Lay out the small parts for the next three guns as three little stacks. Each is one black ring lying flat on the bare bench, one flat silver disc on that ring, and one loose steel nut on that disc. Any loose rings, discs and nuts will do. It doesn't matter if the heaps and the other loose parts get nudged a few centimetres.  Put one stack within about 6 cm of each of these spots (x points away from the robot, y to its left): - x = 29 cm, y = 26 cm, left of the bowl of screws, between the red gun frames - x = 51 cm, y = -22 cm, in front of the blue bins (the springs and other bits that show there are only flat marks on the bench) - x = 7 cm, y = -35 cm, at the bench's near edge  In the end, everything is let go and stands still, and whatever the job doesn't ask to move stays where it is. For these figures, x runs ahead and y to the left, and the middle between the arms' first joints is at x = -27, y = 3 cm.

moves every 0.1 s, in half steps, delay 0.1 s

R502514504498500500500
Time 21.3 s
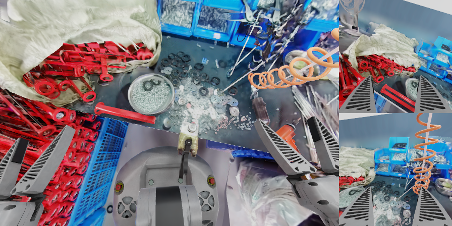C573 R570569269494534594600500506119e557528106 L439573261497537593593468515119e463526100

R502528508494500500500
R505564522486498499500
R510590533480498497500
R508612542476496497500
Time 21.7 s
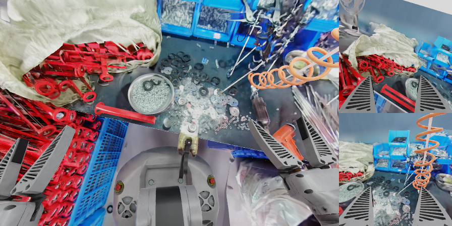C573 R571576270495539592600500506119e559532108 L439573261497537593593468515119e463526100

R508624548474496497500
R505626558472496497500
R501624564470494497500
R488614578470494497495
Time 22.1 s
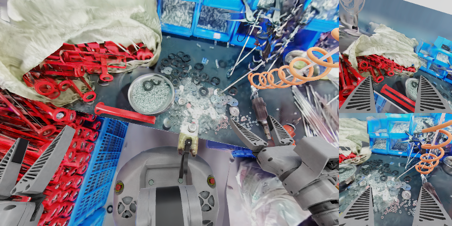C573 R573605279493559581600499509119e565554129 L439573261497537593593468515119e463526100

R478606589468494496495
R463574602474496497494
R457548612480498495494
R460518592486500497494
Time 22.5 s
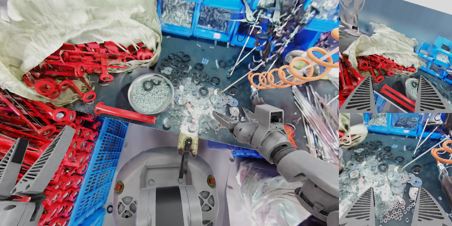C573 R566627294491575565599500513111e568568159 L439573261497537593593468515119e463526100

R469496569492500498494
R480492543496500498494
R487494529498500498494
R487498525496500500494
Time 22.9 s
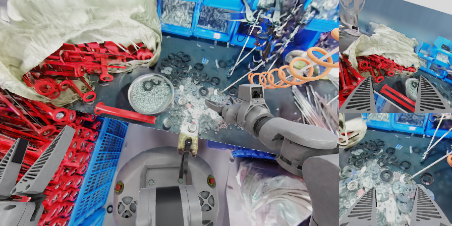C573 R559628306492579561599500514101e565570178 L439573261497537593593468515119e463526100

R483498527494500500494e557496555
R481498527492498498494e575492568
R491498532490500494494e566486577
R494498538488500493494e548482586
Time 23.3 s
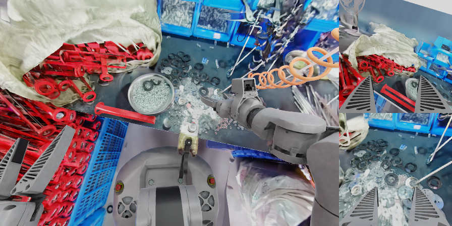C573 R554629309490581557599501515091e570569186 L439573261497537593593468515119e463526100

R494496544490500496494
R488496549496500498494
R472502547498500500494e506484552
R474510539500500500494e516486537
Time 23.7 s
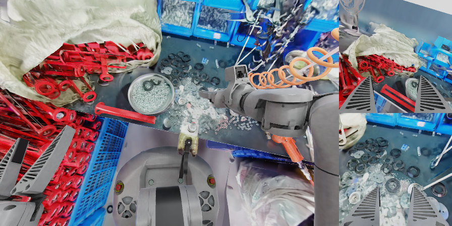C573 R550630316492585552599500515081e574566199 L439573261497537593593468515119e463526100

R494514534502502498494
R499508518502500500494
R500500508500500500494
R504498506500500498494
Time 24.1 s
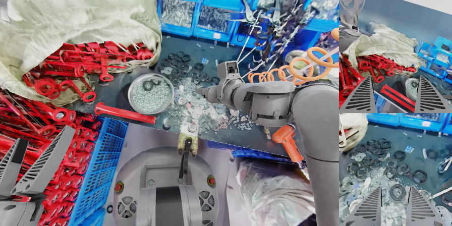C573 R548633321491585552599501515071e576565203 L439573261497537593593468515119e463526100

R502498504500500498494
R502500502500500500494
R502500500500500500494
R502500502500500500494
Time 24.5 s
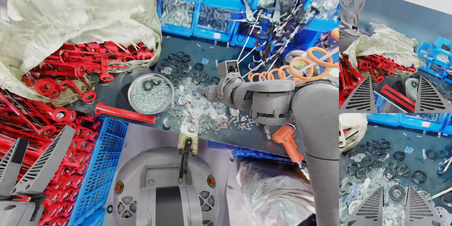C573 R548632321492585552599500515061e576564204 L439573261497537593593468515119e463526100

R502500502502500500494
hold
hold
hold
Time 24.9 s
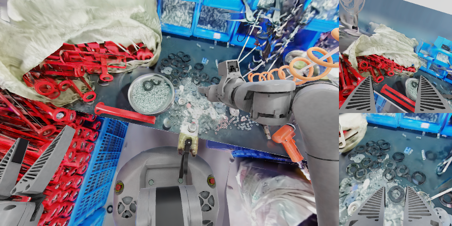C573 R548632322492585553599500515054e576564204 L439573261497537593593468515119e463526100

hold
R500510498
R500518498
R504522498
R504520498e524494503
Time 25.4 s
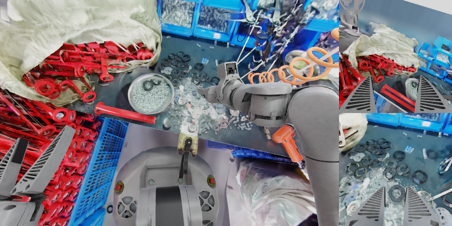C573 R548634321491584553599500515054e577565203 L439573261497537593593468515119e463526100

R504516498e528492505
R508508504
R506502506
hold
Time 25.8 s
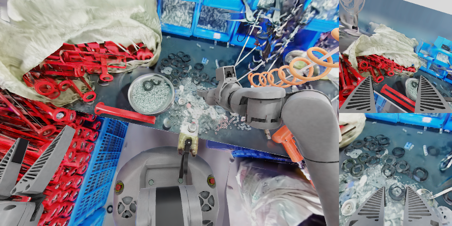C573 R549638321492585553599500515054e581564203 L439573261497537593593468515119e463526100

R498498502498500500495e512494511
R496498502498500500495e512494511
R504494508502502500494
R498498502500500500494
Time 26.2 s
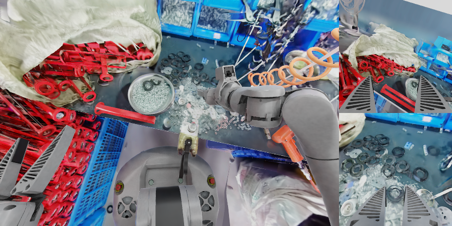C573 R548638321492585552599500515048e582563204 L439573261497537593593468515119e463526100

R498502498500500500494
R500502498500500500494
R500500498500500500494
R498502498498500500494
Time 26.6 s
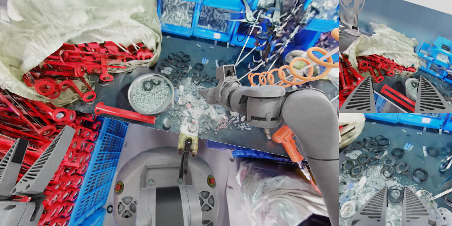C573 R549637321492585553599500515040e582563204 L439573261497537593593468515119e463526100

R498502498498500500494
R498502498500500500495
R498500498500500500495
R498500498500500500507
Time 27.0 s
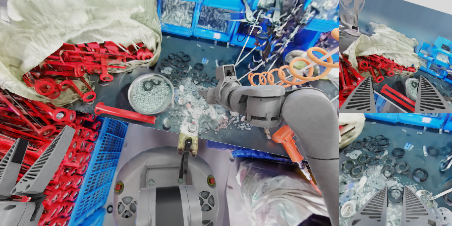C573 R548637321492585552599500515039e582563204 L439573261497537593593468515119e463526100

R500502500
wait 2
R500498500
hold
R500494500
R500490500
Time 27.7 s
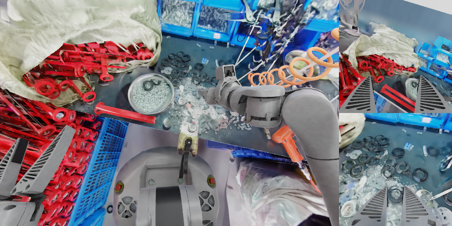C573 R548637321492585552599500515039e583563204 L439573261497537593593468515119e463526100

R500484500e518492507
R500478502e520492509
R510480510
R506488510
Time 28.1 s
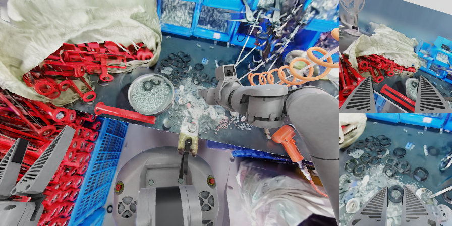C573 R548636320492585552599500515039e584562204 L439573261497537593593468515119e463526100

R504494506
R504494506
R504494506
R504494506
R502494506
R502496504
hold
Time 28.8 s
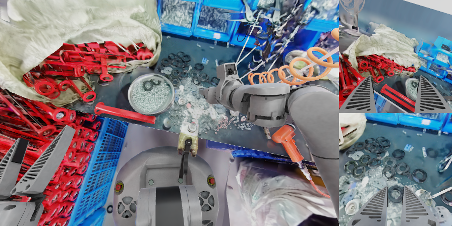C573 R548635321492585552599500515039e585562205 L439573261497537593593468515119e463526100

hold
R504488494
R511476488
R536480452498496500500
R558486421498492498500
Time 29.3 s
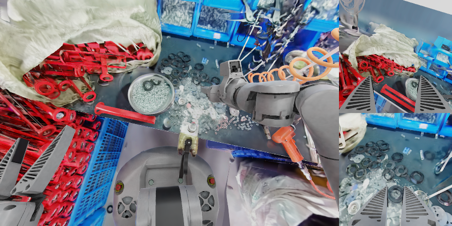C573 R550630320492584553599501515039e588562203 L439573261497537593593468515119e463526100

R579502392496490496500e610476409
R586512376496488498500e627454392
R594512372498488496500
R583520360496486496500
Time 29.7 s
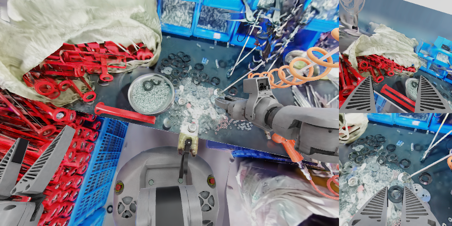C573 R564626302488584553598501521039e606556187 L439573261497537593593468515119e463526100

R557526355494478496500
R533530351492470496500
R514540373492472496500
R503552392492478498500
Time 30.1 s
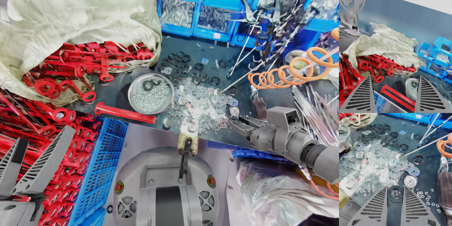C573 R574627279481584551594500535039e623541166 L439573261497537593593468515119e463526100

R501552438494490500500
R501554470
R504538492
R506520506
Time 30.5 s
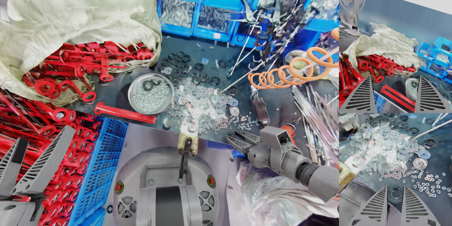C573 R574637268478586546591501542039e625536159 L439573261497537593593468515119e463526100

R504512504
R504506500
R502504498
R502504498
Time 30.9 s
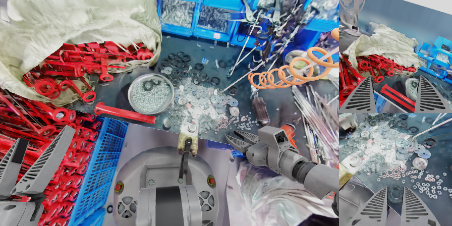C573 R574638269478586547591501541039e625536159 L439573261497537593593468515119e463526100

R502504498
R502504498
R502504498
hold
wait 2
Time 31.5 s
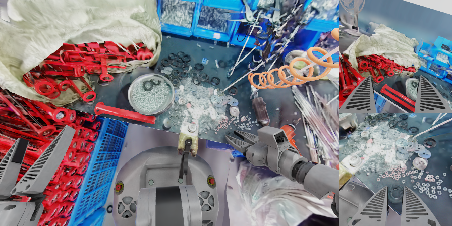C573 R574639269478586547591500542039e624537159 L439573261497537593593468515119e463526100

hold
R502500498500500498514
R502500498500500498513
R500488504500500500508
R498474510
R487466531500502500500
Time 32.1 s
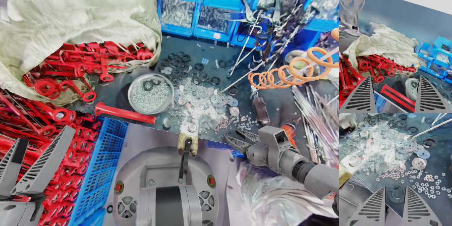C573 R575638270479586547591500542050e624537160 L439573261497537593593468515119e463526100

R480466549
R475464571502504500500
R476470579504506500500
R472474593506512502500
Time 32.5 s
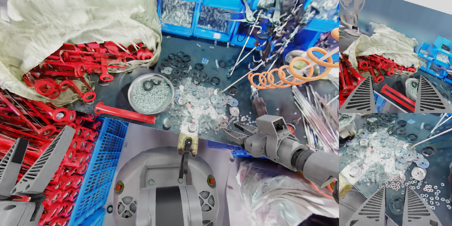C573 R571633277480586546592500540050e622542169 L439573261497537593593468515119e463526100

R469474605506518502500
R458476626506520502500
R451476644506520502500
R445474656506518504500
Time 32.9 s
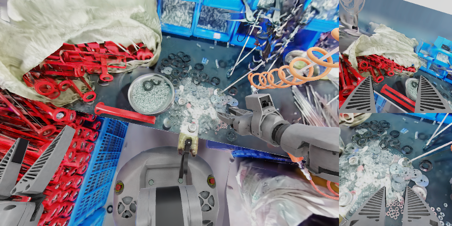C573 R566633296487586549596498529050e611553184 L439573261497537593593468515119e463526100

R443476655506516504500
R445478654508518504500
R449480652508518502500
R449484640506522502500
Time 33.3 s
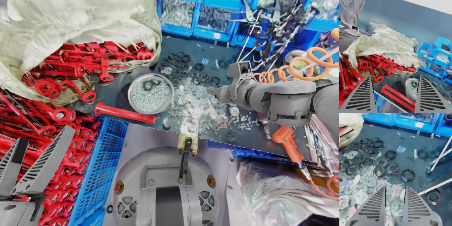C573 R556632324492585553599499517050e592558207 L439573261497537593593468515119e463526100

R454484632506524502500
R459488604506514504500
R466490580504506504500
R479496565
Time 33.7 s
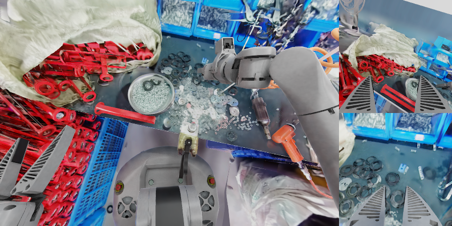C573 R549632344498583555600499506050e577555222 L439573261497537593593468515119e463526100

R479498561
R486502545
R488504533
R495502518
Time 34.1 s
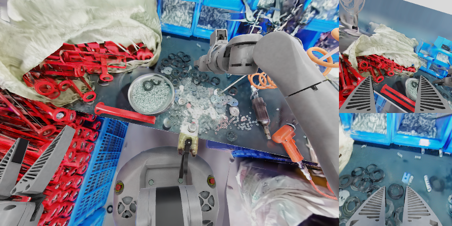C573 R546634355498583555600500505050e570549231 L439573261497537593593468515119e463526100

R498496510
R498494504
R498496504
R498496504
R500496504
R500496502
hold
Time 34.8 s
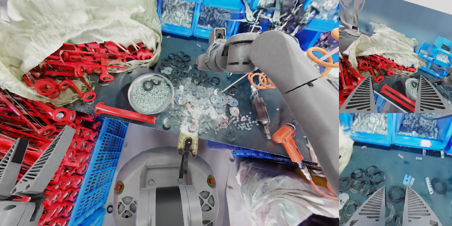C573 R545634356497583556600500504050e568548232 L439573261497537593593468515119e463526100

hold
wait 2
R502510498
R502518496
R502522492
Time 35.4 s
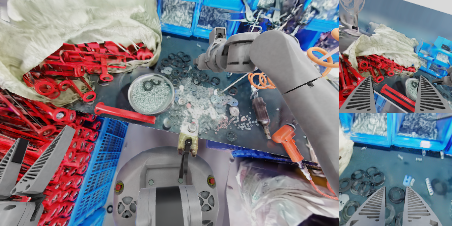C573 R545635357497583556600500504050e568548232 L439573261497537593593468515119e463526100

R500522492
R500518494
R498514496
R496510496
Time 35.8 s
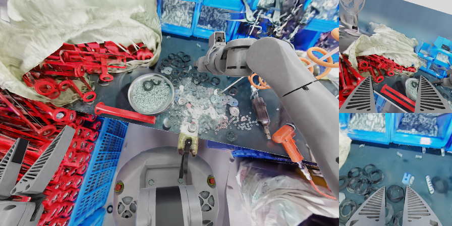C573 R546638356498583556600500504050e568549232 L439573261497537593593468515119e463526100

R496508496
R496506496500498498495
R496506496500498498495
R496504498498500500494
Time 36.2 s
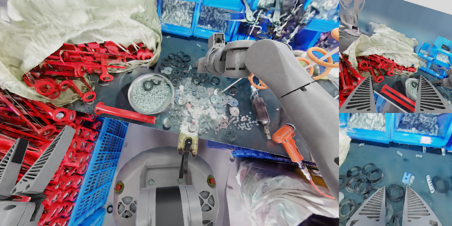C573 R546638356498583556600500504047e568549231 L439573261497537593593468515119e463526100

R498504498498500500494
R498500500500498500494
R498500500500498500494
R500502498500500500495
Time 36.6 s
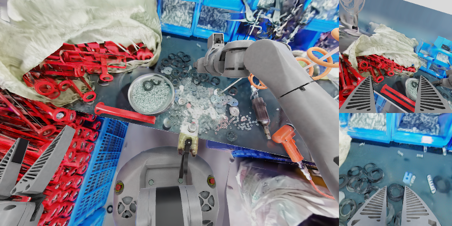C573 R545638356498583556600500505042e568549232 L439573261497537593593468515119e463526100

R500502498500500500495
R500502498500500500507
hold
hold
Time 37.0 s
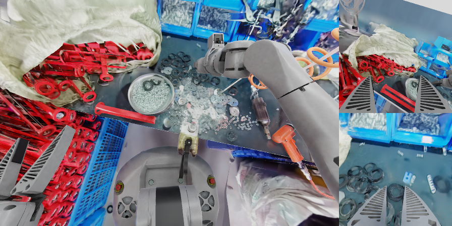C573 R545639356498583556600500505042e568549231 L439573261497537593593468515119e463526100

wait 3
R502488500
R502476502
R514462505498502500500
R526450509498504502500
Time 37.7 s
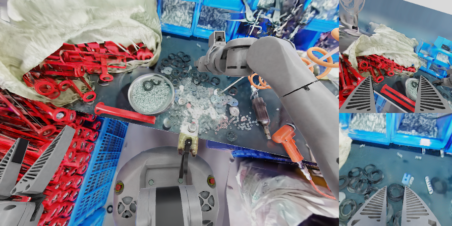C573 R546636356498583556600499504042e569549232 L439573261497537593593468515119e463526100

R551462524500510502500
R569484533502514502500
R555512527500512502500
R539524522502506500500
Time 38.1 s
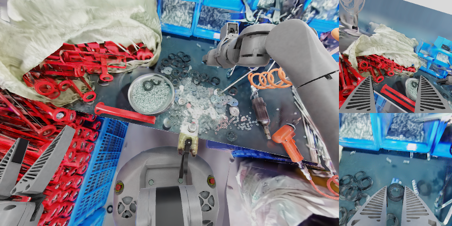C573 R557632359501583555600500498042e571546234 L439573261497537593593468515119e463526100

R513530513
R502528508
R496520506
R496512506
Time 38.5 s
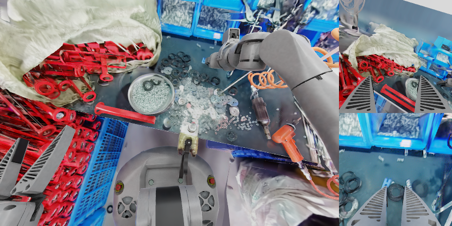C573 R561638361503583556600500496042e569545235 L439573261497537593593468515119e463526100

R494504506
R494498504
R500500500
R500500500
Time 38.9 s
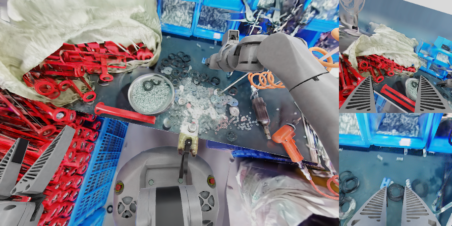C573 R561639361503583556600499496042e569545235 L439573261497537593593468515119e463526100

hold
R498504498
hold
hold
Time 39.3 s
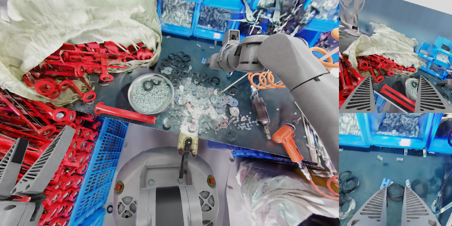C573 R561639361503583556600499496042e569545235 L439573261497537593593468515119e463526100

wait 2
R498498500500500500514
R498498500500500500510
R498486498500502500505
R500476496
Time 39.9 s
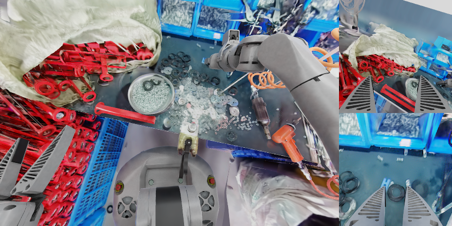C573 R561639361503583556600499496051e570545235 L439573261497537593593468515119e463526100

R499470488
R503468480498502500500
R503476472498506500500
R504484466498508500500
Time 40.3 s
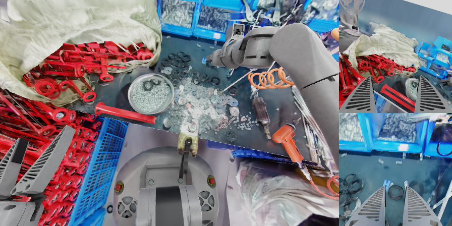C573 R562632360504583556600499493051e572547233 L439573261497537593593468515119e463526100

R502492454496514500500
R504496448496520500500
R497506440496520502500
R497510436496520504500
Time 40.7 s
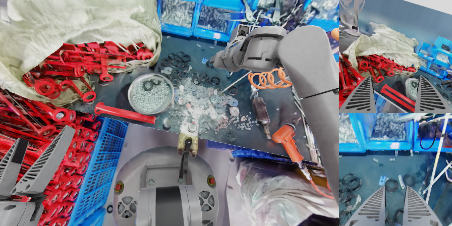C573 R564629352511583554598499482051e571552228 L439573261497537593593468515119e463526100

R497514442496520504500e454530460
R496514452496522502500e441524467
R486520453496512502500
R492516464
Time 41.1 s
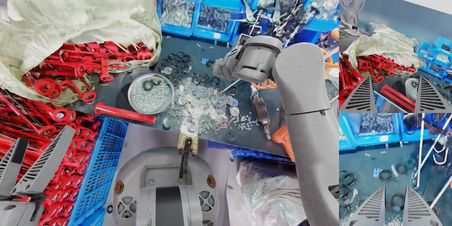C573 R565630342518585550595500468051e565557221 L439573261497537593593468515119e463526100

R503522474
R503528478e475510479
R503518488e473504489
R484510489
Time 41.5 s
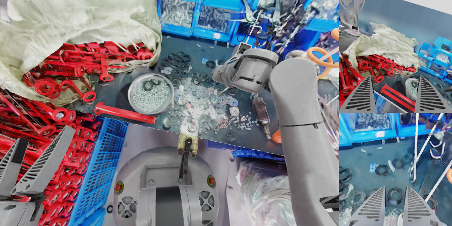C573 R566634338519584550594500466051e563560216 L439573261497537593593468515119e463526100

R494502498
hold
hold
R504508498
R506518498
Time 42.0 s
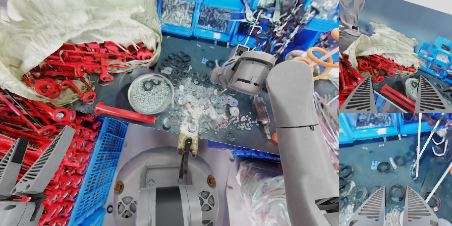C573 R565635337518585550594500467051e561560215 L439573261497537593593468515119e463526100

R506522498
R506520500e478498501
R504514500e472496501
R486514493
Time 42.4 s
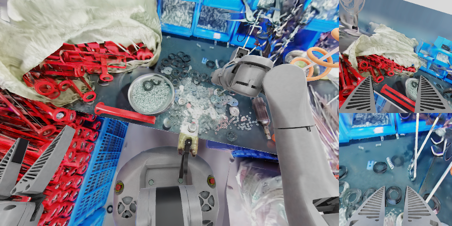C573 R567638338519584550594499466051e560560215 L439573261497537593593468515119e463526100

R492510496
R500506498
R502502500498500500495e486496503
R502500500500500500495e486496503
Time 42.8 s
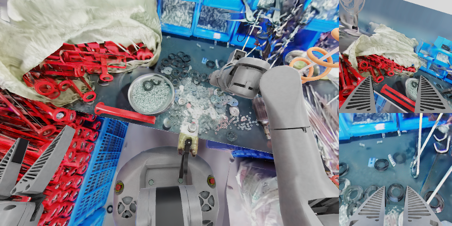C573 R566639337518585550594500467050e558560215 L439573261497537593593468515119e463526100

R492500500500500500494
R500500500500500500494
R502502500500500500494
R502500500500500500494
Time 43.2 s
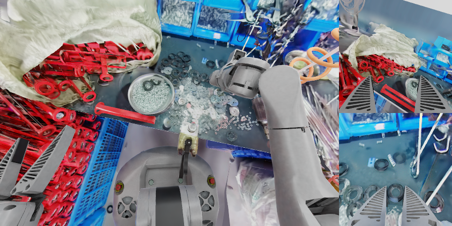C573 R566639337518585550594500467043e556560215 L439573261497537593593468515119e463526100

R502500500500500500495
R500500500500500500495
R500500500500500500507
hold
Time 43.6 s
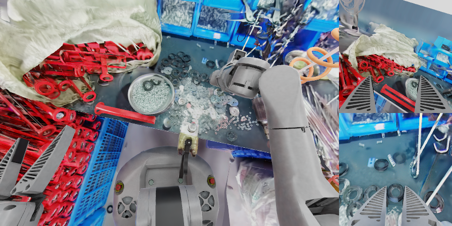C573 R566639337518585550594500467042e556560215 L439573261497537593593468515119e463526100

hold
hold
R500488496
R500474494
R494460464
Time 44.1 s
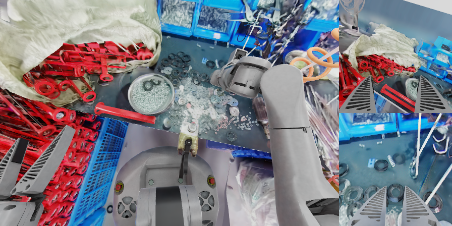C573 R567638337518585550594499467042e555560214 L439573261497537593593468515119e463526100

R485452433500496500500e462518448
R479468393498480500500e482534411
R472488367498466502500
R485502355498466502500
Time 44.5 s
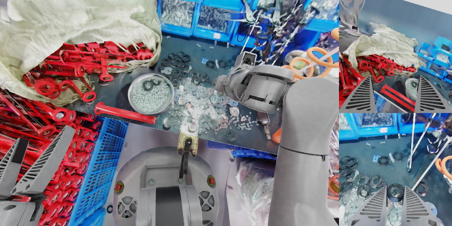C573 R564629323514584552597500475042e554564203 L439573261497537593593468515119e463526100

R501508354498470498500
R525510359498470498500
R543510362498470498500
R555510386498474496500
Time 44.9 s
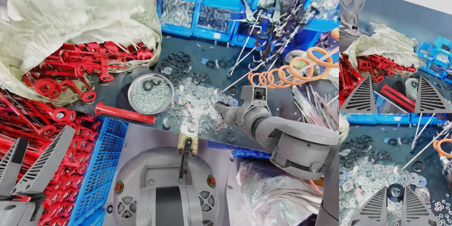C573 R564628296501584554600501497042e571569179 L439573261497537593593468515119e463526100

R550510410496478496500e644456413
R551506434498480498500e641440433
R561504447498482498500
R567506445498482498500
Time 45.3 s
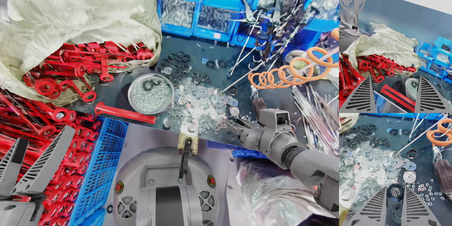C573 R574629281493585553599501512042e597561162 L439573261497537593593468515119e463526100

R571508445498480498500e605404439
R561512447498480498500e591406448
R552516450498480496500
R542516456498486498500
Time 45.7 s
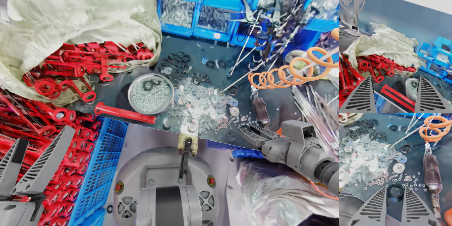C573 R587629273487584552597500524042e615545152 L439573261497537593593468515119e463526100

R538516462498490500500
R529526469
R523534475
R511534486
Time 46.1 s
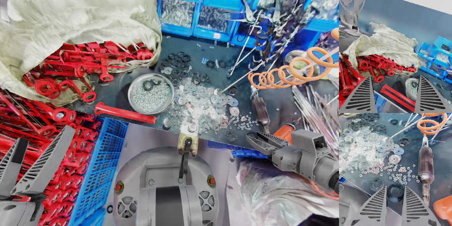C573 R594632266484585551595499530042e619537146 L439573261497537593593468515119e463526100

R502532496
R500524502
R500516508
R500508506
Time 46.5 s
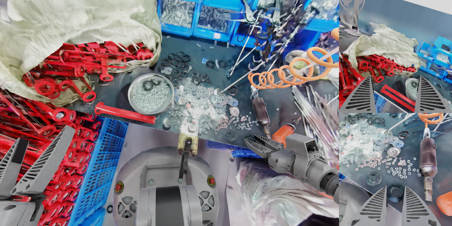C573 R595639264484585550595500530042e619537145 L439573261497537593593468515119e463526100

R500500506
R498498506
R498498504
R500498504
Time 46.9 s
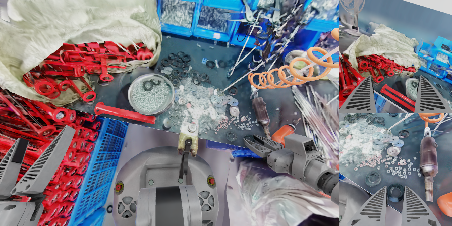C573 R595639265484585550595500530042e619538146 L439573261497537593593468515119e463526100

hold
hold
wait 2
R500500500500500500514
R500498500500500500509
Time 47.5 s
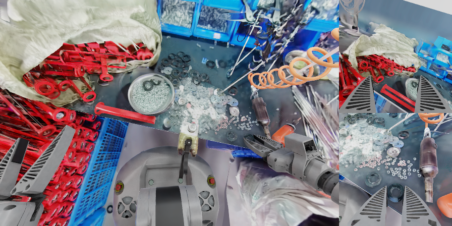C573 R595639265484585551595500530044e619538146 L439573261497537593593468515119e463526100

R498486502500502500505
R498474504
R489464516
R485462527498504500500
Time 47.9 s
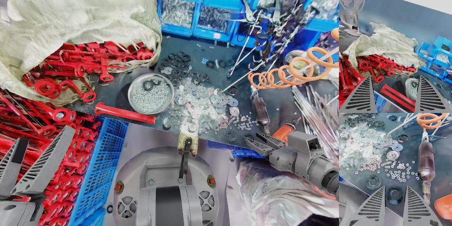C573 R595636267485585551596499530052e619538147 L439573261497537593593468515119e463526100

R484468535500510500500
R486478535500514500500
R482488533500516502510
R482486539502518502510
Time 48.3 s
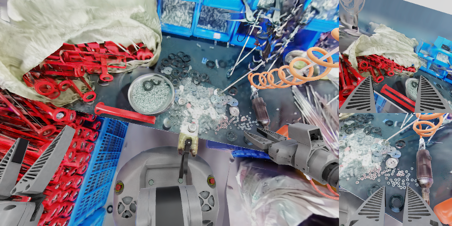C573 R593631272489585551597499522053e616544152 L439573261497537593593468515119e463526100

R478488549502520502506
R473490555502522502500
R475490563502522502500
R473492563502522504500e459542566
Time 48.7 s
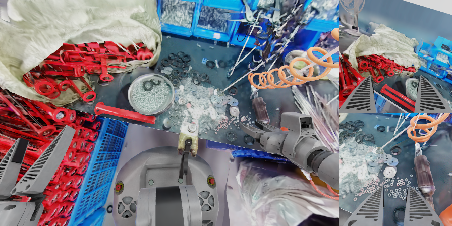C573 R590630281497585552600498508060e608554160 L439573261497537593593468515119e463526100

R475494555502522504500e467530559
R484496549502524500500
R480502547502516502500
R474504549502508504500e478514547
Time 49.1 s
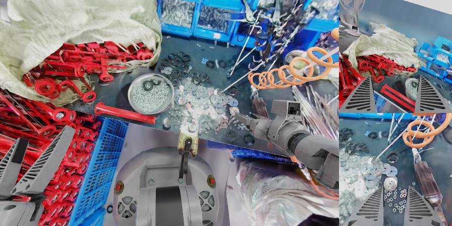C573 R586631290505585552600498493060e600561170 L439573261497537593593468515119e463526100

R484512537
R491516528
R497510514
R500502506
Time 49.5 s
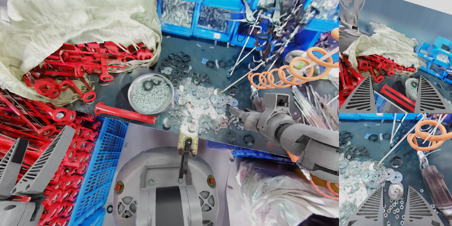C573 R583633296505585553600500491060e597563176 L439573261497537593593468515119e463526100

hold
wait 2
R500508502500504500495
R500514502500508500495
R500512500500508500494
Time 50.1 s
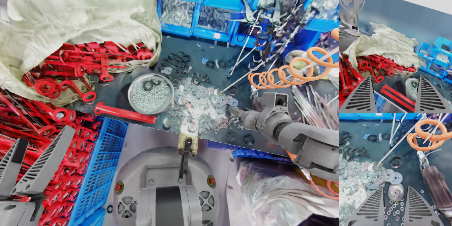C573 R583634297506585553599500489057e596563176 L439573261497537593593468515119e463526100

R500510500500506500494
R500510500500506500494
R500510500500506500495
R500510500
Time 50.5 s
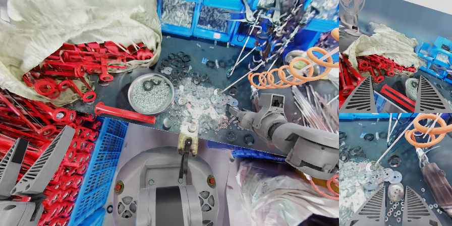C573 R583637297508585553599500485048e594564176 L439573261497537593593468515119e463526100

R500508500e482508503
R500506500e480508503
R496506498
R498504498
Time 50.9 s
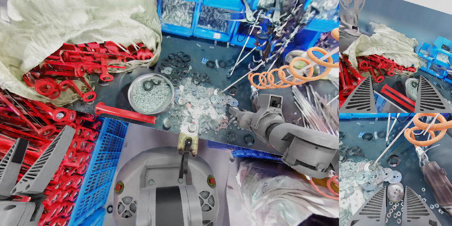C573 R584638297509585553599499484045e591565175 L439573261497537593593468515119e463526100

hold
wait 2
R498502498498500502495
R498500500498500500495
R498500500500500500495
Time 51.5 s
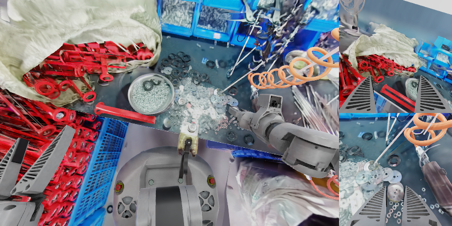C573 R584638297509585552599499484045e591565176 L439573261497537593593468515119e463526100

R498500498500500500507
hold
hold
hold
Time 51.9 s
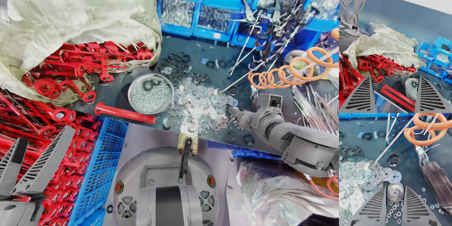C573 R584638297509585552599499484045e591566176 L439573261497537593593468515119e463526100

hold
hold
R500502500500500500505
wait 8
R500500500500500500490
hold
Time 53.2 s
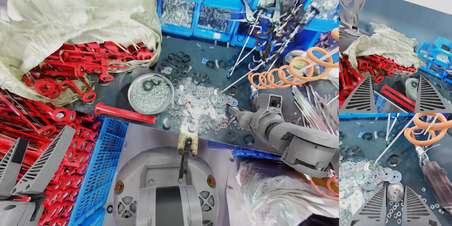C573 R584638297509585552599499484045e591566176 L439573261497537593593468515119e463526100

hold
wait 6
R500498500500500500507
hold
R500494500
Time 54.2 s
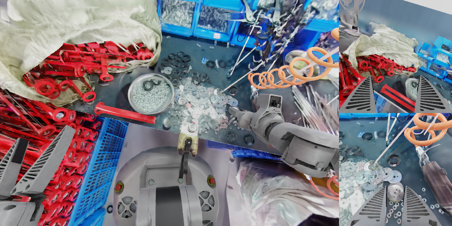C573 R584638297509585552599499484045e591566176 L439573261497537593593468515119e463526100

R500490500
R500484500
R500476502
R500482502500500500494
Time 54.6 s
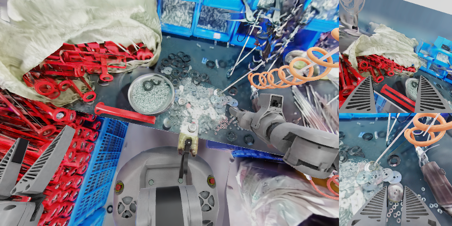C573 R584637297509585552599499484040e590566176 L439573261497537593593468515119e463526100

R500490504500500500495
R502494506502502500494
R500500500500500500494
R500500500500500500494
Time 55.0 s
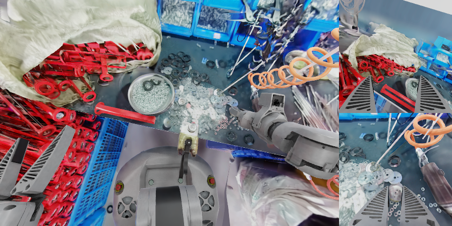C573 R583636297509585552599499484034e590566176 L439573261497537593593468515119e463526100

R500500500500500500494
R500498500500500500494
R502498500500500500494
R502498500500500500494
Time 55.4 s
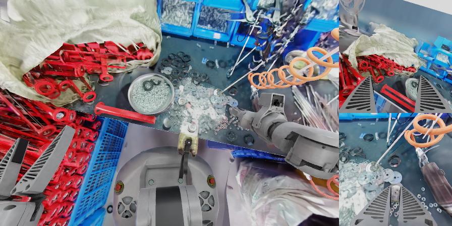C573 R583636297509585552599500484023e590566176 L439573261497537593593468515119e463526100

R500498500500500500494
R500498500500500500494
R500498502500500500495
R502498502500500500495
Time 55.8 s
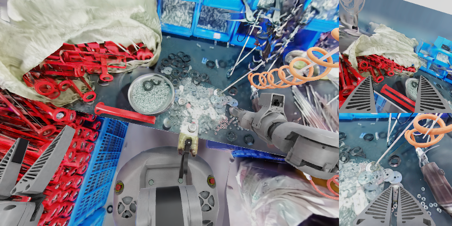C573 R583636297509585552599499484012e590566176 L439573261497537593593468515119e463526100

R500500502500500500495
R500500502500500500495
hold
hold
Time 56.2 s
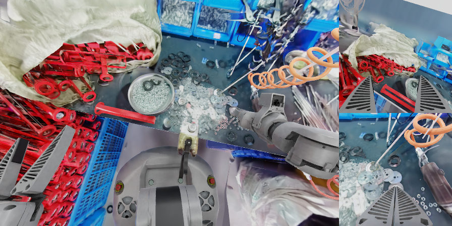C573 R583636297509585552599500484000e590566176 L439573261497537593593468515119e463526100

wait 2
R498498498500506498540
R498498498500510496540
R490496500502510498533
R494496502502508498511
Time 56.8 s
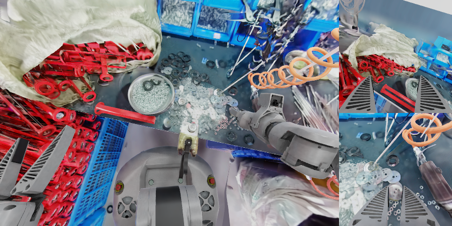C573 R583636296513585551598498480038e587567176 L439573261497537593593468515119e463526100

R498496502502506498505
R502498502e482504501
R504498502e486504501
hold
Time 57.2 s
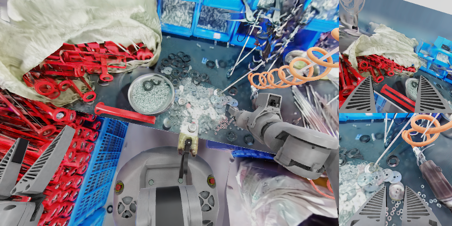C573 R582635296515585551597497477046e584568176 L439573261497537593593468515119e463526100

hold
hold
hold
hold
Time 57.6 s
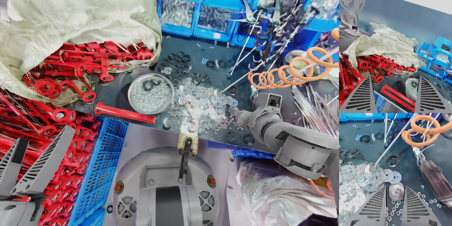C573 R583635296515584551597497477046e583568176 L439573261497537593593468515119e463526100

hold
hold
R500504500
R502508500
R502510500
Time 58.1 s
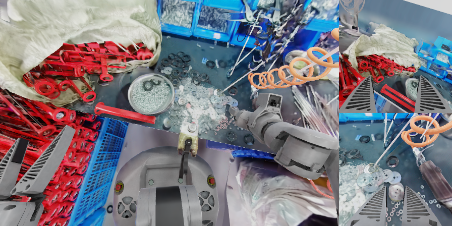C573 R583635297515584552597497476046e583568176 L439573261497537593593468515119e463526100

R502510500
R502510500e486504503
R502508500e482504503
R496508496
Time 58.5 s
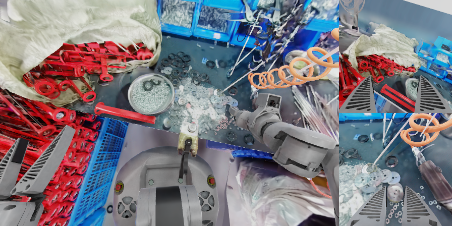C573 R584637297515584552597497476046e583568176 L439573261497537593593468515119e463526100

R498504498
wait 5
R498502500
hold
hold
hold
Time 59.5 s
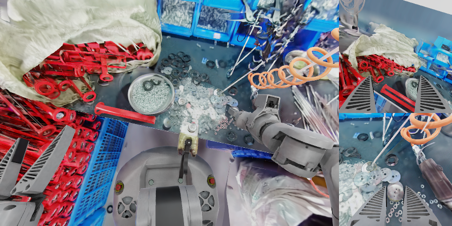C573 R583638296515584551597497476046e581568176 L439573261497537593593468515119e463526100

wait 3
R500500500498498500495
R500500500498498500495
R500498500500500500494
R502498500500500500494
R502500500500500500494
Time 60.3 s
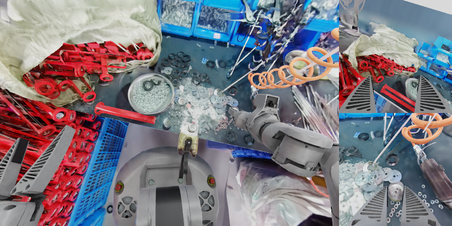C573 R583638297515585551597497477038e581568176 L439573261497537593593468515119e463526100

R500500498500500500494
R500500498500500500495
R500500500500500500495
R500500500500500500507
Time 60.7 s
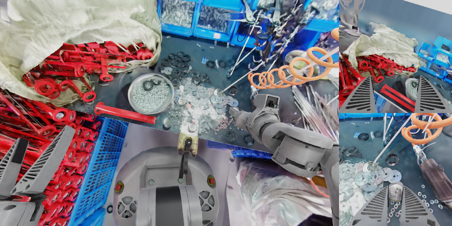C573 R583638296515585551597497477036e581568176 L439573261497537593593468515119e463526100

hold
hold
hold
R500498500500500500509
hold
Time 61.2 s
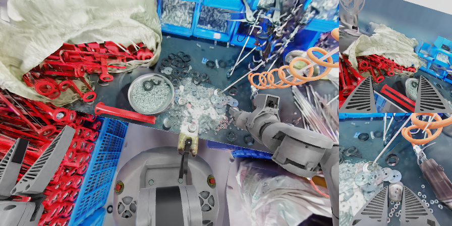C573 R583638296515585551597497477036e581568176 L439573261497537593593468515119e463526100

R500494500
R500490500
R498482500e480504507
R496478502e476504509
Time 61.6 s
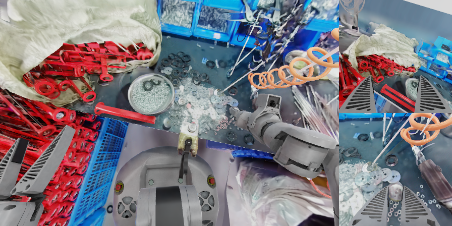C573 R584636296515585551597497477036e581568176 L439573261497537593593468515119e463526100

R496484504
R498494504
R498498504
R498498504
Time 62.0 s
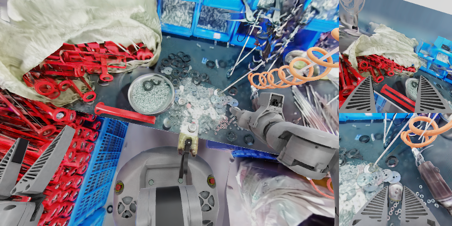C573 R583634296515585551597497477036e579569177 L439573261497537593593468515119e463526100

R498498502
R498498502
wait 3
R502488496500498500500
R507478488500496500500
R509480472500494500500
R512488459498492500500
R512496457498482502500
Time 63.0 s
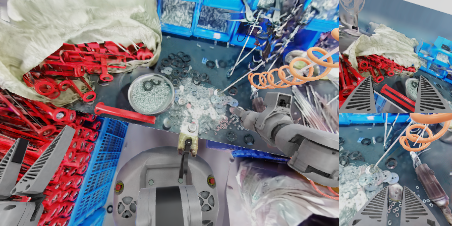C573 R585630294514584552598497480036e581568175 L439573261497537593593468515119e463526100

R510502458498474502500e592468456
R521504445496468500500
R529502435498464500500
R534506425498464498500e630404422
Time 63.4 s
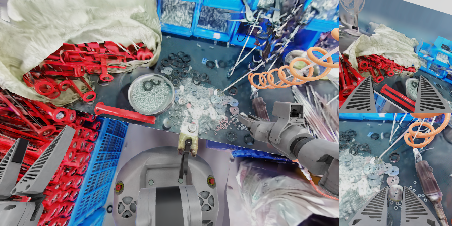C573 R587629286501584554600500498036e597561166 L439573261497537593593468515119e463526100

R532512419496466498500e614394423
R527514429496468498500
R519516439496470500500
R514516449496478500500
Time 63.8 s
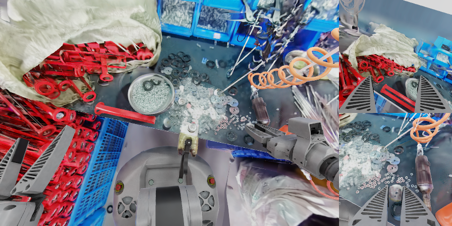C573 R592628275489584553598500521036e616544153 L439573261497537593593468515119e463526100

R514516455496484500500
R512522461498492500500
R514528465
R507532476
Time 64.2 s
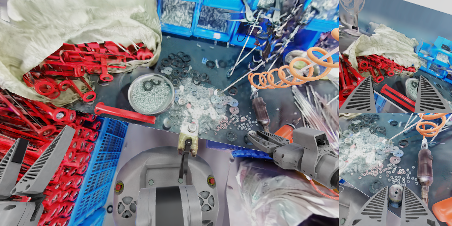C573 R594631268484585551595500530036e621536148 L439573261497537593593468515119e463526100

R503534486
R502526496
R502518502
R502508502
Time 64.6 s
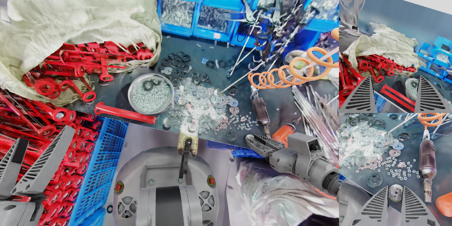C573 R595637265484585550595500530036e620536146 L439573261497537593593468515119e463526100

hold
hold
hold
R502500502500498500514
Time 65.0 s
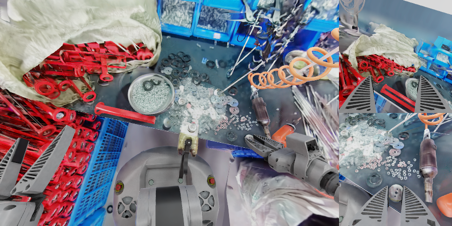C573 R595638265484585550595500530036e620536146 L439573261497537593593468515119e463526100

R502500502500500500514
R496486506500500498509
R490472510
R456466536500502502500
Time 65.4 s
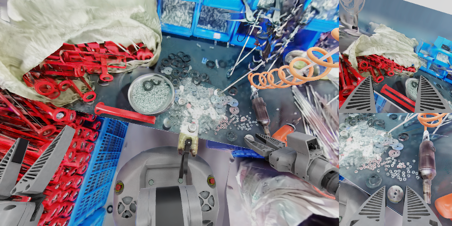C573 R595636266485585551595499530049e620537148 L439573261497537593593468515119e463526100

R431466563
R407468594502508502500
R401470613502514500500
R392470625504514500500
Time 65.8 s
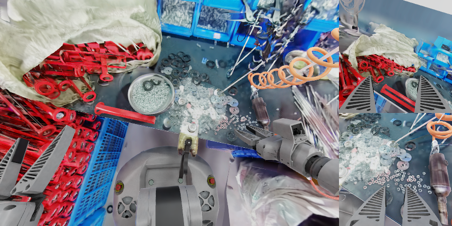C573 R581633276487586549597500526049e615547160 L439573261497537593593468515119e463526100

R394470631506512502500
R388476627506512504500e410554630
R386482621504512504500e408534626
R392482623504514502500
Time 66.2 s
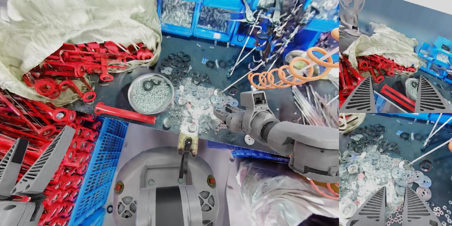C573 R560632298492586551599499517049e597562184 L439573261497537593593468515119e463526100

R386486619504516502500
R391494607502510504500
R401500597502504504500
R437506567
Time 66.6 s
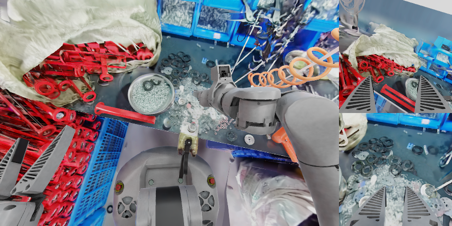C573 R541632318496585552600499509049e577564203 L439573261497537593593468515119e463526100

R460510540
R485508517
R492502506
R496500502
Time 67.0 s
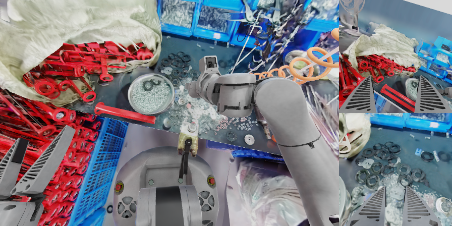C573 R534634325496585553600500508049e572562210 L439573261497537593593468515119e463526100

hold
hold
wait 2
R504510498
R508520496
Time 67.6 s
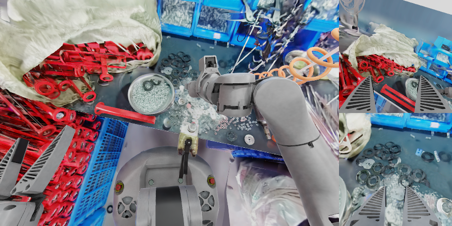C573 R534634326495585553600500509049e572562210 L439573261497537593593468515119e463526100

R512522495
R510522492
R508518494
R506516496e490504492
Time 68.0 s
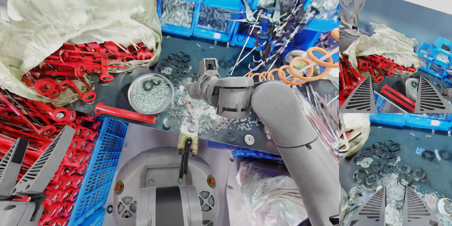C573 R535637326495585553600500509049e572563210 L439573261497537593593468515119e463526100

R504512496e486504493
R496510492
R498506492
R502504494
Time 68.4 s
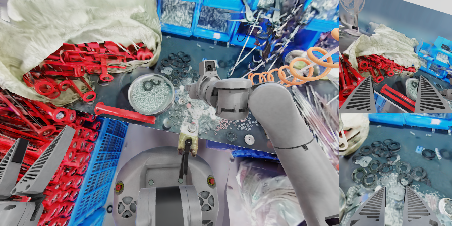C573 R535638326495585553600500509049e571563209 L439573261497537593593468515119e463526100

R504504494498502500495
R504504496500502500495
R500504496500500500494
R500502498500500500494
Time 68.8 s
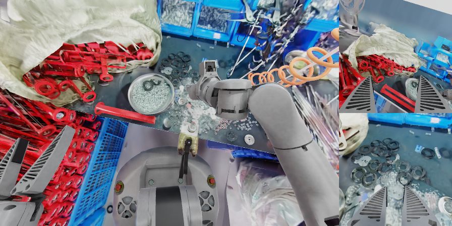C573 R535638325496585553600500508043e571563209 L439573261497537593593468515119e463526100

R500500500500500500494
R500500500500500500494
R500500500500500500495
R500500500500500500495
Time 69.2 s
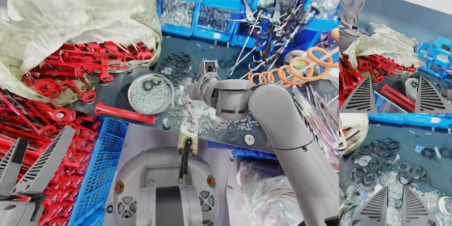C573 R535639325496585553600500508039e571563208 L439573261497537593593468515119e463526100

R500500500500500500507
hold
hold
hold
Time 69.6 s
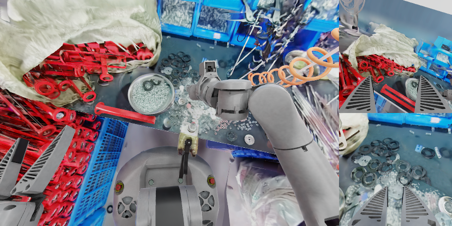C573 R535639325496585553600500508039e571563209 L439573261497537593593468515119e463526100

R502492500
R502482502
R511468517
R519458531
R539460562502506500500
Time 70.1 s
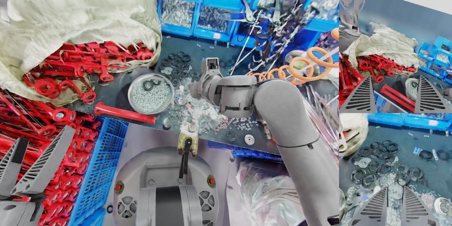C573 R536636326496585553600500508039e571563209 L439573261497537593593468515119e463526100

R556470583502510500500
R567478601502512500500
R577484610504512500500
R566488595504510500500
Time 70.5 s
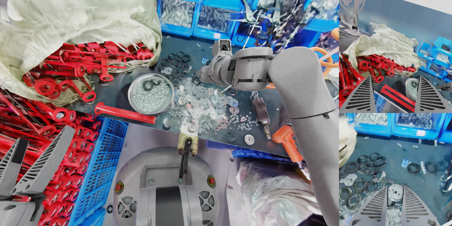C573 R548632342499585553600500502039e572556222 L439573261497537593593468515119e463526100

R556488581504510500500
R539490562502508500500
R530492549
R522498543
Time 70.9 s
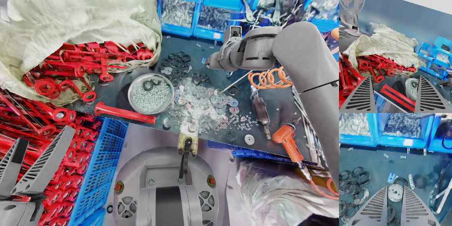C573 R558632355502585553600500497039e571548232 L439573261497537593593468515119e463526100

R522500541
R513508529
R503514516
R498516506
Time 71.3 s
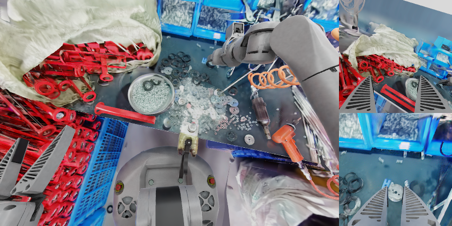C573 R562634360502584553600500496039e570544237 L439573261497537593593468515119e463526100

R498514506
R498512506
R498510506
R496504506
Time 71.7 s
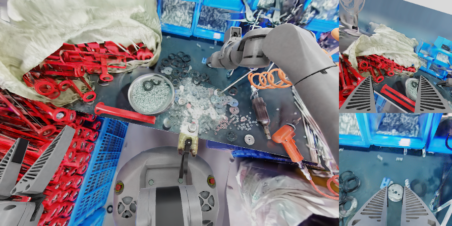C573 R562638361502584554600500496039e568543237 L439573261497537593593468515119e463526100

R498500504
R498496504
R498496504
R498496504
R498496504
hold
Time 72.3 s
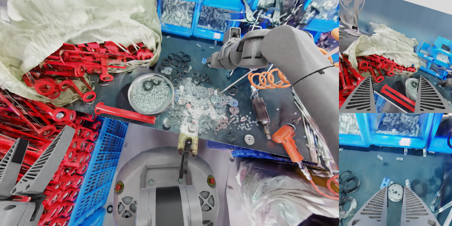C573 R562638361502584554600500496039e568543237 L439573261497537593593468515119e463526100

hold
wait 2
R500500500502502500514
R500500500500502500512
R500490494500500500507
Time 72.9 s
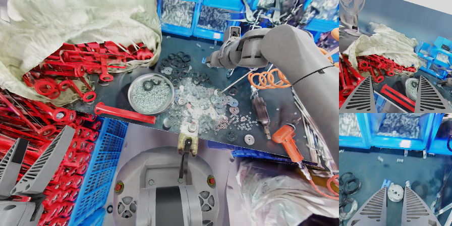C573 R561638362502584554600500496046e568543237 L439573261497537593593468515119e463526100

R500474496
R501468486
R503470478
R504470462
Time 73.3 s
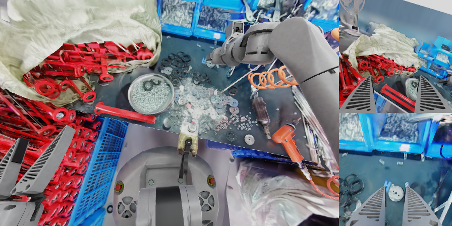C573 R561632361502583555600500496049e571545235 L439573261497537593593468515119e463526100

R506470450
R507482440
R507490438496498500500
R506496422496496500500
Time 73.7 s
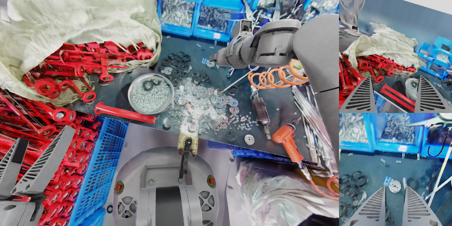C573 R562625353502583555600500496049e576550228 L439573261497537593593468515119e463526100

R508494410498494500500
R512504378496492500500
R515510357496492500500
R515522343496492498500
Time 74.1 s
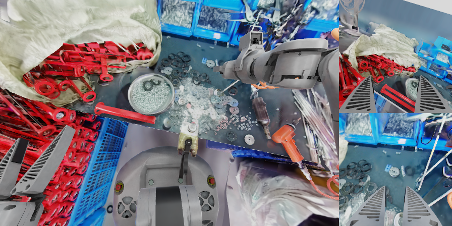C573 R564622335499584555600501500049e583558214 L439573261497537593593468515119e463526100

R514530340496492498500
R513546356496494498500e566512373
R512560374e566498383
R512554422
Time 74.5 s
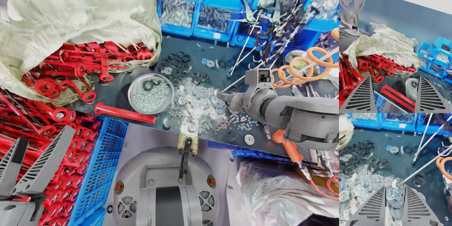C573 R566625311498584554600500504049e591564193 L439573261497537593593468515119e463526100

R508546460
R505524484
R504510492
R504502496
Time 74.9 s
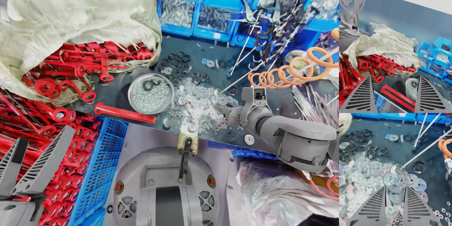C573 R567634301498585553600500505049e596563183 L439573261497537593593468515119e463526100

hold
hold
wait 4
R502508500
R502514498
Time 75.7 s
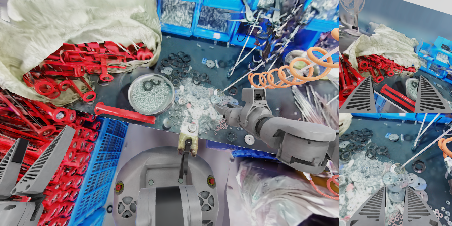C573 R567634301498585553600500504049e596563182 L439573261497537593593468515119e463526100

R500516494
R500514494
R498514496
R498514496
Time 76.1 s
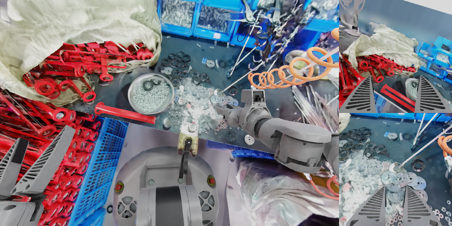C573 R568636301498584554600499504049e597563182 L439573261497537593593468515119e463526100

R498512496
R498512496
R498510498
R498508498
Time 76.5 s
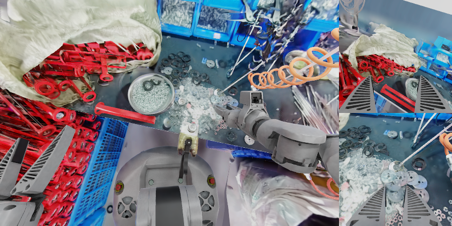C573 R568638300498584554600499504049e597563181 L439573261497537593593468515119e463526100

R498504498
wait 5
R500502500498500500495
R500500500498500500495
R496498500500500502494
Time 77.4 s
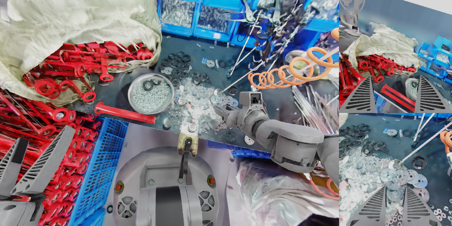C573 R568639300498585553600499504046e597563181 L439573261497537593593468515119e463526100

R496498500500500502494
R498498500500500500494
R500500500500500500494
R500500500500500500495
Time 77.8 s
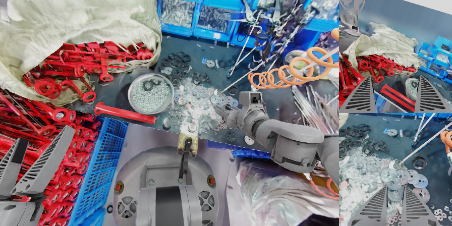C573 R567639300498585553600499504041e597563181 L439573261497537593593468515119e463526100

R498500500500500500495
R500500500500500500507
hold
hold
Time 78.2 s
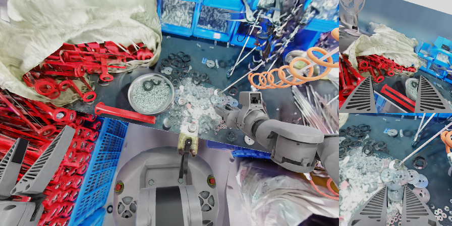C573 R567639300498585553600500504041e597563181 L439573261497537593593468515119e463526100

hold
R500498494
R501498488
R503496480
R503494476
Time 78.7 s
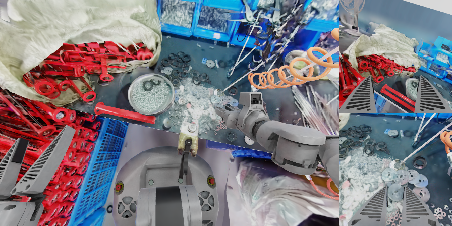C573 R567638299498585553600500505041e597563180 L439573261497537593593468515119e463526100

R503488476
R503482478
R505476480500498500500
R505474482500496500500
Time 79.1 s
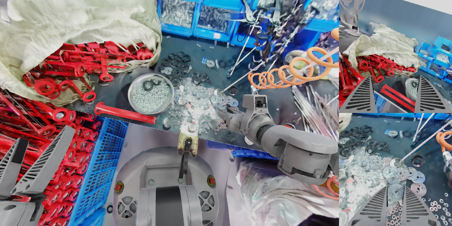C573 R567635295498585553600500504041e598562177 L439573261497537593593468515119e463526100

R509480472498494500500
R512484463498492498500
R512492457498484498500
R508498454498476500500
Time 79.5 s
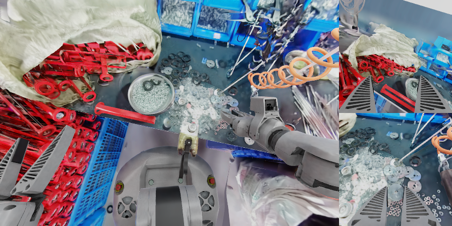C573 R569630291495585553600500510041e603559173 L439573261497537593593468515119e463526100

R521502445500474498500
R527504435500472496500
R523512429498472496500e571422447
R519514435498474498500
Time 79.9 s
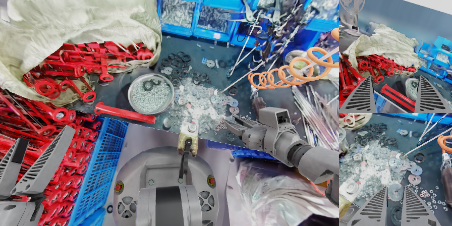C573 R571628283486584552597501525041e614551166 L439573261497537593593468515119e463526100

R517514445498478498500
R514516449498480498500
R512522459498488498500
R510530462
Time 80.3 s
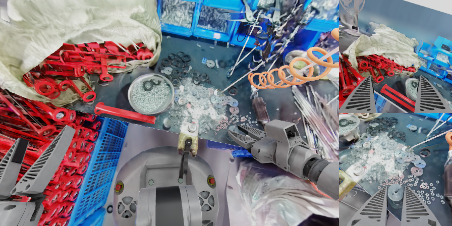C573 R574630272478584549591500541041e623538158 L439573261497537593593468515119e463526100

R507532480
R502534490
R504526500
R504516508
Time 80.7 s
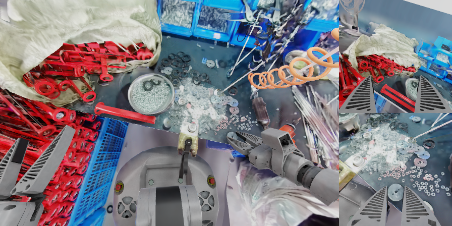C573 R575637267478585547591501542041e624537156 L439573261497537593593468515119e463526100

R502508506
R502500506
R502500504
R502500504
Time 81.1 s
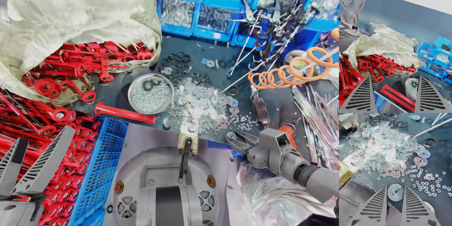C573 R575638268478585548591500542041e623537156 L439573261497537593593468515119e463526100

R502500504
R502498504
hold
hold
R500500500500500500514
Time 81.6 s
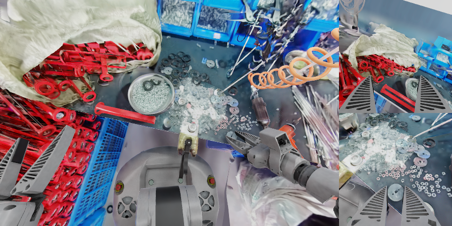C573 R575638268478585548591500542041e623537156 L439573261497537593593468515119e463526100

R500498500500500500510
R502486504500500500505
R504472504
R517468513496504500500
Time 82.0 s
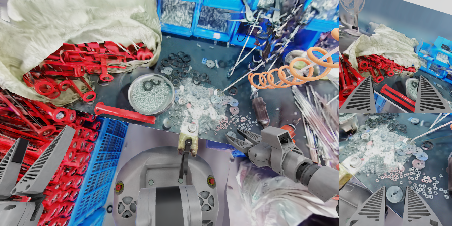C573 R575637269478585549591499542051e623537156 L439573261497537593593468515119e463526100

R533470524492506500500
R550476544488510495495
R555486555486514493495
R555490561488514493494
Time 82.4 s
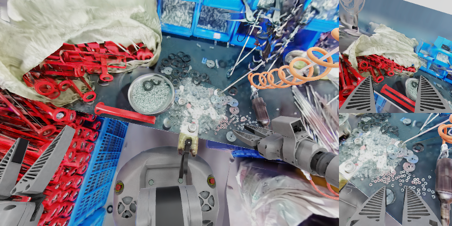C573 R582631275482588544593501537047e625538164 L439573261497537593593468515119e463526100

R551492560492512496494
R544494552492510496494
R536496542492510496494
R534500542494508498494e507486556
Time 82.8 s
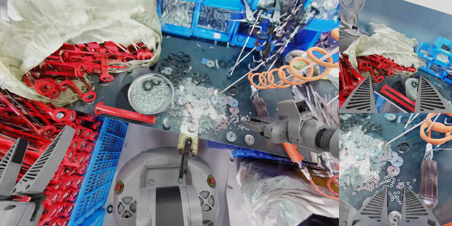C573 R592632284488592538596500529037e624540178 L439573261497537593593468515119e463526100

R534506542496506500494e510480551
R536508540500504498494
R523514529500502498494
R509510514
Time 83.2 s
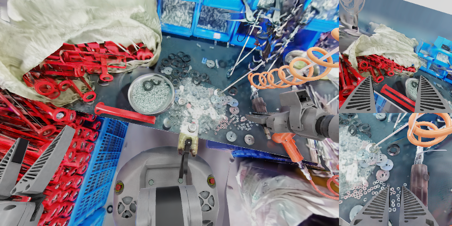C573 R597635290490593536597500526027e624539186 L439573261497537593593468515119e463526100

R502498510e504494504
R500498502e506492498
R502498500
hold
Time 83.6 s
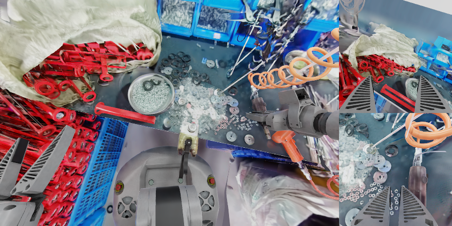C573 R598635292491593536597499526025e624538187 L439573261497537593593468515119e463526100

R498502496
hold
hold
hold
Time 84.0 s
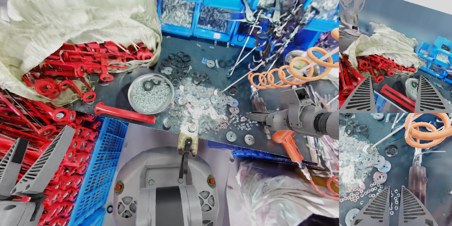C573 R598635292491593536597500526025e624538187 L439573261497537593593468515119e463526100

R500510500500498500495
R500516500500496500495
R506512506502496500494
R506506508502498500494
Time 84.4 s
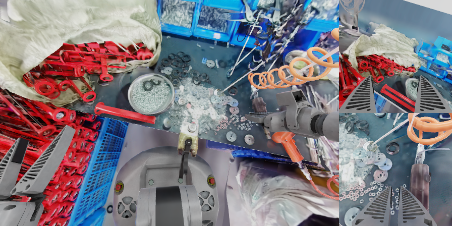C573 R598637291490593535596501527019e624538187 L439573261497537593593468515119e463526100

R506508506502498498494
R504508506
R502506506
R502506506
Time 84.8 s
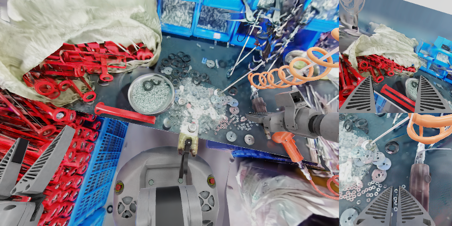C573 R598639291490593536596500528013e624538187 L439573261497537593593468515119e463526100

R500504506
R500502504
R502500504
R504500504
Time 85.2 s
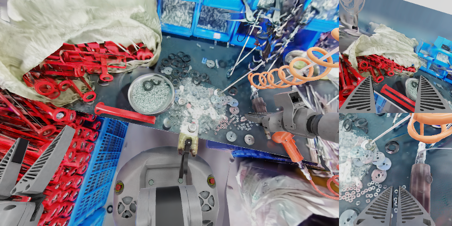C573 R598640292489593536596500528013e624539187 L439573261497537593593468515119e463526100

hold
hold
hold
hold
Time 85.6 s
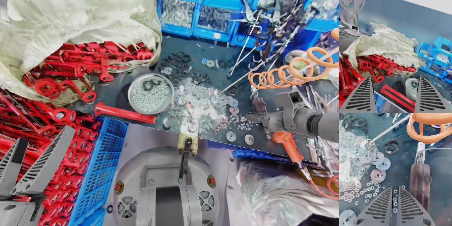C573 R598640292490593536596500528013e624539187 L439573261497537593593468515119e463526100

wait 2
R500500500500498500495
R500500500500498500495
R502500500500500500495
R502500500500500500495
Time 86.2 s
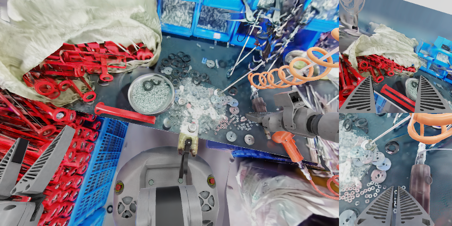C573 R598640292489593536596500529008e624539187 L439573261497537593593468515119e463526100

R500500500500500500495
R500500500500500500507
hold
hold
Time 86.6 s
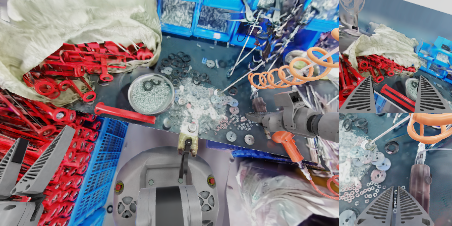C573 R598640292489593536596500529007e624539187 L439573261497537593593468515119e463526100

hold
hold
R500490500
R498480500
R488466495
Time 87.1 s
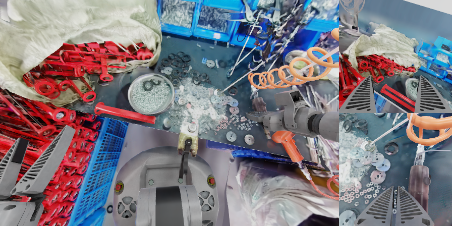C573 R599639293490592537596499529008e624538188 L439573261497537593593468515119e463526100

R478458489
R473468487
R473482487498502500500
R461490486500508502500
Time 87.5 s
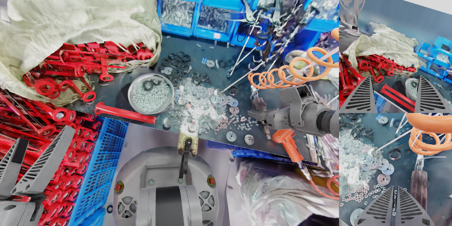C573 R595631292490592537596499528008e625538188 L439573261497537593593468515119e463526100

R449490488502510502500e490516492
R445500483502508502500e492512494
R452500492502508502500
R456502500500506502500
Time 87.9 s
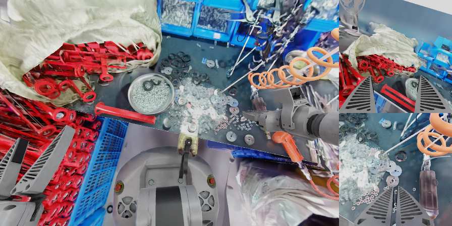C573 R587630291493592539598498522008e623541187 L439573261497537593593468515119e463526100

R456500508500506502500
R452496534502506502500e477522531
R446498551504508502500e468524547
R452488594508514502500
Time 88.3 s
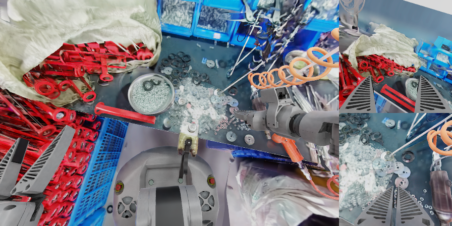C573 R580631291494592539598499518008e619545190 L439573261497537593593468515119e463526100

R448488616508516504500
R448486636508516504500
R455486648508516502500
R461486650508516502500
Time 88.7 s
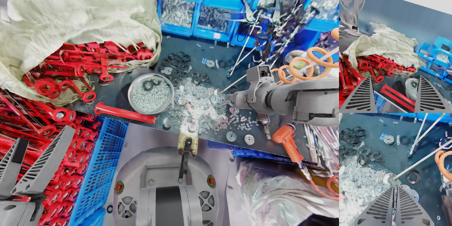C573 R572632311498591542600499508008e606552204 L439573261497537593593468515119e463526100

R463484648508514502500
R464486630508512502500
R469486615506512504500
R474490585504510504500
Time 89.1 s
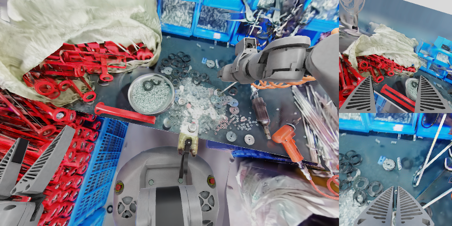C573 R567632337503589546600498498007e589550224 L439573261497537593593468515119e463526100

R479488567504508502500
R482492551504506500500
R486496543
R486498541
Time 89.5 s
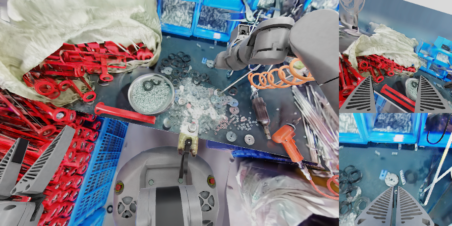C573 R564631352505588548600499491007e579544235 L439573261497537593593468515119e463526100

R488496541
R486496539
R488498535
R491506524
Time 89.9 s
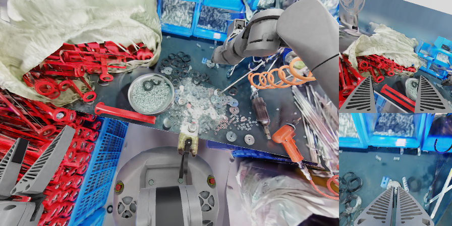C573 R562632359505588548600499491007e572538241 L439573261497537593593468515119e463526100

R493510512
R494516504
R496518502
R496516502
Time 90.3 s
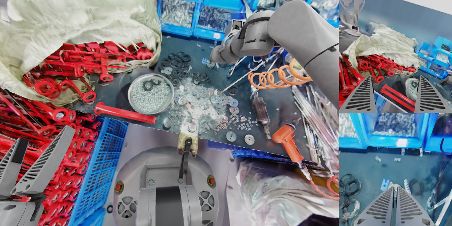C573 R562635361505588548600500491007e568536243 L439573261497537593593468515119e463526100

R496514502
R496508502
R496502502
R496500502
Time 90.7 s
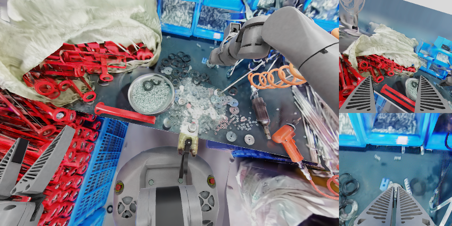C573 R562638361505588548600500491007e566535243 L439573261497537593593468515119e463526100

R496500500
hold
hold
R502504496
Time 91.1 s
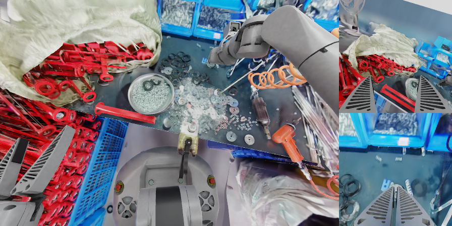C573 R561637361504587548600500491007e565535243 L439573261497537593593468515119e463526100

R502504498
hold
hold
hold
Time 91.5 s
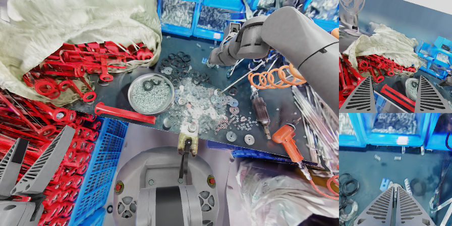C573 R562638361505588548600500491007e565535244 L439573261497537593593468515119e463526100

hold
R498498500500500500517
R498498500500500500517
R498492498500500500511
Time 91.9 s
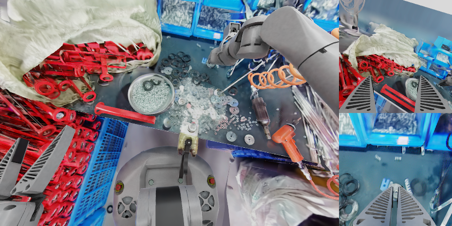C573 R561637361505587548600500491017e566535243 L439573261497537593593468515119e463526100

R500488496
R503484484
R507480474
R512486465
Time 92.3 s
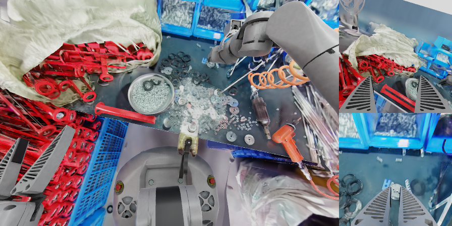C573 R561634360505587549600499491023e569538242 L439573261497537593593468515119e463526100

R512492461
R510496454
R510498452
R513500447
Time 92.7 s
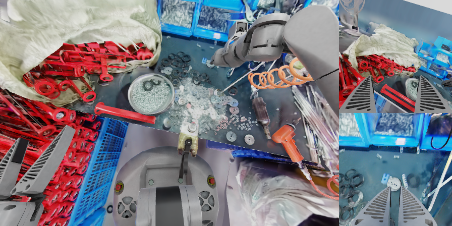C573 R563630353505587549600500491023e578544235 L439573261497537593593468515119e463526100

R515500443
R518500425496500502500
R520502407
R523506397e536546418
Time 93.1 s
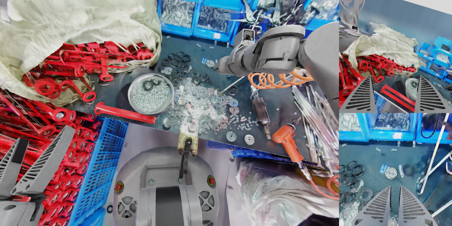C573 R565629342504588548600501491023e585550226 L439573261497537593593468515119e463526100

R523510391496498498500e532542413
R512516406494498500500
R509512430
R513506443
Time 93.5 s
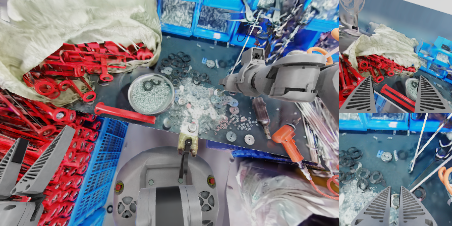C573 R568629326504588547600500491023e591556213 L439573261497537593593468515119e463526100

R513506443
R522506417496500500500
R533504393e633438430
R574498383496502494500e628428414
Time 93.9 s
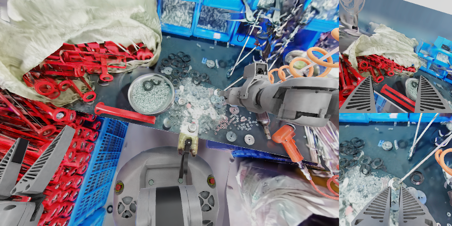C573 R569630311502589545600502492023e603554201 L439573261497537593593468515119e463526100

R580500378496500496500
R585510400492498498500
R590520422486496499500
R598520463486496499500
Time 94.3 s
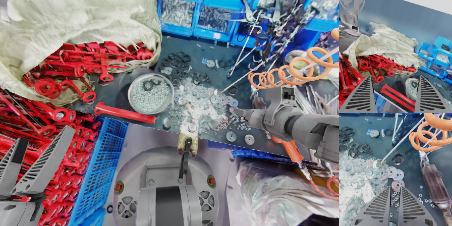C573 R584629292502590543600501493023e623541187 L439573261497537593593468515119e463526100

R605526481486496497500
R574526493492500498500
R544524500e492516492
R512516501e488520491
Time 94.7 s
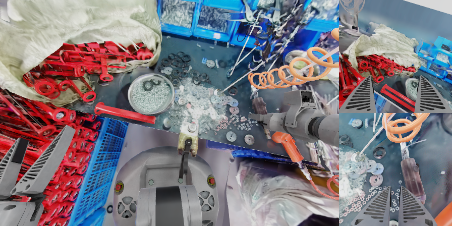C573 R600634289503593537600500494023e628533186 L439573261497537593593468515119e463526100

R498510494
hold
hold
hold
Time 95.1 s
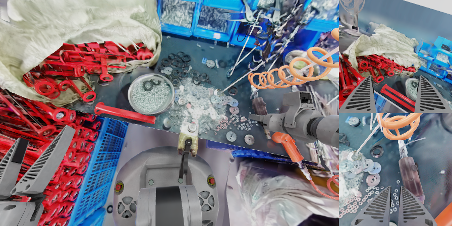C573 R601635289502593537600500494023e627536185 L439573261497537593593468515119e463526100

R500506500500500500495
R500512502500500500495
R500514504500500500494
R500508508502500500494
R500508506502500500495
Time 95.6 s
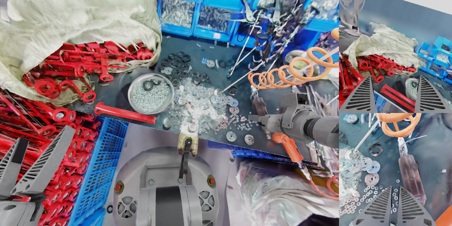C573 R601638289502593537600500494015e626537185 L439573261497537593593468515119e463526100

R500508504e488518497
R500508502e488520497
R496510498
R498508498
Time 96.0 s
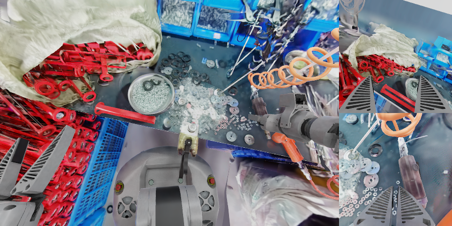C573 R601639290502593537600500494011e624539185 L439573261497537593593468515119e463526100

R500504500
hold
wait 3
R500500502500498500495
R500500502500498500495
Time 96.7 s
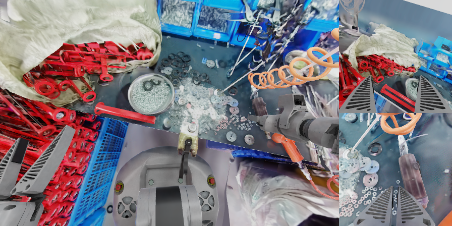C573 R601640290502593537600500494011e624540184 L439573261497537593593468515119e463526100

R500498502500500500495
R500500500
hold
hold
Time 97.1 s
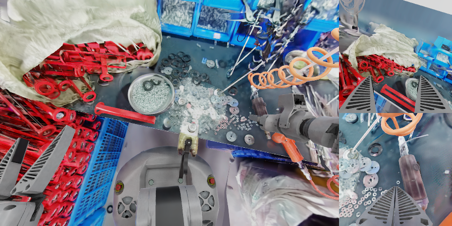C573 R601640290502593538600500494000e624540185 L439573261497537593593468515119e463526100

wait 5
R500500498500500500512
R500498498500500500512
R500490498500500500510
R502484498
R500480496500500500515
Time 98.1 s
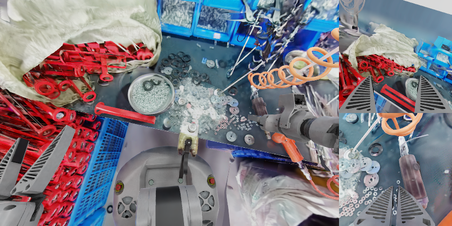C573 R601639290502593537600500494011e624539185 L439573261497537593593468515119e463526100

R500478492500500500515
R500484492500500500509
R500490492
R500494498e496506494
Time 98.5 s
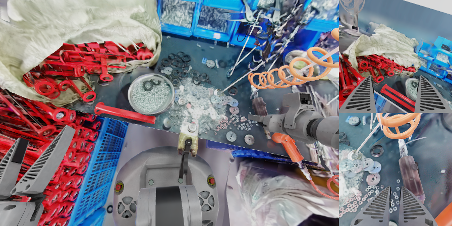C573 R601636289502593537600500494025e626537184 L439573261497537593593468515119e463526100

R502498500e494508496
hold
R504500502
R504498504
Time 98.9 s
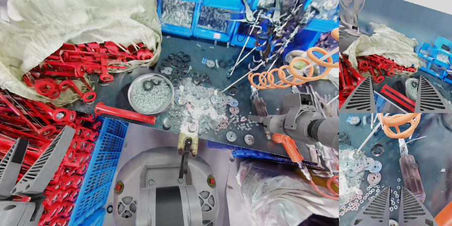C573 R600635288502593537600501494025e625538183 L439573261497537593593468515119e463526100

R504498504
R504498504
hold
hold
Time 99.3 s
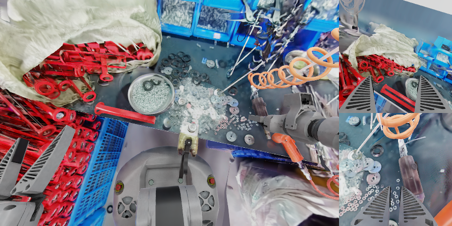C573 R601635288502593537600500494025e625538183 L439573261497537593593468515119e463526100

hold
R500486498
R500474496500502500500
R499480486498508500500
R499488482496512500500
R497494480494522502500
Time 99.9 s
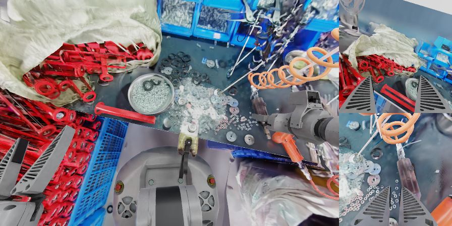C573 R602631288504593538600500492025e626537183 L439573261497537593593468515119e463526100

R497496480494530504500
R495500486496528504500
R495502488496524504500e512482507
R493504488496522502500e529452517
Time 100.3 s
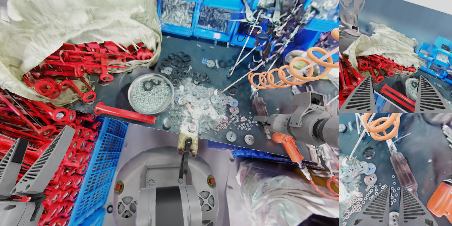C573 R602631283509594532596500473025e625539182 L439573261497537593593468515119e463526100

R508496496498522498500
R510496502500518500500
R510498502500512500500
R502514494498506500500
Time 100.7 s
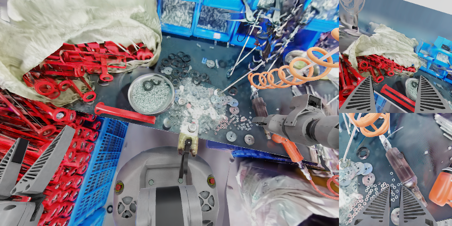C573 R602632282512595529592500461025e629532185 L439573261497537593593468515119e463526100

R500522496
R500514500
R498506500
hold
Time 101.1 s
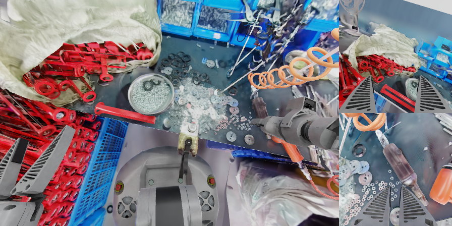C573 R602635281513595528591500459025e628532185 L439573261497537593593468515119e463526100

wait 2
R500508500504506498495
R502514502508512496495
R498516496506512498494
R502510500504508496494
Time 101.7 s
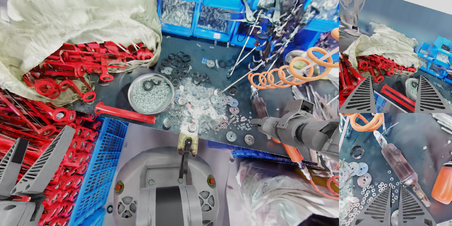C573 R602637281515594530589500454020e628533184 L439573261497537593593468515119e463526100

R504508502504508496494
R507498512506508496500
R506500506504504498500
R504502504
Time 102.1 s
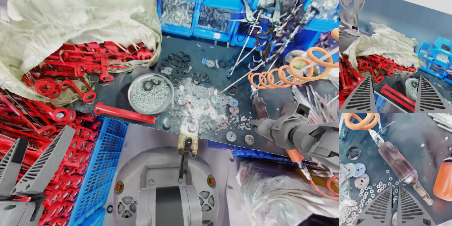C573 R602639281518593532587500450013e629532185 L439573261497537593593468515119e463526100

R502504500
R502506500
R500506498
R500504496
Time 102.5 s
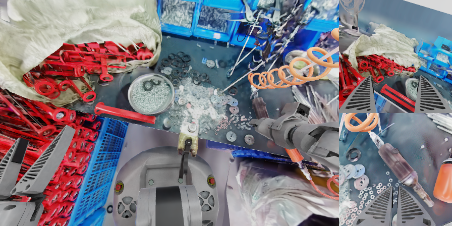C573 R602639282519593533587500450013e629532185 L439573261497537593593468515119e463526100

R500504494
R500504494
R498504494
R498504494
R500504494
R500504494
R498504494
R498504494
R500504494
R500504494
R498504494
R498490496498496500500
R498474496498492500500
R494460500500486500500
R494456502500482500500
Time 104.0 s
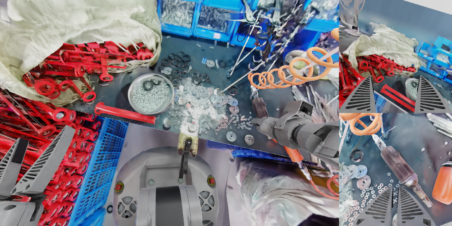C573 R602637282518593533588500452013e630530186 L439573261497537593593468515119e463526100

R496474498498472500500
R498490496496464500500
R502496494498450498512e512460493
R504494500500440498512e507478484
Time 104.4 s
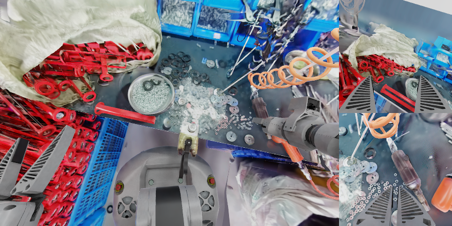C573 R600630285509592538597502474015e634520186 L439573261497537593593468515119e463526100

R502520468492436496507
R498530460488434497500
R497516480492438498500
R498508490496444498500
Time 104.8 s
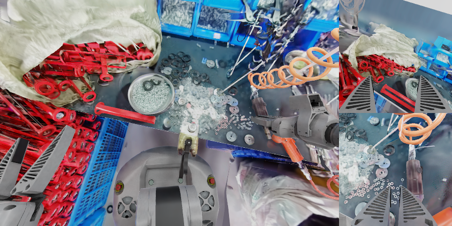C573 R599630285492592538598500520023e634517185 L439573261497537593593468515119e463526100

R496498504500446500500e496514506
R496498506498446500500e494522506
R492504502498446502500
R491494514502446502500
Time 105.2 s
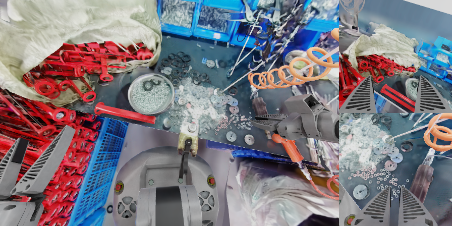C573 R598632283479593530582500558023e634519186 L439573261497537593593468515119e463526100

R493488522504446502500e487534515
R491490522502446502500e481546519
R483500513502460504500
R485496521504472504500
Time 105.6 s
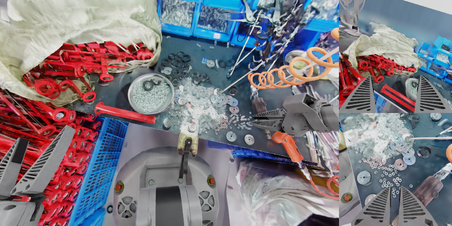C573 R598632284469593519554501584023e631525189 L439573261497537593593468515119e463526100

R491508518502486502500
R489520516e476546505
R492514510e482536499
R490514494
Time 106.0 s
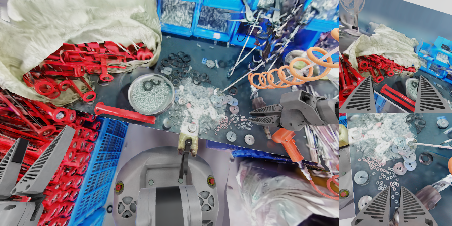C573 R596634288467593518546499589023e629530191 L439573261497537593593468515119e463526100

R498506494
hold
hold
hold
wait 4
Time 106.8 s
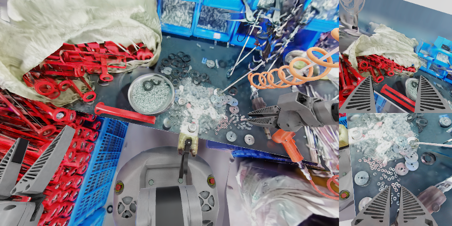C573 R596635287466593517546500589023e627532191 L439573261497537593593468515119e463526100

R498508500500500498495
R498514502500500498495
R494514504502500500494
R496508508502500500495
R496510504e488520499
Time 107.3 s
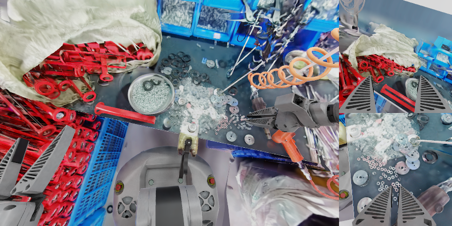C573 R596638286467593517546500589016e627534191 L439573261497537593593468515119e463526100

R496510504e486522497
R494512498
R496510498
R498504502
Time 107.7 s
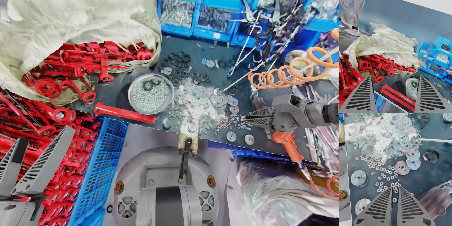C573 R595640287467593517546500589013e625537191 L439573261497537593593468515119e463526100

R496504502
R498502502
R498500504
R498500504
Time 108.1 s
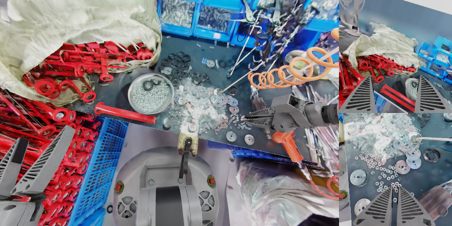C573 R595640287467593517546500589013e625537191 L439573261497537593593468515119e463526100

R498500504
R498500504
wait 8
R498500504502500500495
R498500504502500500495
R498500502500500502495
R500498504500500502495
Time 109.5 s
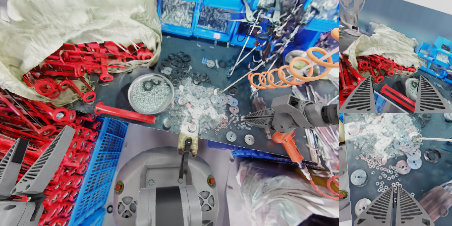C573 R595640286467593517546500589007e625537191 L439573261497537593593468515119e463526100

R498496504502500500495
R498496502502500500495
R498498500500500500507
hold
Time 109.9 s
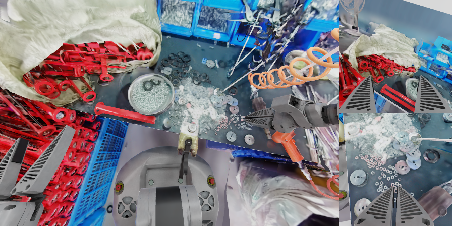C573 R595640287467593517546500589007e625537191 L439573261497537593593468515119e463526100

hold
hold
hold
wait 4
R498484498
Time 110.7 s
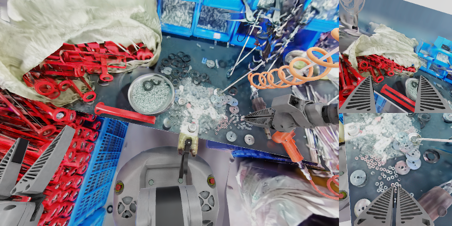C573 R595640287467593517546500589007e625537191 L439573261497537593593468515119e463526100

R496468496
R475454475
R456450450
R432476417e513488441
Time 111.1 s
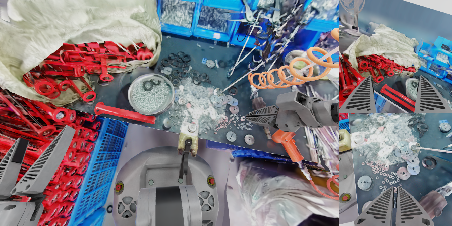C573 R591631286466592519546499589007e627533188 L439573261497537593593468515119e463526100

R417506394e499514430
R425534398
R445536425
R477532469
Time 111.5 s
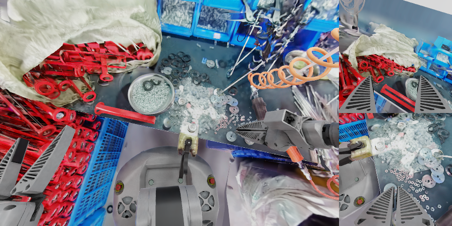C573 R577630271466593517546500589007e629533179 L439573261497537593593468515119e463526100

R496532492
R504528504e484524491
R506518510e484524493
R500510506
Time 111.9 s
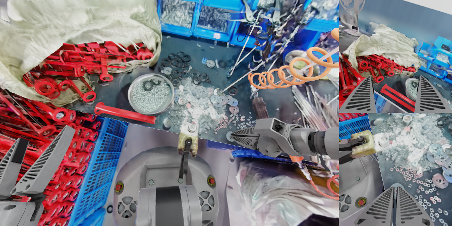C573 R574636267467593517546500589007e627536176 L439573261497537593593468515119e463526100

R502504504
R504500506
R504500504
R504500504
R504500504
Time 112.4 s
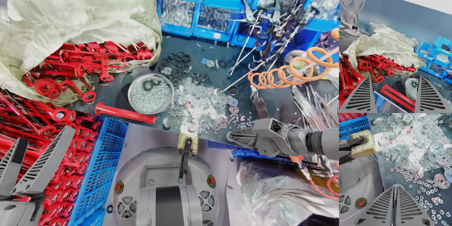C573 R574637267467593517546501589007e626538176 L439573261497537593593468515119e463526100

R504500504
hold
hold
hold
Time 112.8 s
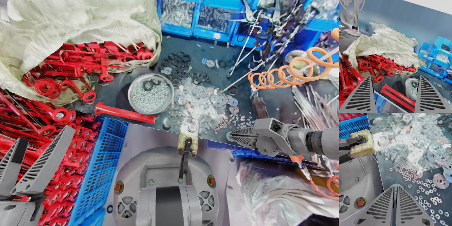C573 R574637267467593517546500589007e626538176 L439573261497537593593468515119e463526100

hold
R500500500500500500518
R500500500500500500518
R504486500500500500511
R506474502
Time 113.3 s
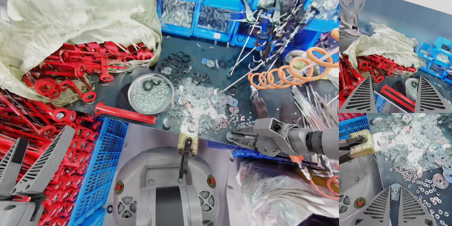C573 R574637267467593517546500589022e626538176 L439573261497537593593468515119e463526100

R534470508498502500500
R559470515498504502500
R587486524498506500500e504492500
R597506525496508500500e498502506
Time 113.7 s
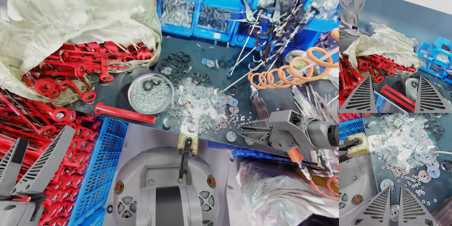C573 R581630272467593519547498588023e628534176 L439573261497537593593468515119e463526100

R579514526498506502500
R555514527
R525520513
R508522508
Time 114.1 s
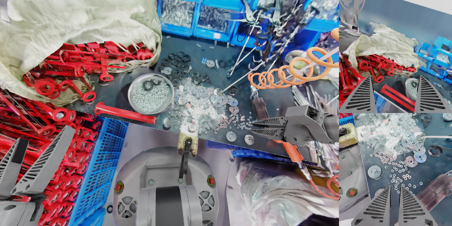C573 R597633276467593518550501586023e627535178 L439573261497537593593468515119e463526100

R498520504
R500516504
R500508504
R500504504e494510496
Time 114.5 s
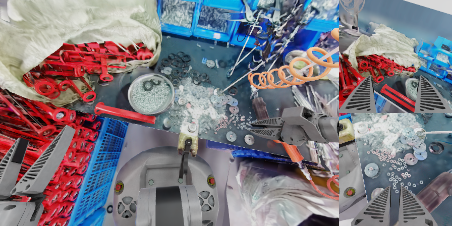C573 R598637276467593518550501587023e626537179 L439573261497537593593468515119e463526100

Re494508496
R496500502
hold
hold
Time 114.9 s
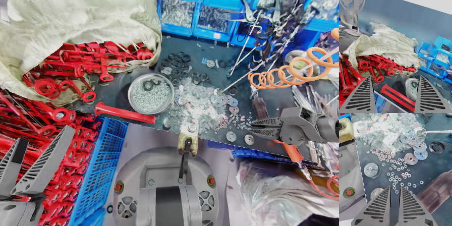C573 R598638276467593518550501587023e625538179 L439573261497537593593468515119e463526100

hold
R502500502502502500495
R502502502502502500495
R500510496500500500494
R500512498498500500494
R500510500500500500495
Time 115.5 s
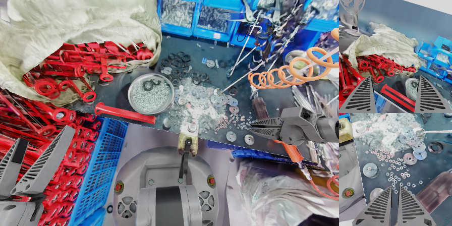C573 R598638276467593519551500586015e625538178 L439573261497537593593468515119e463526100

R500506504
R500506502
R502506500
R502504502
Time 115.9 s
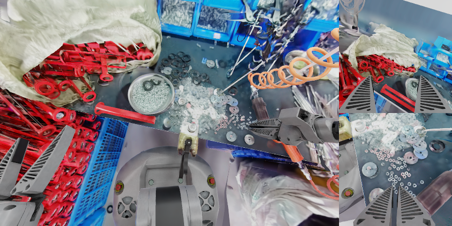C573 R598639276467593519551500586012e625539179 L439573261497537593593468515119e463526100

hold
hold
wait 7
R500502500500500500495
R500502500500500500495
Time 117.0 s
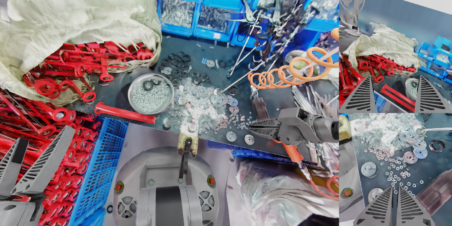C573 R598640277467593519551500586010e625539179 L439573261497537593593468515119e463526100

R500500500500500500495
R500500500500500500495
R500500500500500500495
R500500500500500500495
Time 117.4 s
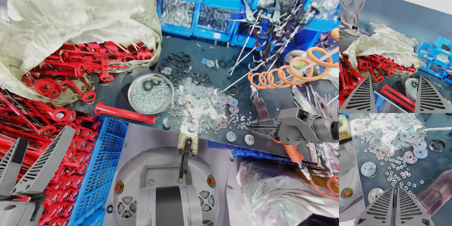C573 R598640277467593519551500586006e624539179 L439573261497537593593468515119e463526100

R500500500500500500507
hold
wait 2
R500484498500500500509
R500470498
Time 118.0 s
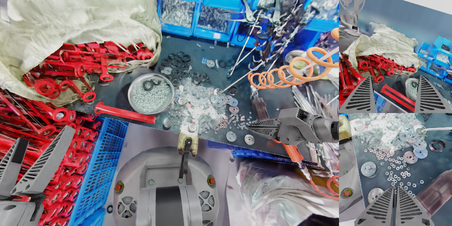C573 R598639277467593520551500586006e625539178 L439573261497537593593468515119e463526100

R495460484
R489454469
R484472451
R481494437
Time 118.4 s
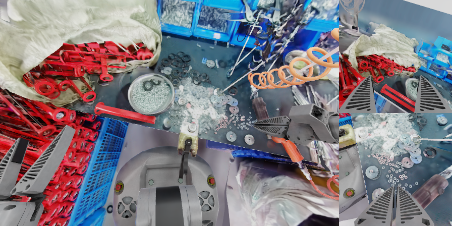C573 R598630276468592521551498586006e627536175 L439573261497537593593468515119e463526100

R479516433
R477528433
R488534455
R495538478
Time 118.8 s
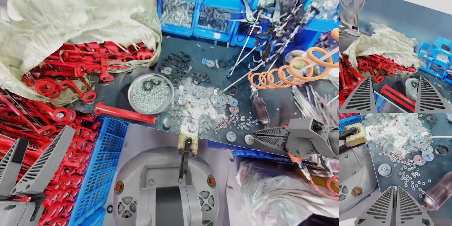C573 R595632266467592520550499586006e627535168 L439573261497537593593468515119e463526100

R500530494
R502518504
R502508504
hold
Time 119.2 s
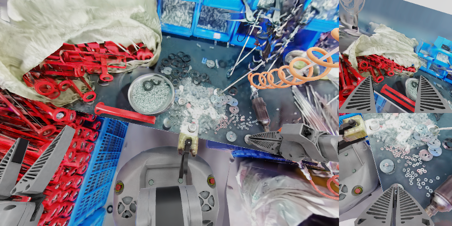C573 R594638264467593519551500586006e626536167 L439573261497537593593468515119e463526100

hold
hold
R500500502500500498518 L514506501500504502500
R500498500500500498518 L528510501498506502500
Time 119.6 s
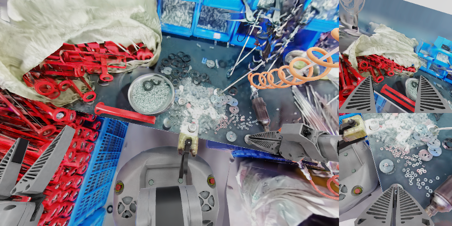C573 R594638264467593519551500586010e626536167 L439573261498537593594468515119e462526100

R502482498500500500511 L562524503496514506500e434498493
R506468498 L586536504494520510500e414506496
R529444485 L616548503491528514500
R551424476 L628550506491530514500
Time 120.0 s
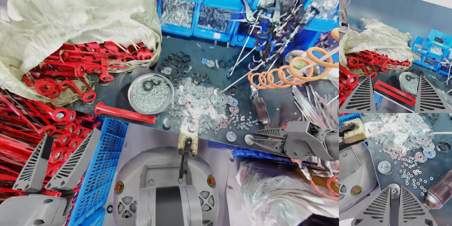C573 R597632266468592521551498586023e627534166 L453579261505540592596473506119e453527100

R570430465 L632552508491532514500
R576442460494498502500 L630554508491532514500
R564464467e515462483 L630552510491532514495
R541482476e515464489 L628552510491532514495
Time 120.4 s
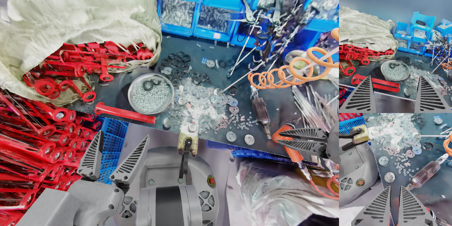C573 R611616263468592521551498586023e630528162 L480589262521547586597481487118e443537107

R513498481 L626550512493532516494
R501502488 L625550514493530516494
R492500496 L623550514493530516494
R492500498e508480500 L623550516493530516494
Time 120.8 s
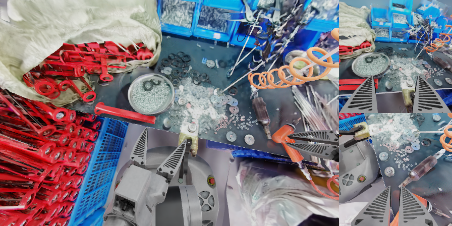C573 R616615261468593519550499586023e631524161 L507600263535555576593488466107e440553124

R494500498e510476500 L621550518493530516494
R496502492 L621548520493530514494
R496500498 L621546522493530514494
L623546522493530514494
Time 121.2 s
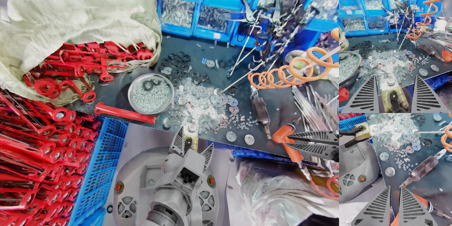C573 R615615260468593519550500587023e632522161 L533611264545563564585494447097e445565147

L611542521493532516494
L599538521493534516494
L575528520493532516494
Re506484500 L561522517493532516494
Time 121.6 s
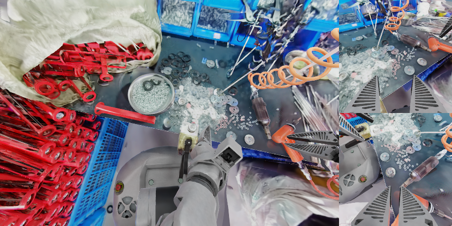C573 R615615260468593519550500587023e632522161 L553620265550570550572498431088e452570170

Re506484500 L555520517496520510494
R500504496 L553522517500508504494
L572534507500504500494e556492507
L582546506500502500494
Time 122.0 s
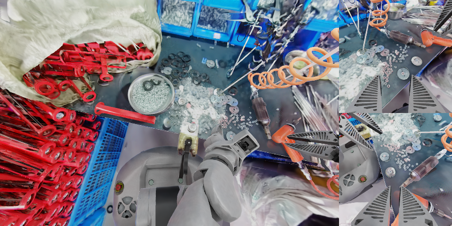C573 R615615260468593519550500586023e633520162 L566627267551576540561500421076e458568188

L564542497498500498494
L536532500500500498494
L514518501500500500494
L504506500500500500494
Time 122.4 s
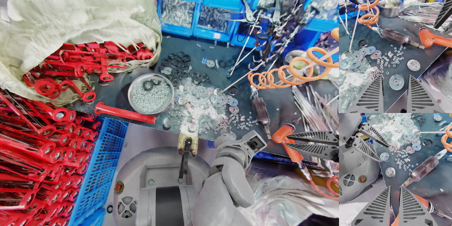C573 R615615260468593519550500586023e633520162 L576634267552576540561500421066e466566188

L502498502500500500494
L500498502500500500494
L500498502500500500494
hold
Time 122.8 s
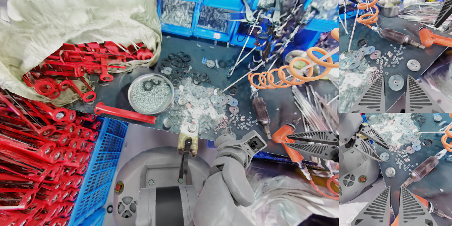C573 R615615260468593519550500586023e633520162 L576635268552576540561500421056e467566188

hold
hold
hold
L506508500
L510516500
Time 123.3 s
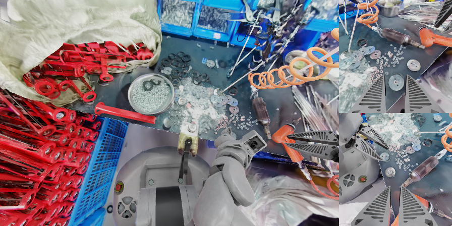C573 R615615260468593519550500586023e633520162 L577635267552576539561500421053e467566188

L510518502
L510514504
L506510504
L504506504
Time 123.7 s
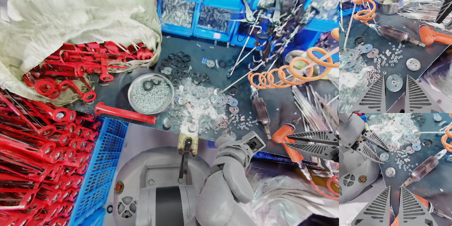C573 R615615260468593519550500586023e633520162 L578638267552576539561500421053e468566188

L500504504
L500502504
L500502504502500498495
L500502502502500498495e490500506
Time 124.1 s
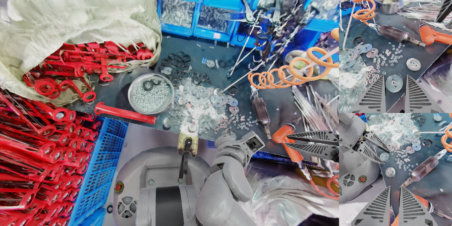C573 R615615260468593519550500586023e633520162 L579639268552576539561500421052e468566189

L498502500500498500494e492500508
L498498504502500500494
L498500504502500500494
L500500502500500500494
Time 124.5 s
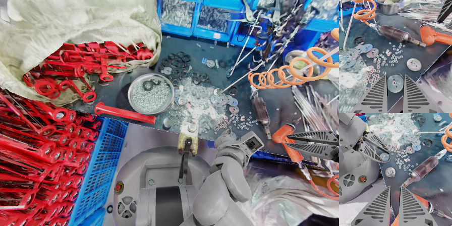C573 R615615260468593519550500586023e633520162 L578639268552575540561500421042e467566189

L502500498500500500494
L500500498500500500494
L500502498500500500495
L500500500500500500507
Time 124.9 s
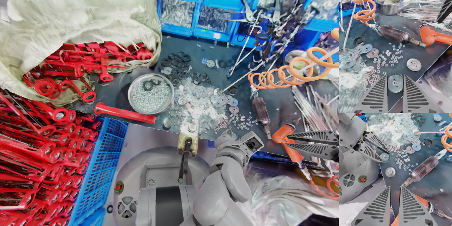C573 R615615260468593519550500586023e633520162 L579639268552575540561500421040e467566189

hold
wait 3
L500498500
L500496500
L500492500
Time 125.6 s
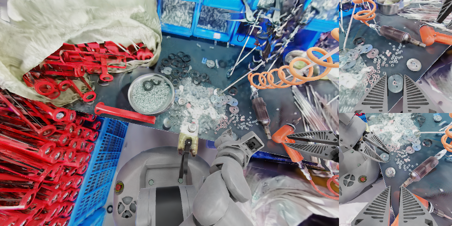C573 R615615260468593519550500586023e633520162 L579639268552575540561500421040e467566190

L500488500
L500484500
L500482500
L500488500
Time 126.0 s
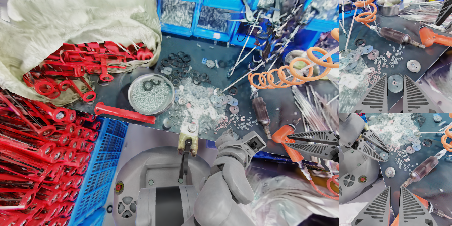C573 R615615260468593519550500586023e633520162 L578637268552575540561500421040e467566190

L500496500
hold
hold
L500494500
L500486500
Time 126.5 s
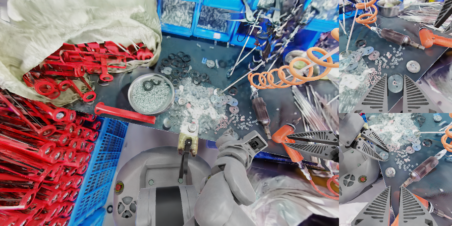C573 R615615260468593519550500586023e633520162 L578635268552575540561500421040e466566190

L486476505
L476468509
L451468516
L433468521
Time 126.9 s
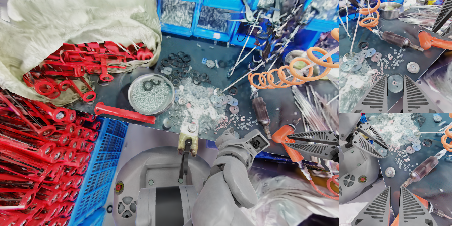C573 R615615260468593519550500586023e633520162 L575630268553575540561499420040e464566190

L413472526500496502500
L403474527500494502500
L399478527500492500500
L397482525500494500500
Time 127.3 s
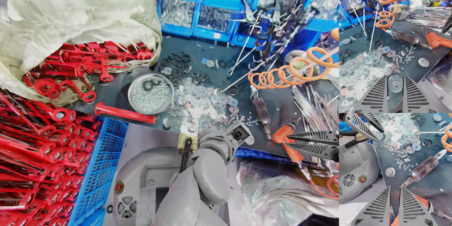C573 R615615260468593519550500586023e633520162 L558624274551575542563500422040e454567191

L395488521498494500500
L393488523
L395490525500496502500
L393490527500496502500
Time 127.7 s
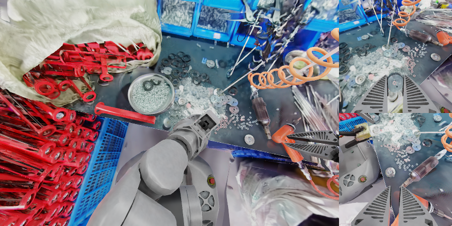C573 R615615260468593519550500586023e633520162 L538621280550575543566499425040e440567190

L395488527500494502500
L395488527
L399490527500496500500
L396488533500494500500e447480487
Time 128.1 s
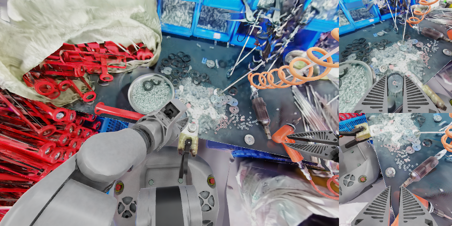C573 R615615260468593519550500586023e633520162 L517618286548576545569500428040e427563189

L402488533500492500500
L402486537500490500500
L404486538500488500500
L404488540500486500500
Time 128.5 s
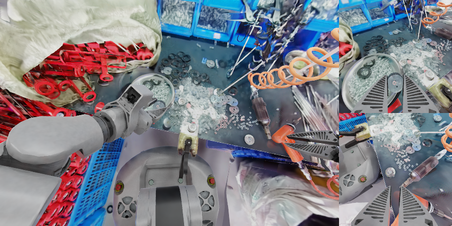C573 R615615260468593519550500586023e633520162 L496614294544575548574500432040e418560187

L408490542500484500500
L408490546500484500500
L410490548498484500500
L407488552500484500500
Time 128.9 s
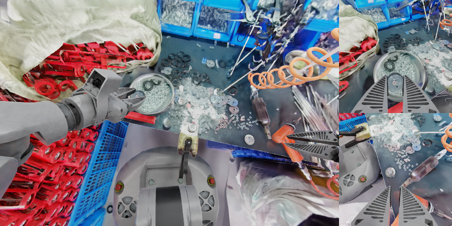C573 R615615260468593519550500586023e633520162 L479612301539575553580500440040e414558186

L407496552500480500500
L412506550500478500500
L428520545500486500500
L440530537500494500500
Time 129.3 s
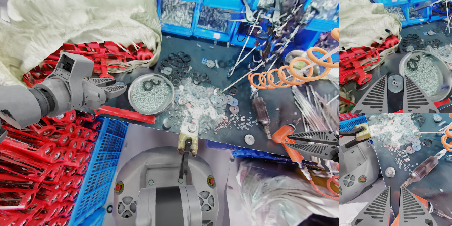C573 R615615260468593519550500586023e633520162 L459613312531576557588500452040e412556188

L459546524
L475556515
L490570506
L498578500
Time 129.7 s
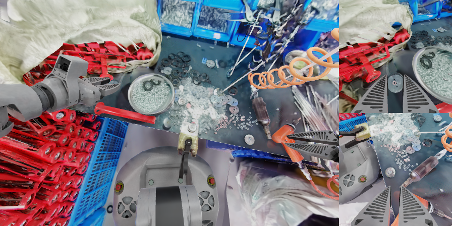C573 R615615260468593519550500586023e633520162 L451622317530576558589500454040e412556189

L502572496
L500560498
L498542500
L500532498
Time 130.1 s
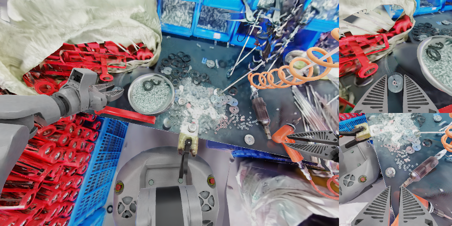C573 R615615260468593519550500586023e633520162 L452634317530576558589499454040e414557187

L500522498
L500520498
L498512500
L498506500
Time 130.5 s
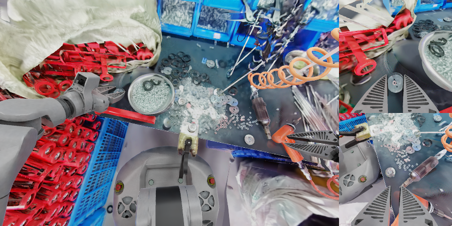C573 R615615260468593519550500586023e633520162 L452638317531576558589499454040e415558187

hold
hold
L500502500502500500514
L500500500500500500511
L498488498500500500507
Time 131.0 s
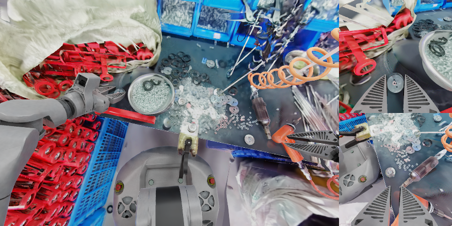C573 R615615260468593519550500586023e633520162 L452638317530576558589500454047e415558187

L498474500
L500442500
L500418498
L500402502
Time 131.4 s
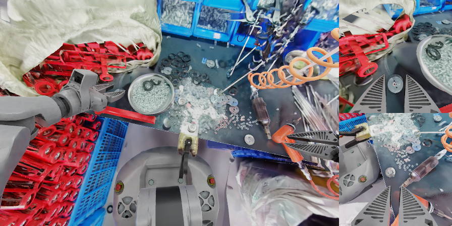C573 R615615260468593519550500586023e633520162 L451631317530576558589500454050e413557187

L500402502
L500428502
L502452502
L504476500
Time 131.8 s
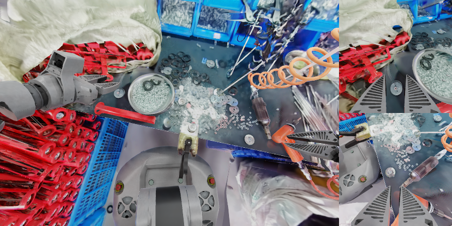C573 R615615260468593519550500586023e633520162 L451616317530576558589500454050e410555189

L502488500
L502496498
L504496498
L504498498
L504498498
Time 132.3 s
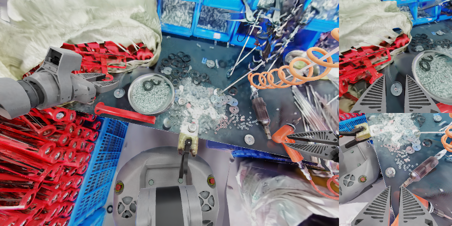C573 R615615260468593519550500586023e633520162 L451614317530576558589500454050e410554190

hold
hold
hold
hold
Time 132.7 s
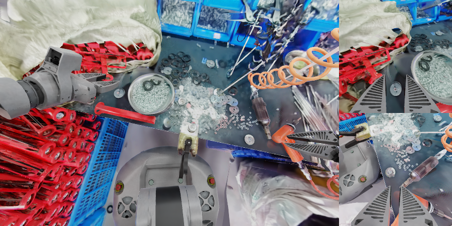C573 R615615260468593519550500586023e633520162 L451614317530576558589500454050e410554190

hold
hold
hold
hold
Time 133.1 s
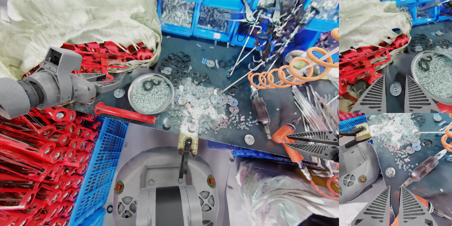C573 R615615260468593519550500586023e633520162 L451614317530576558589500454050e410554190

hold
hold
hold
hold
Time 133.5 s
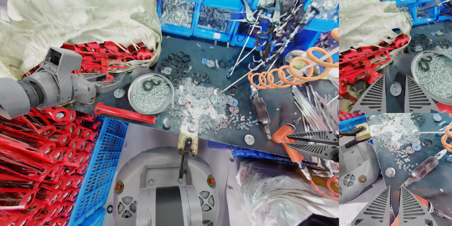C573 R615615260468593519550500586023e633520162 L451614317530576558589500454050e410554190

done
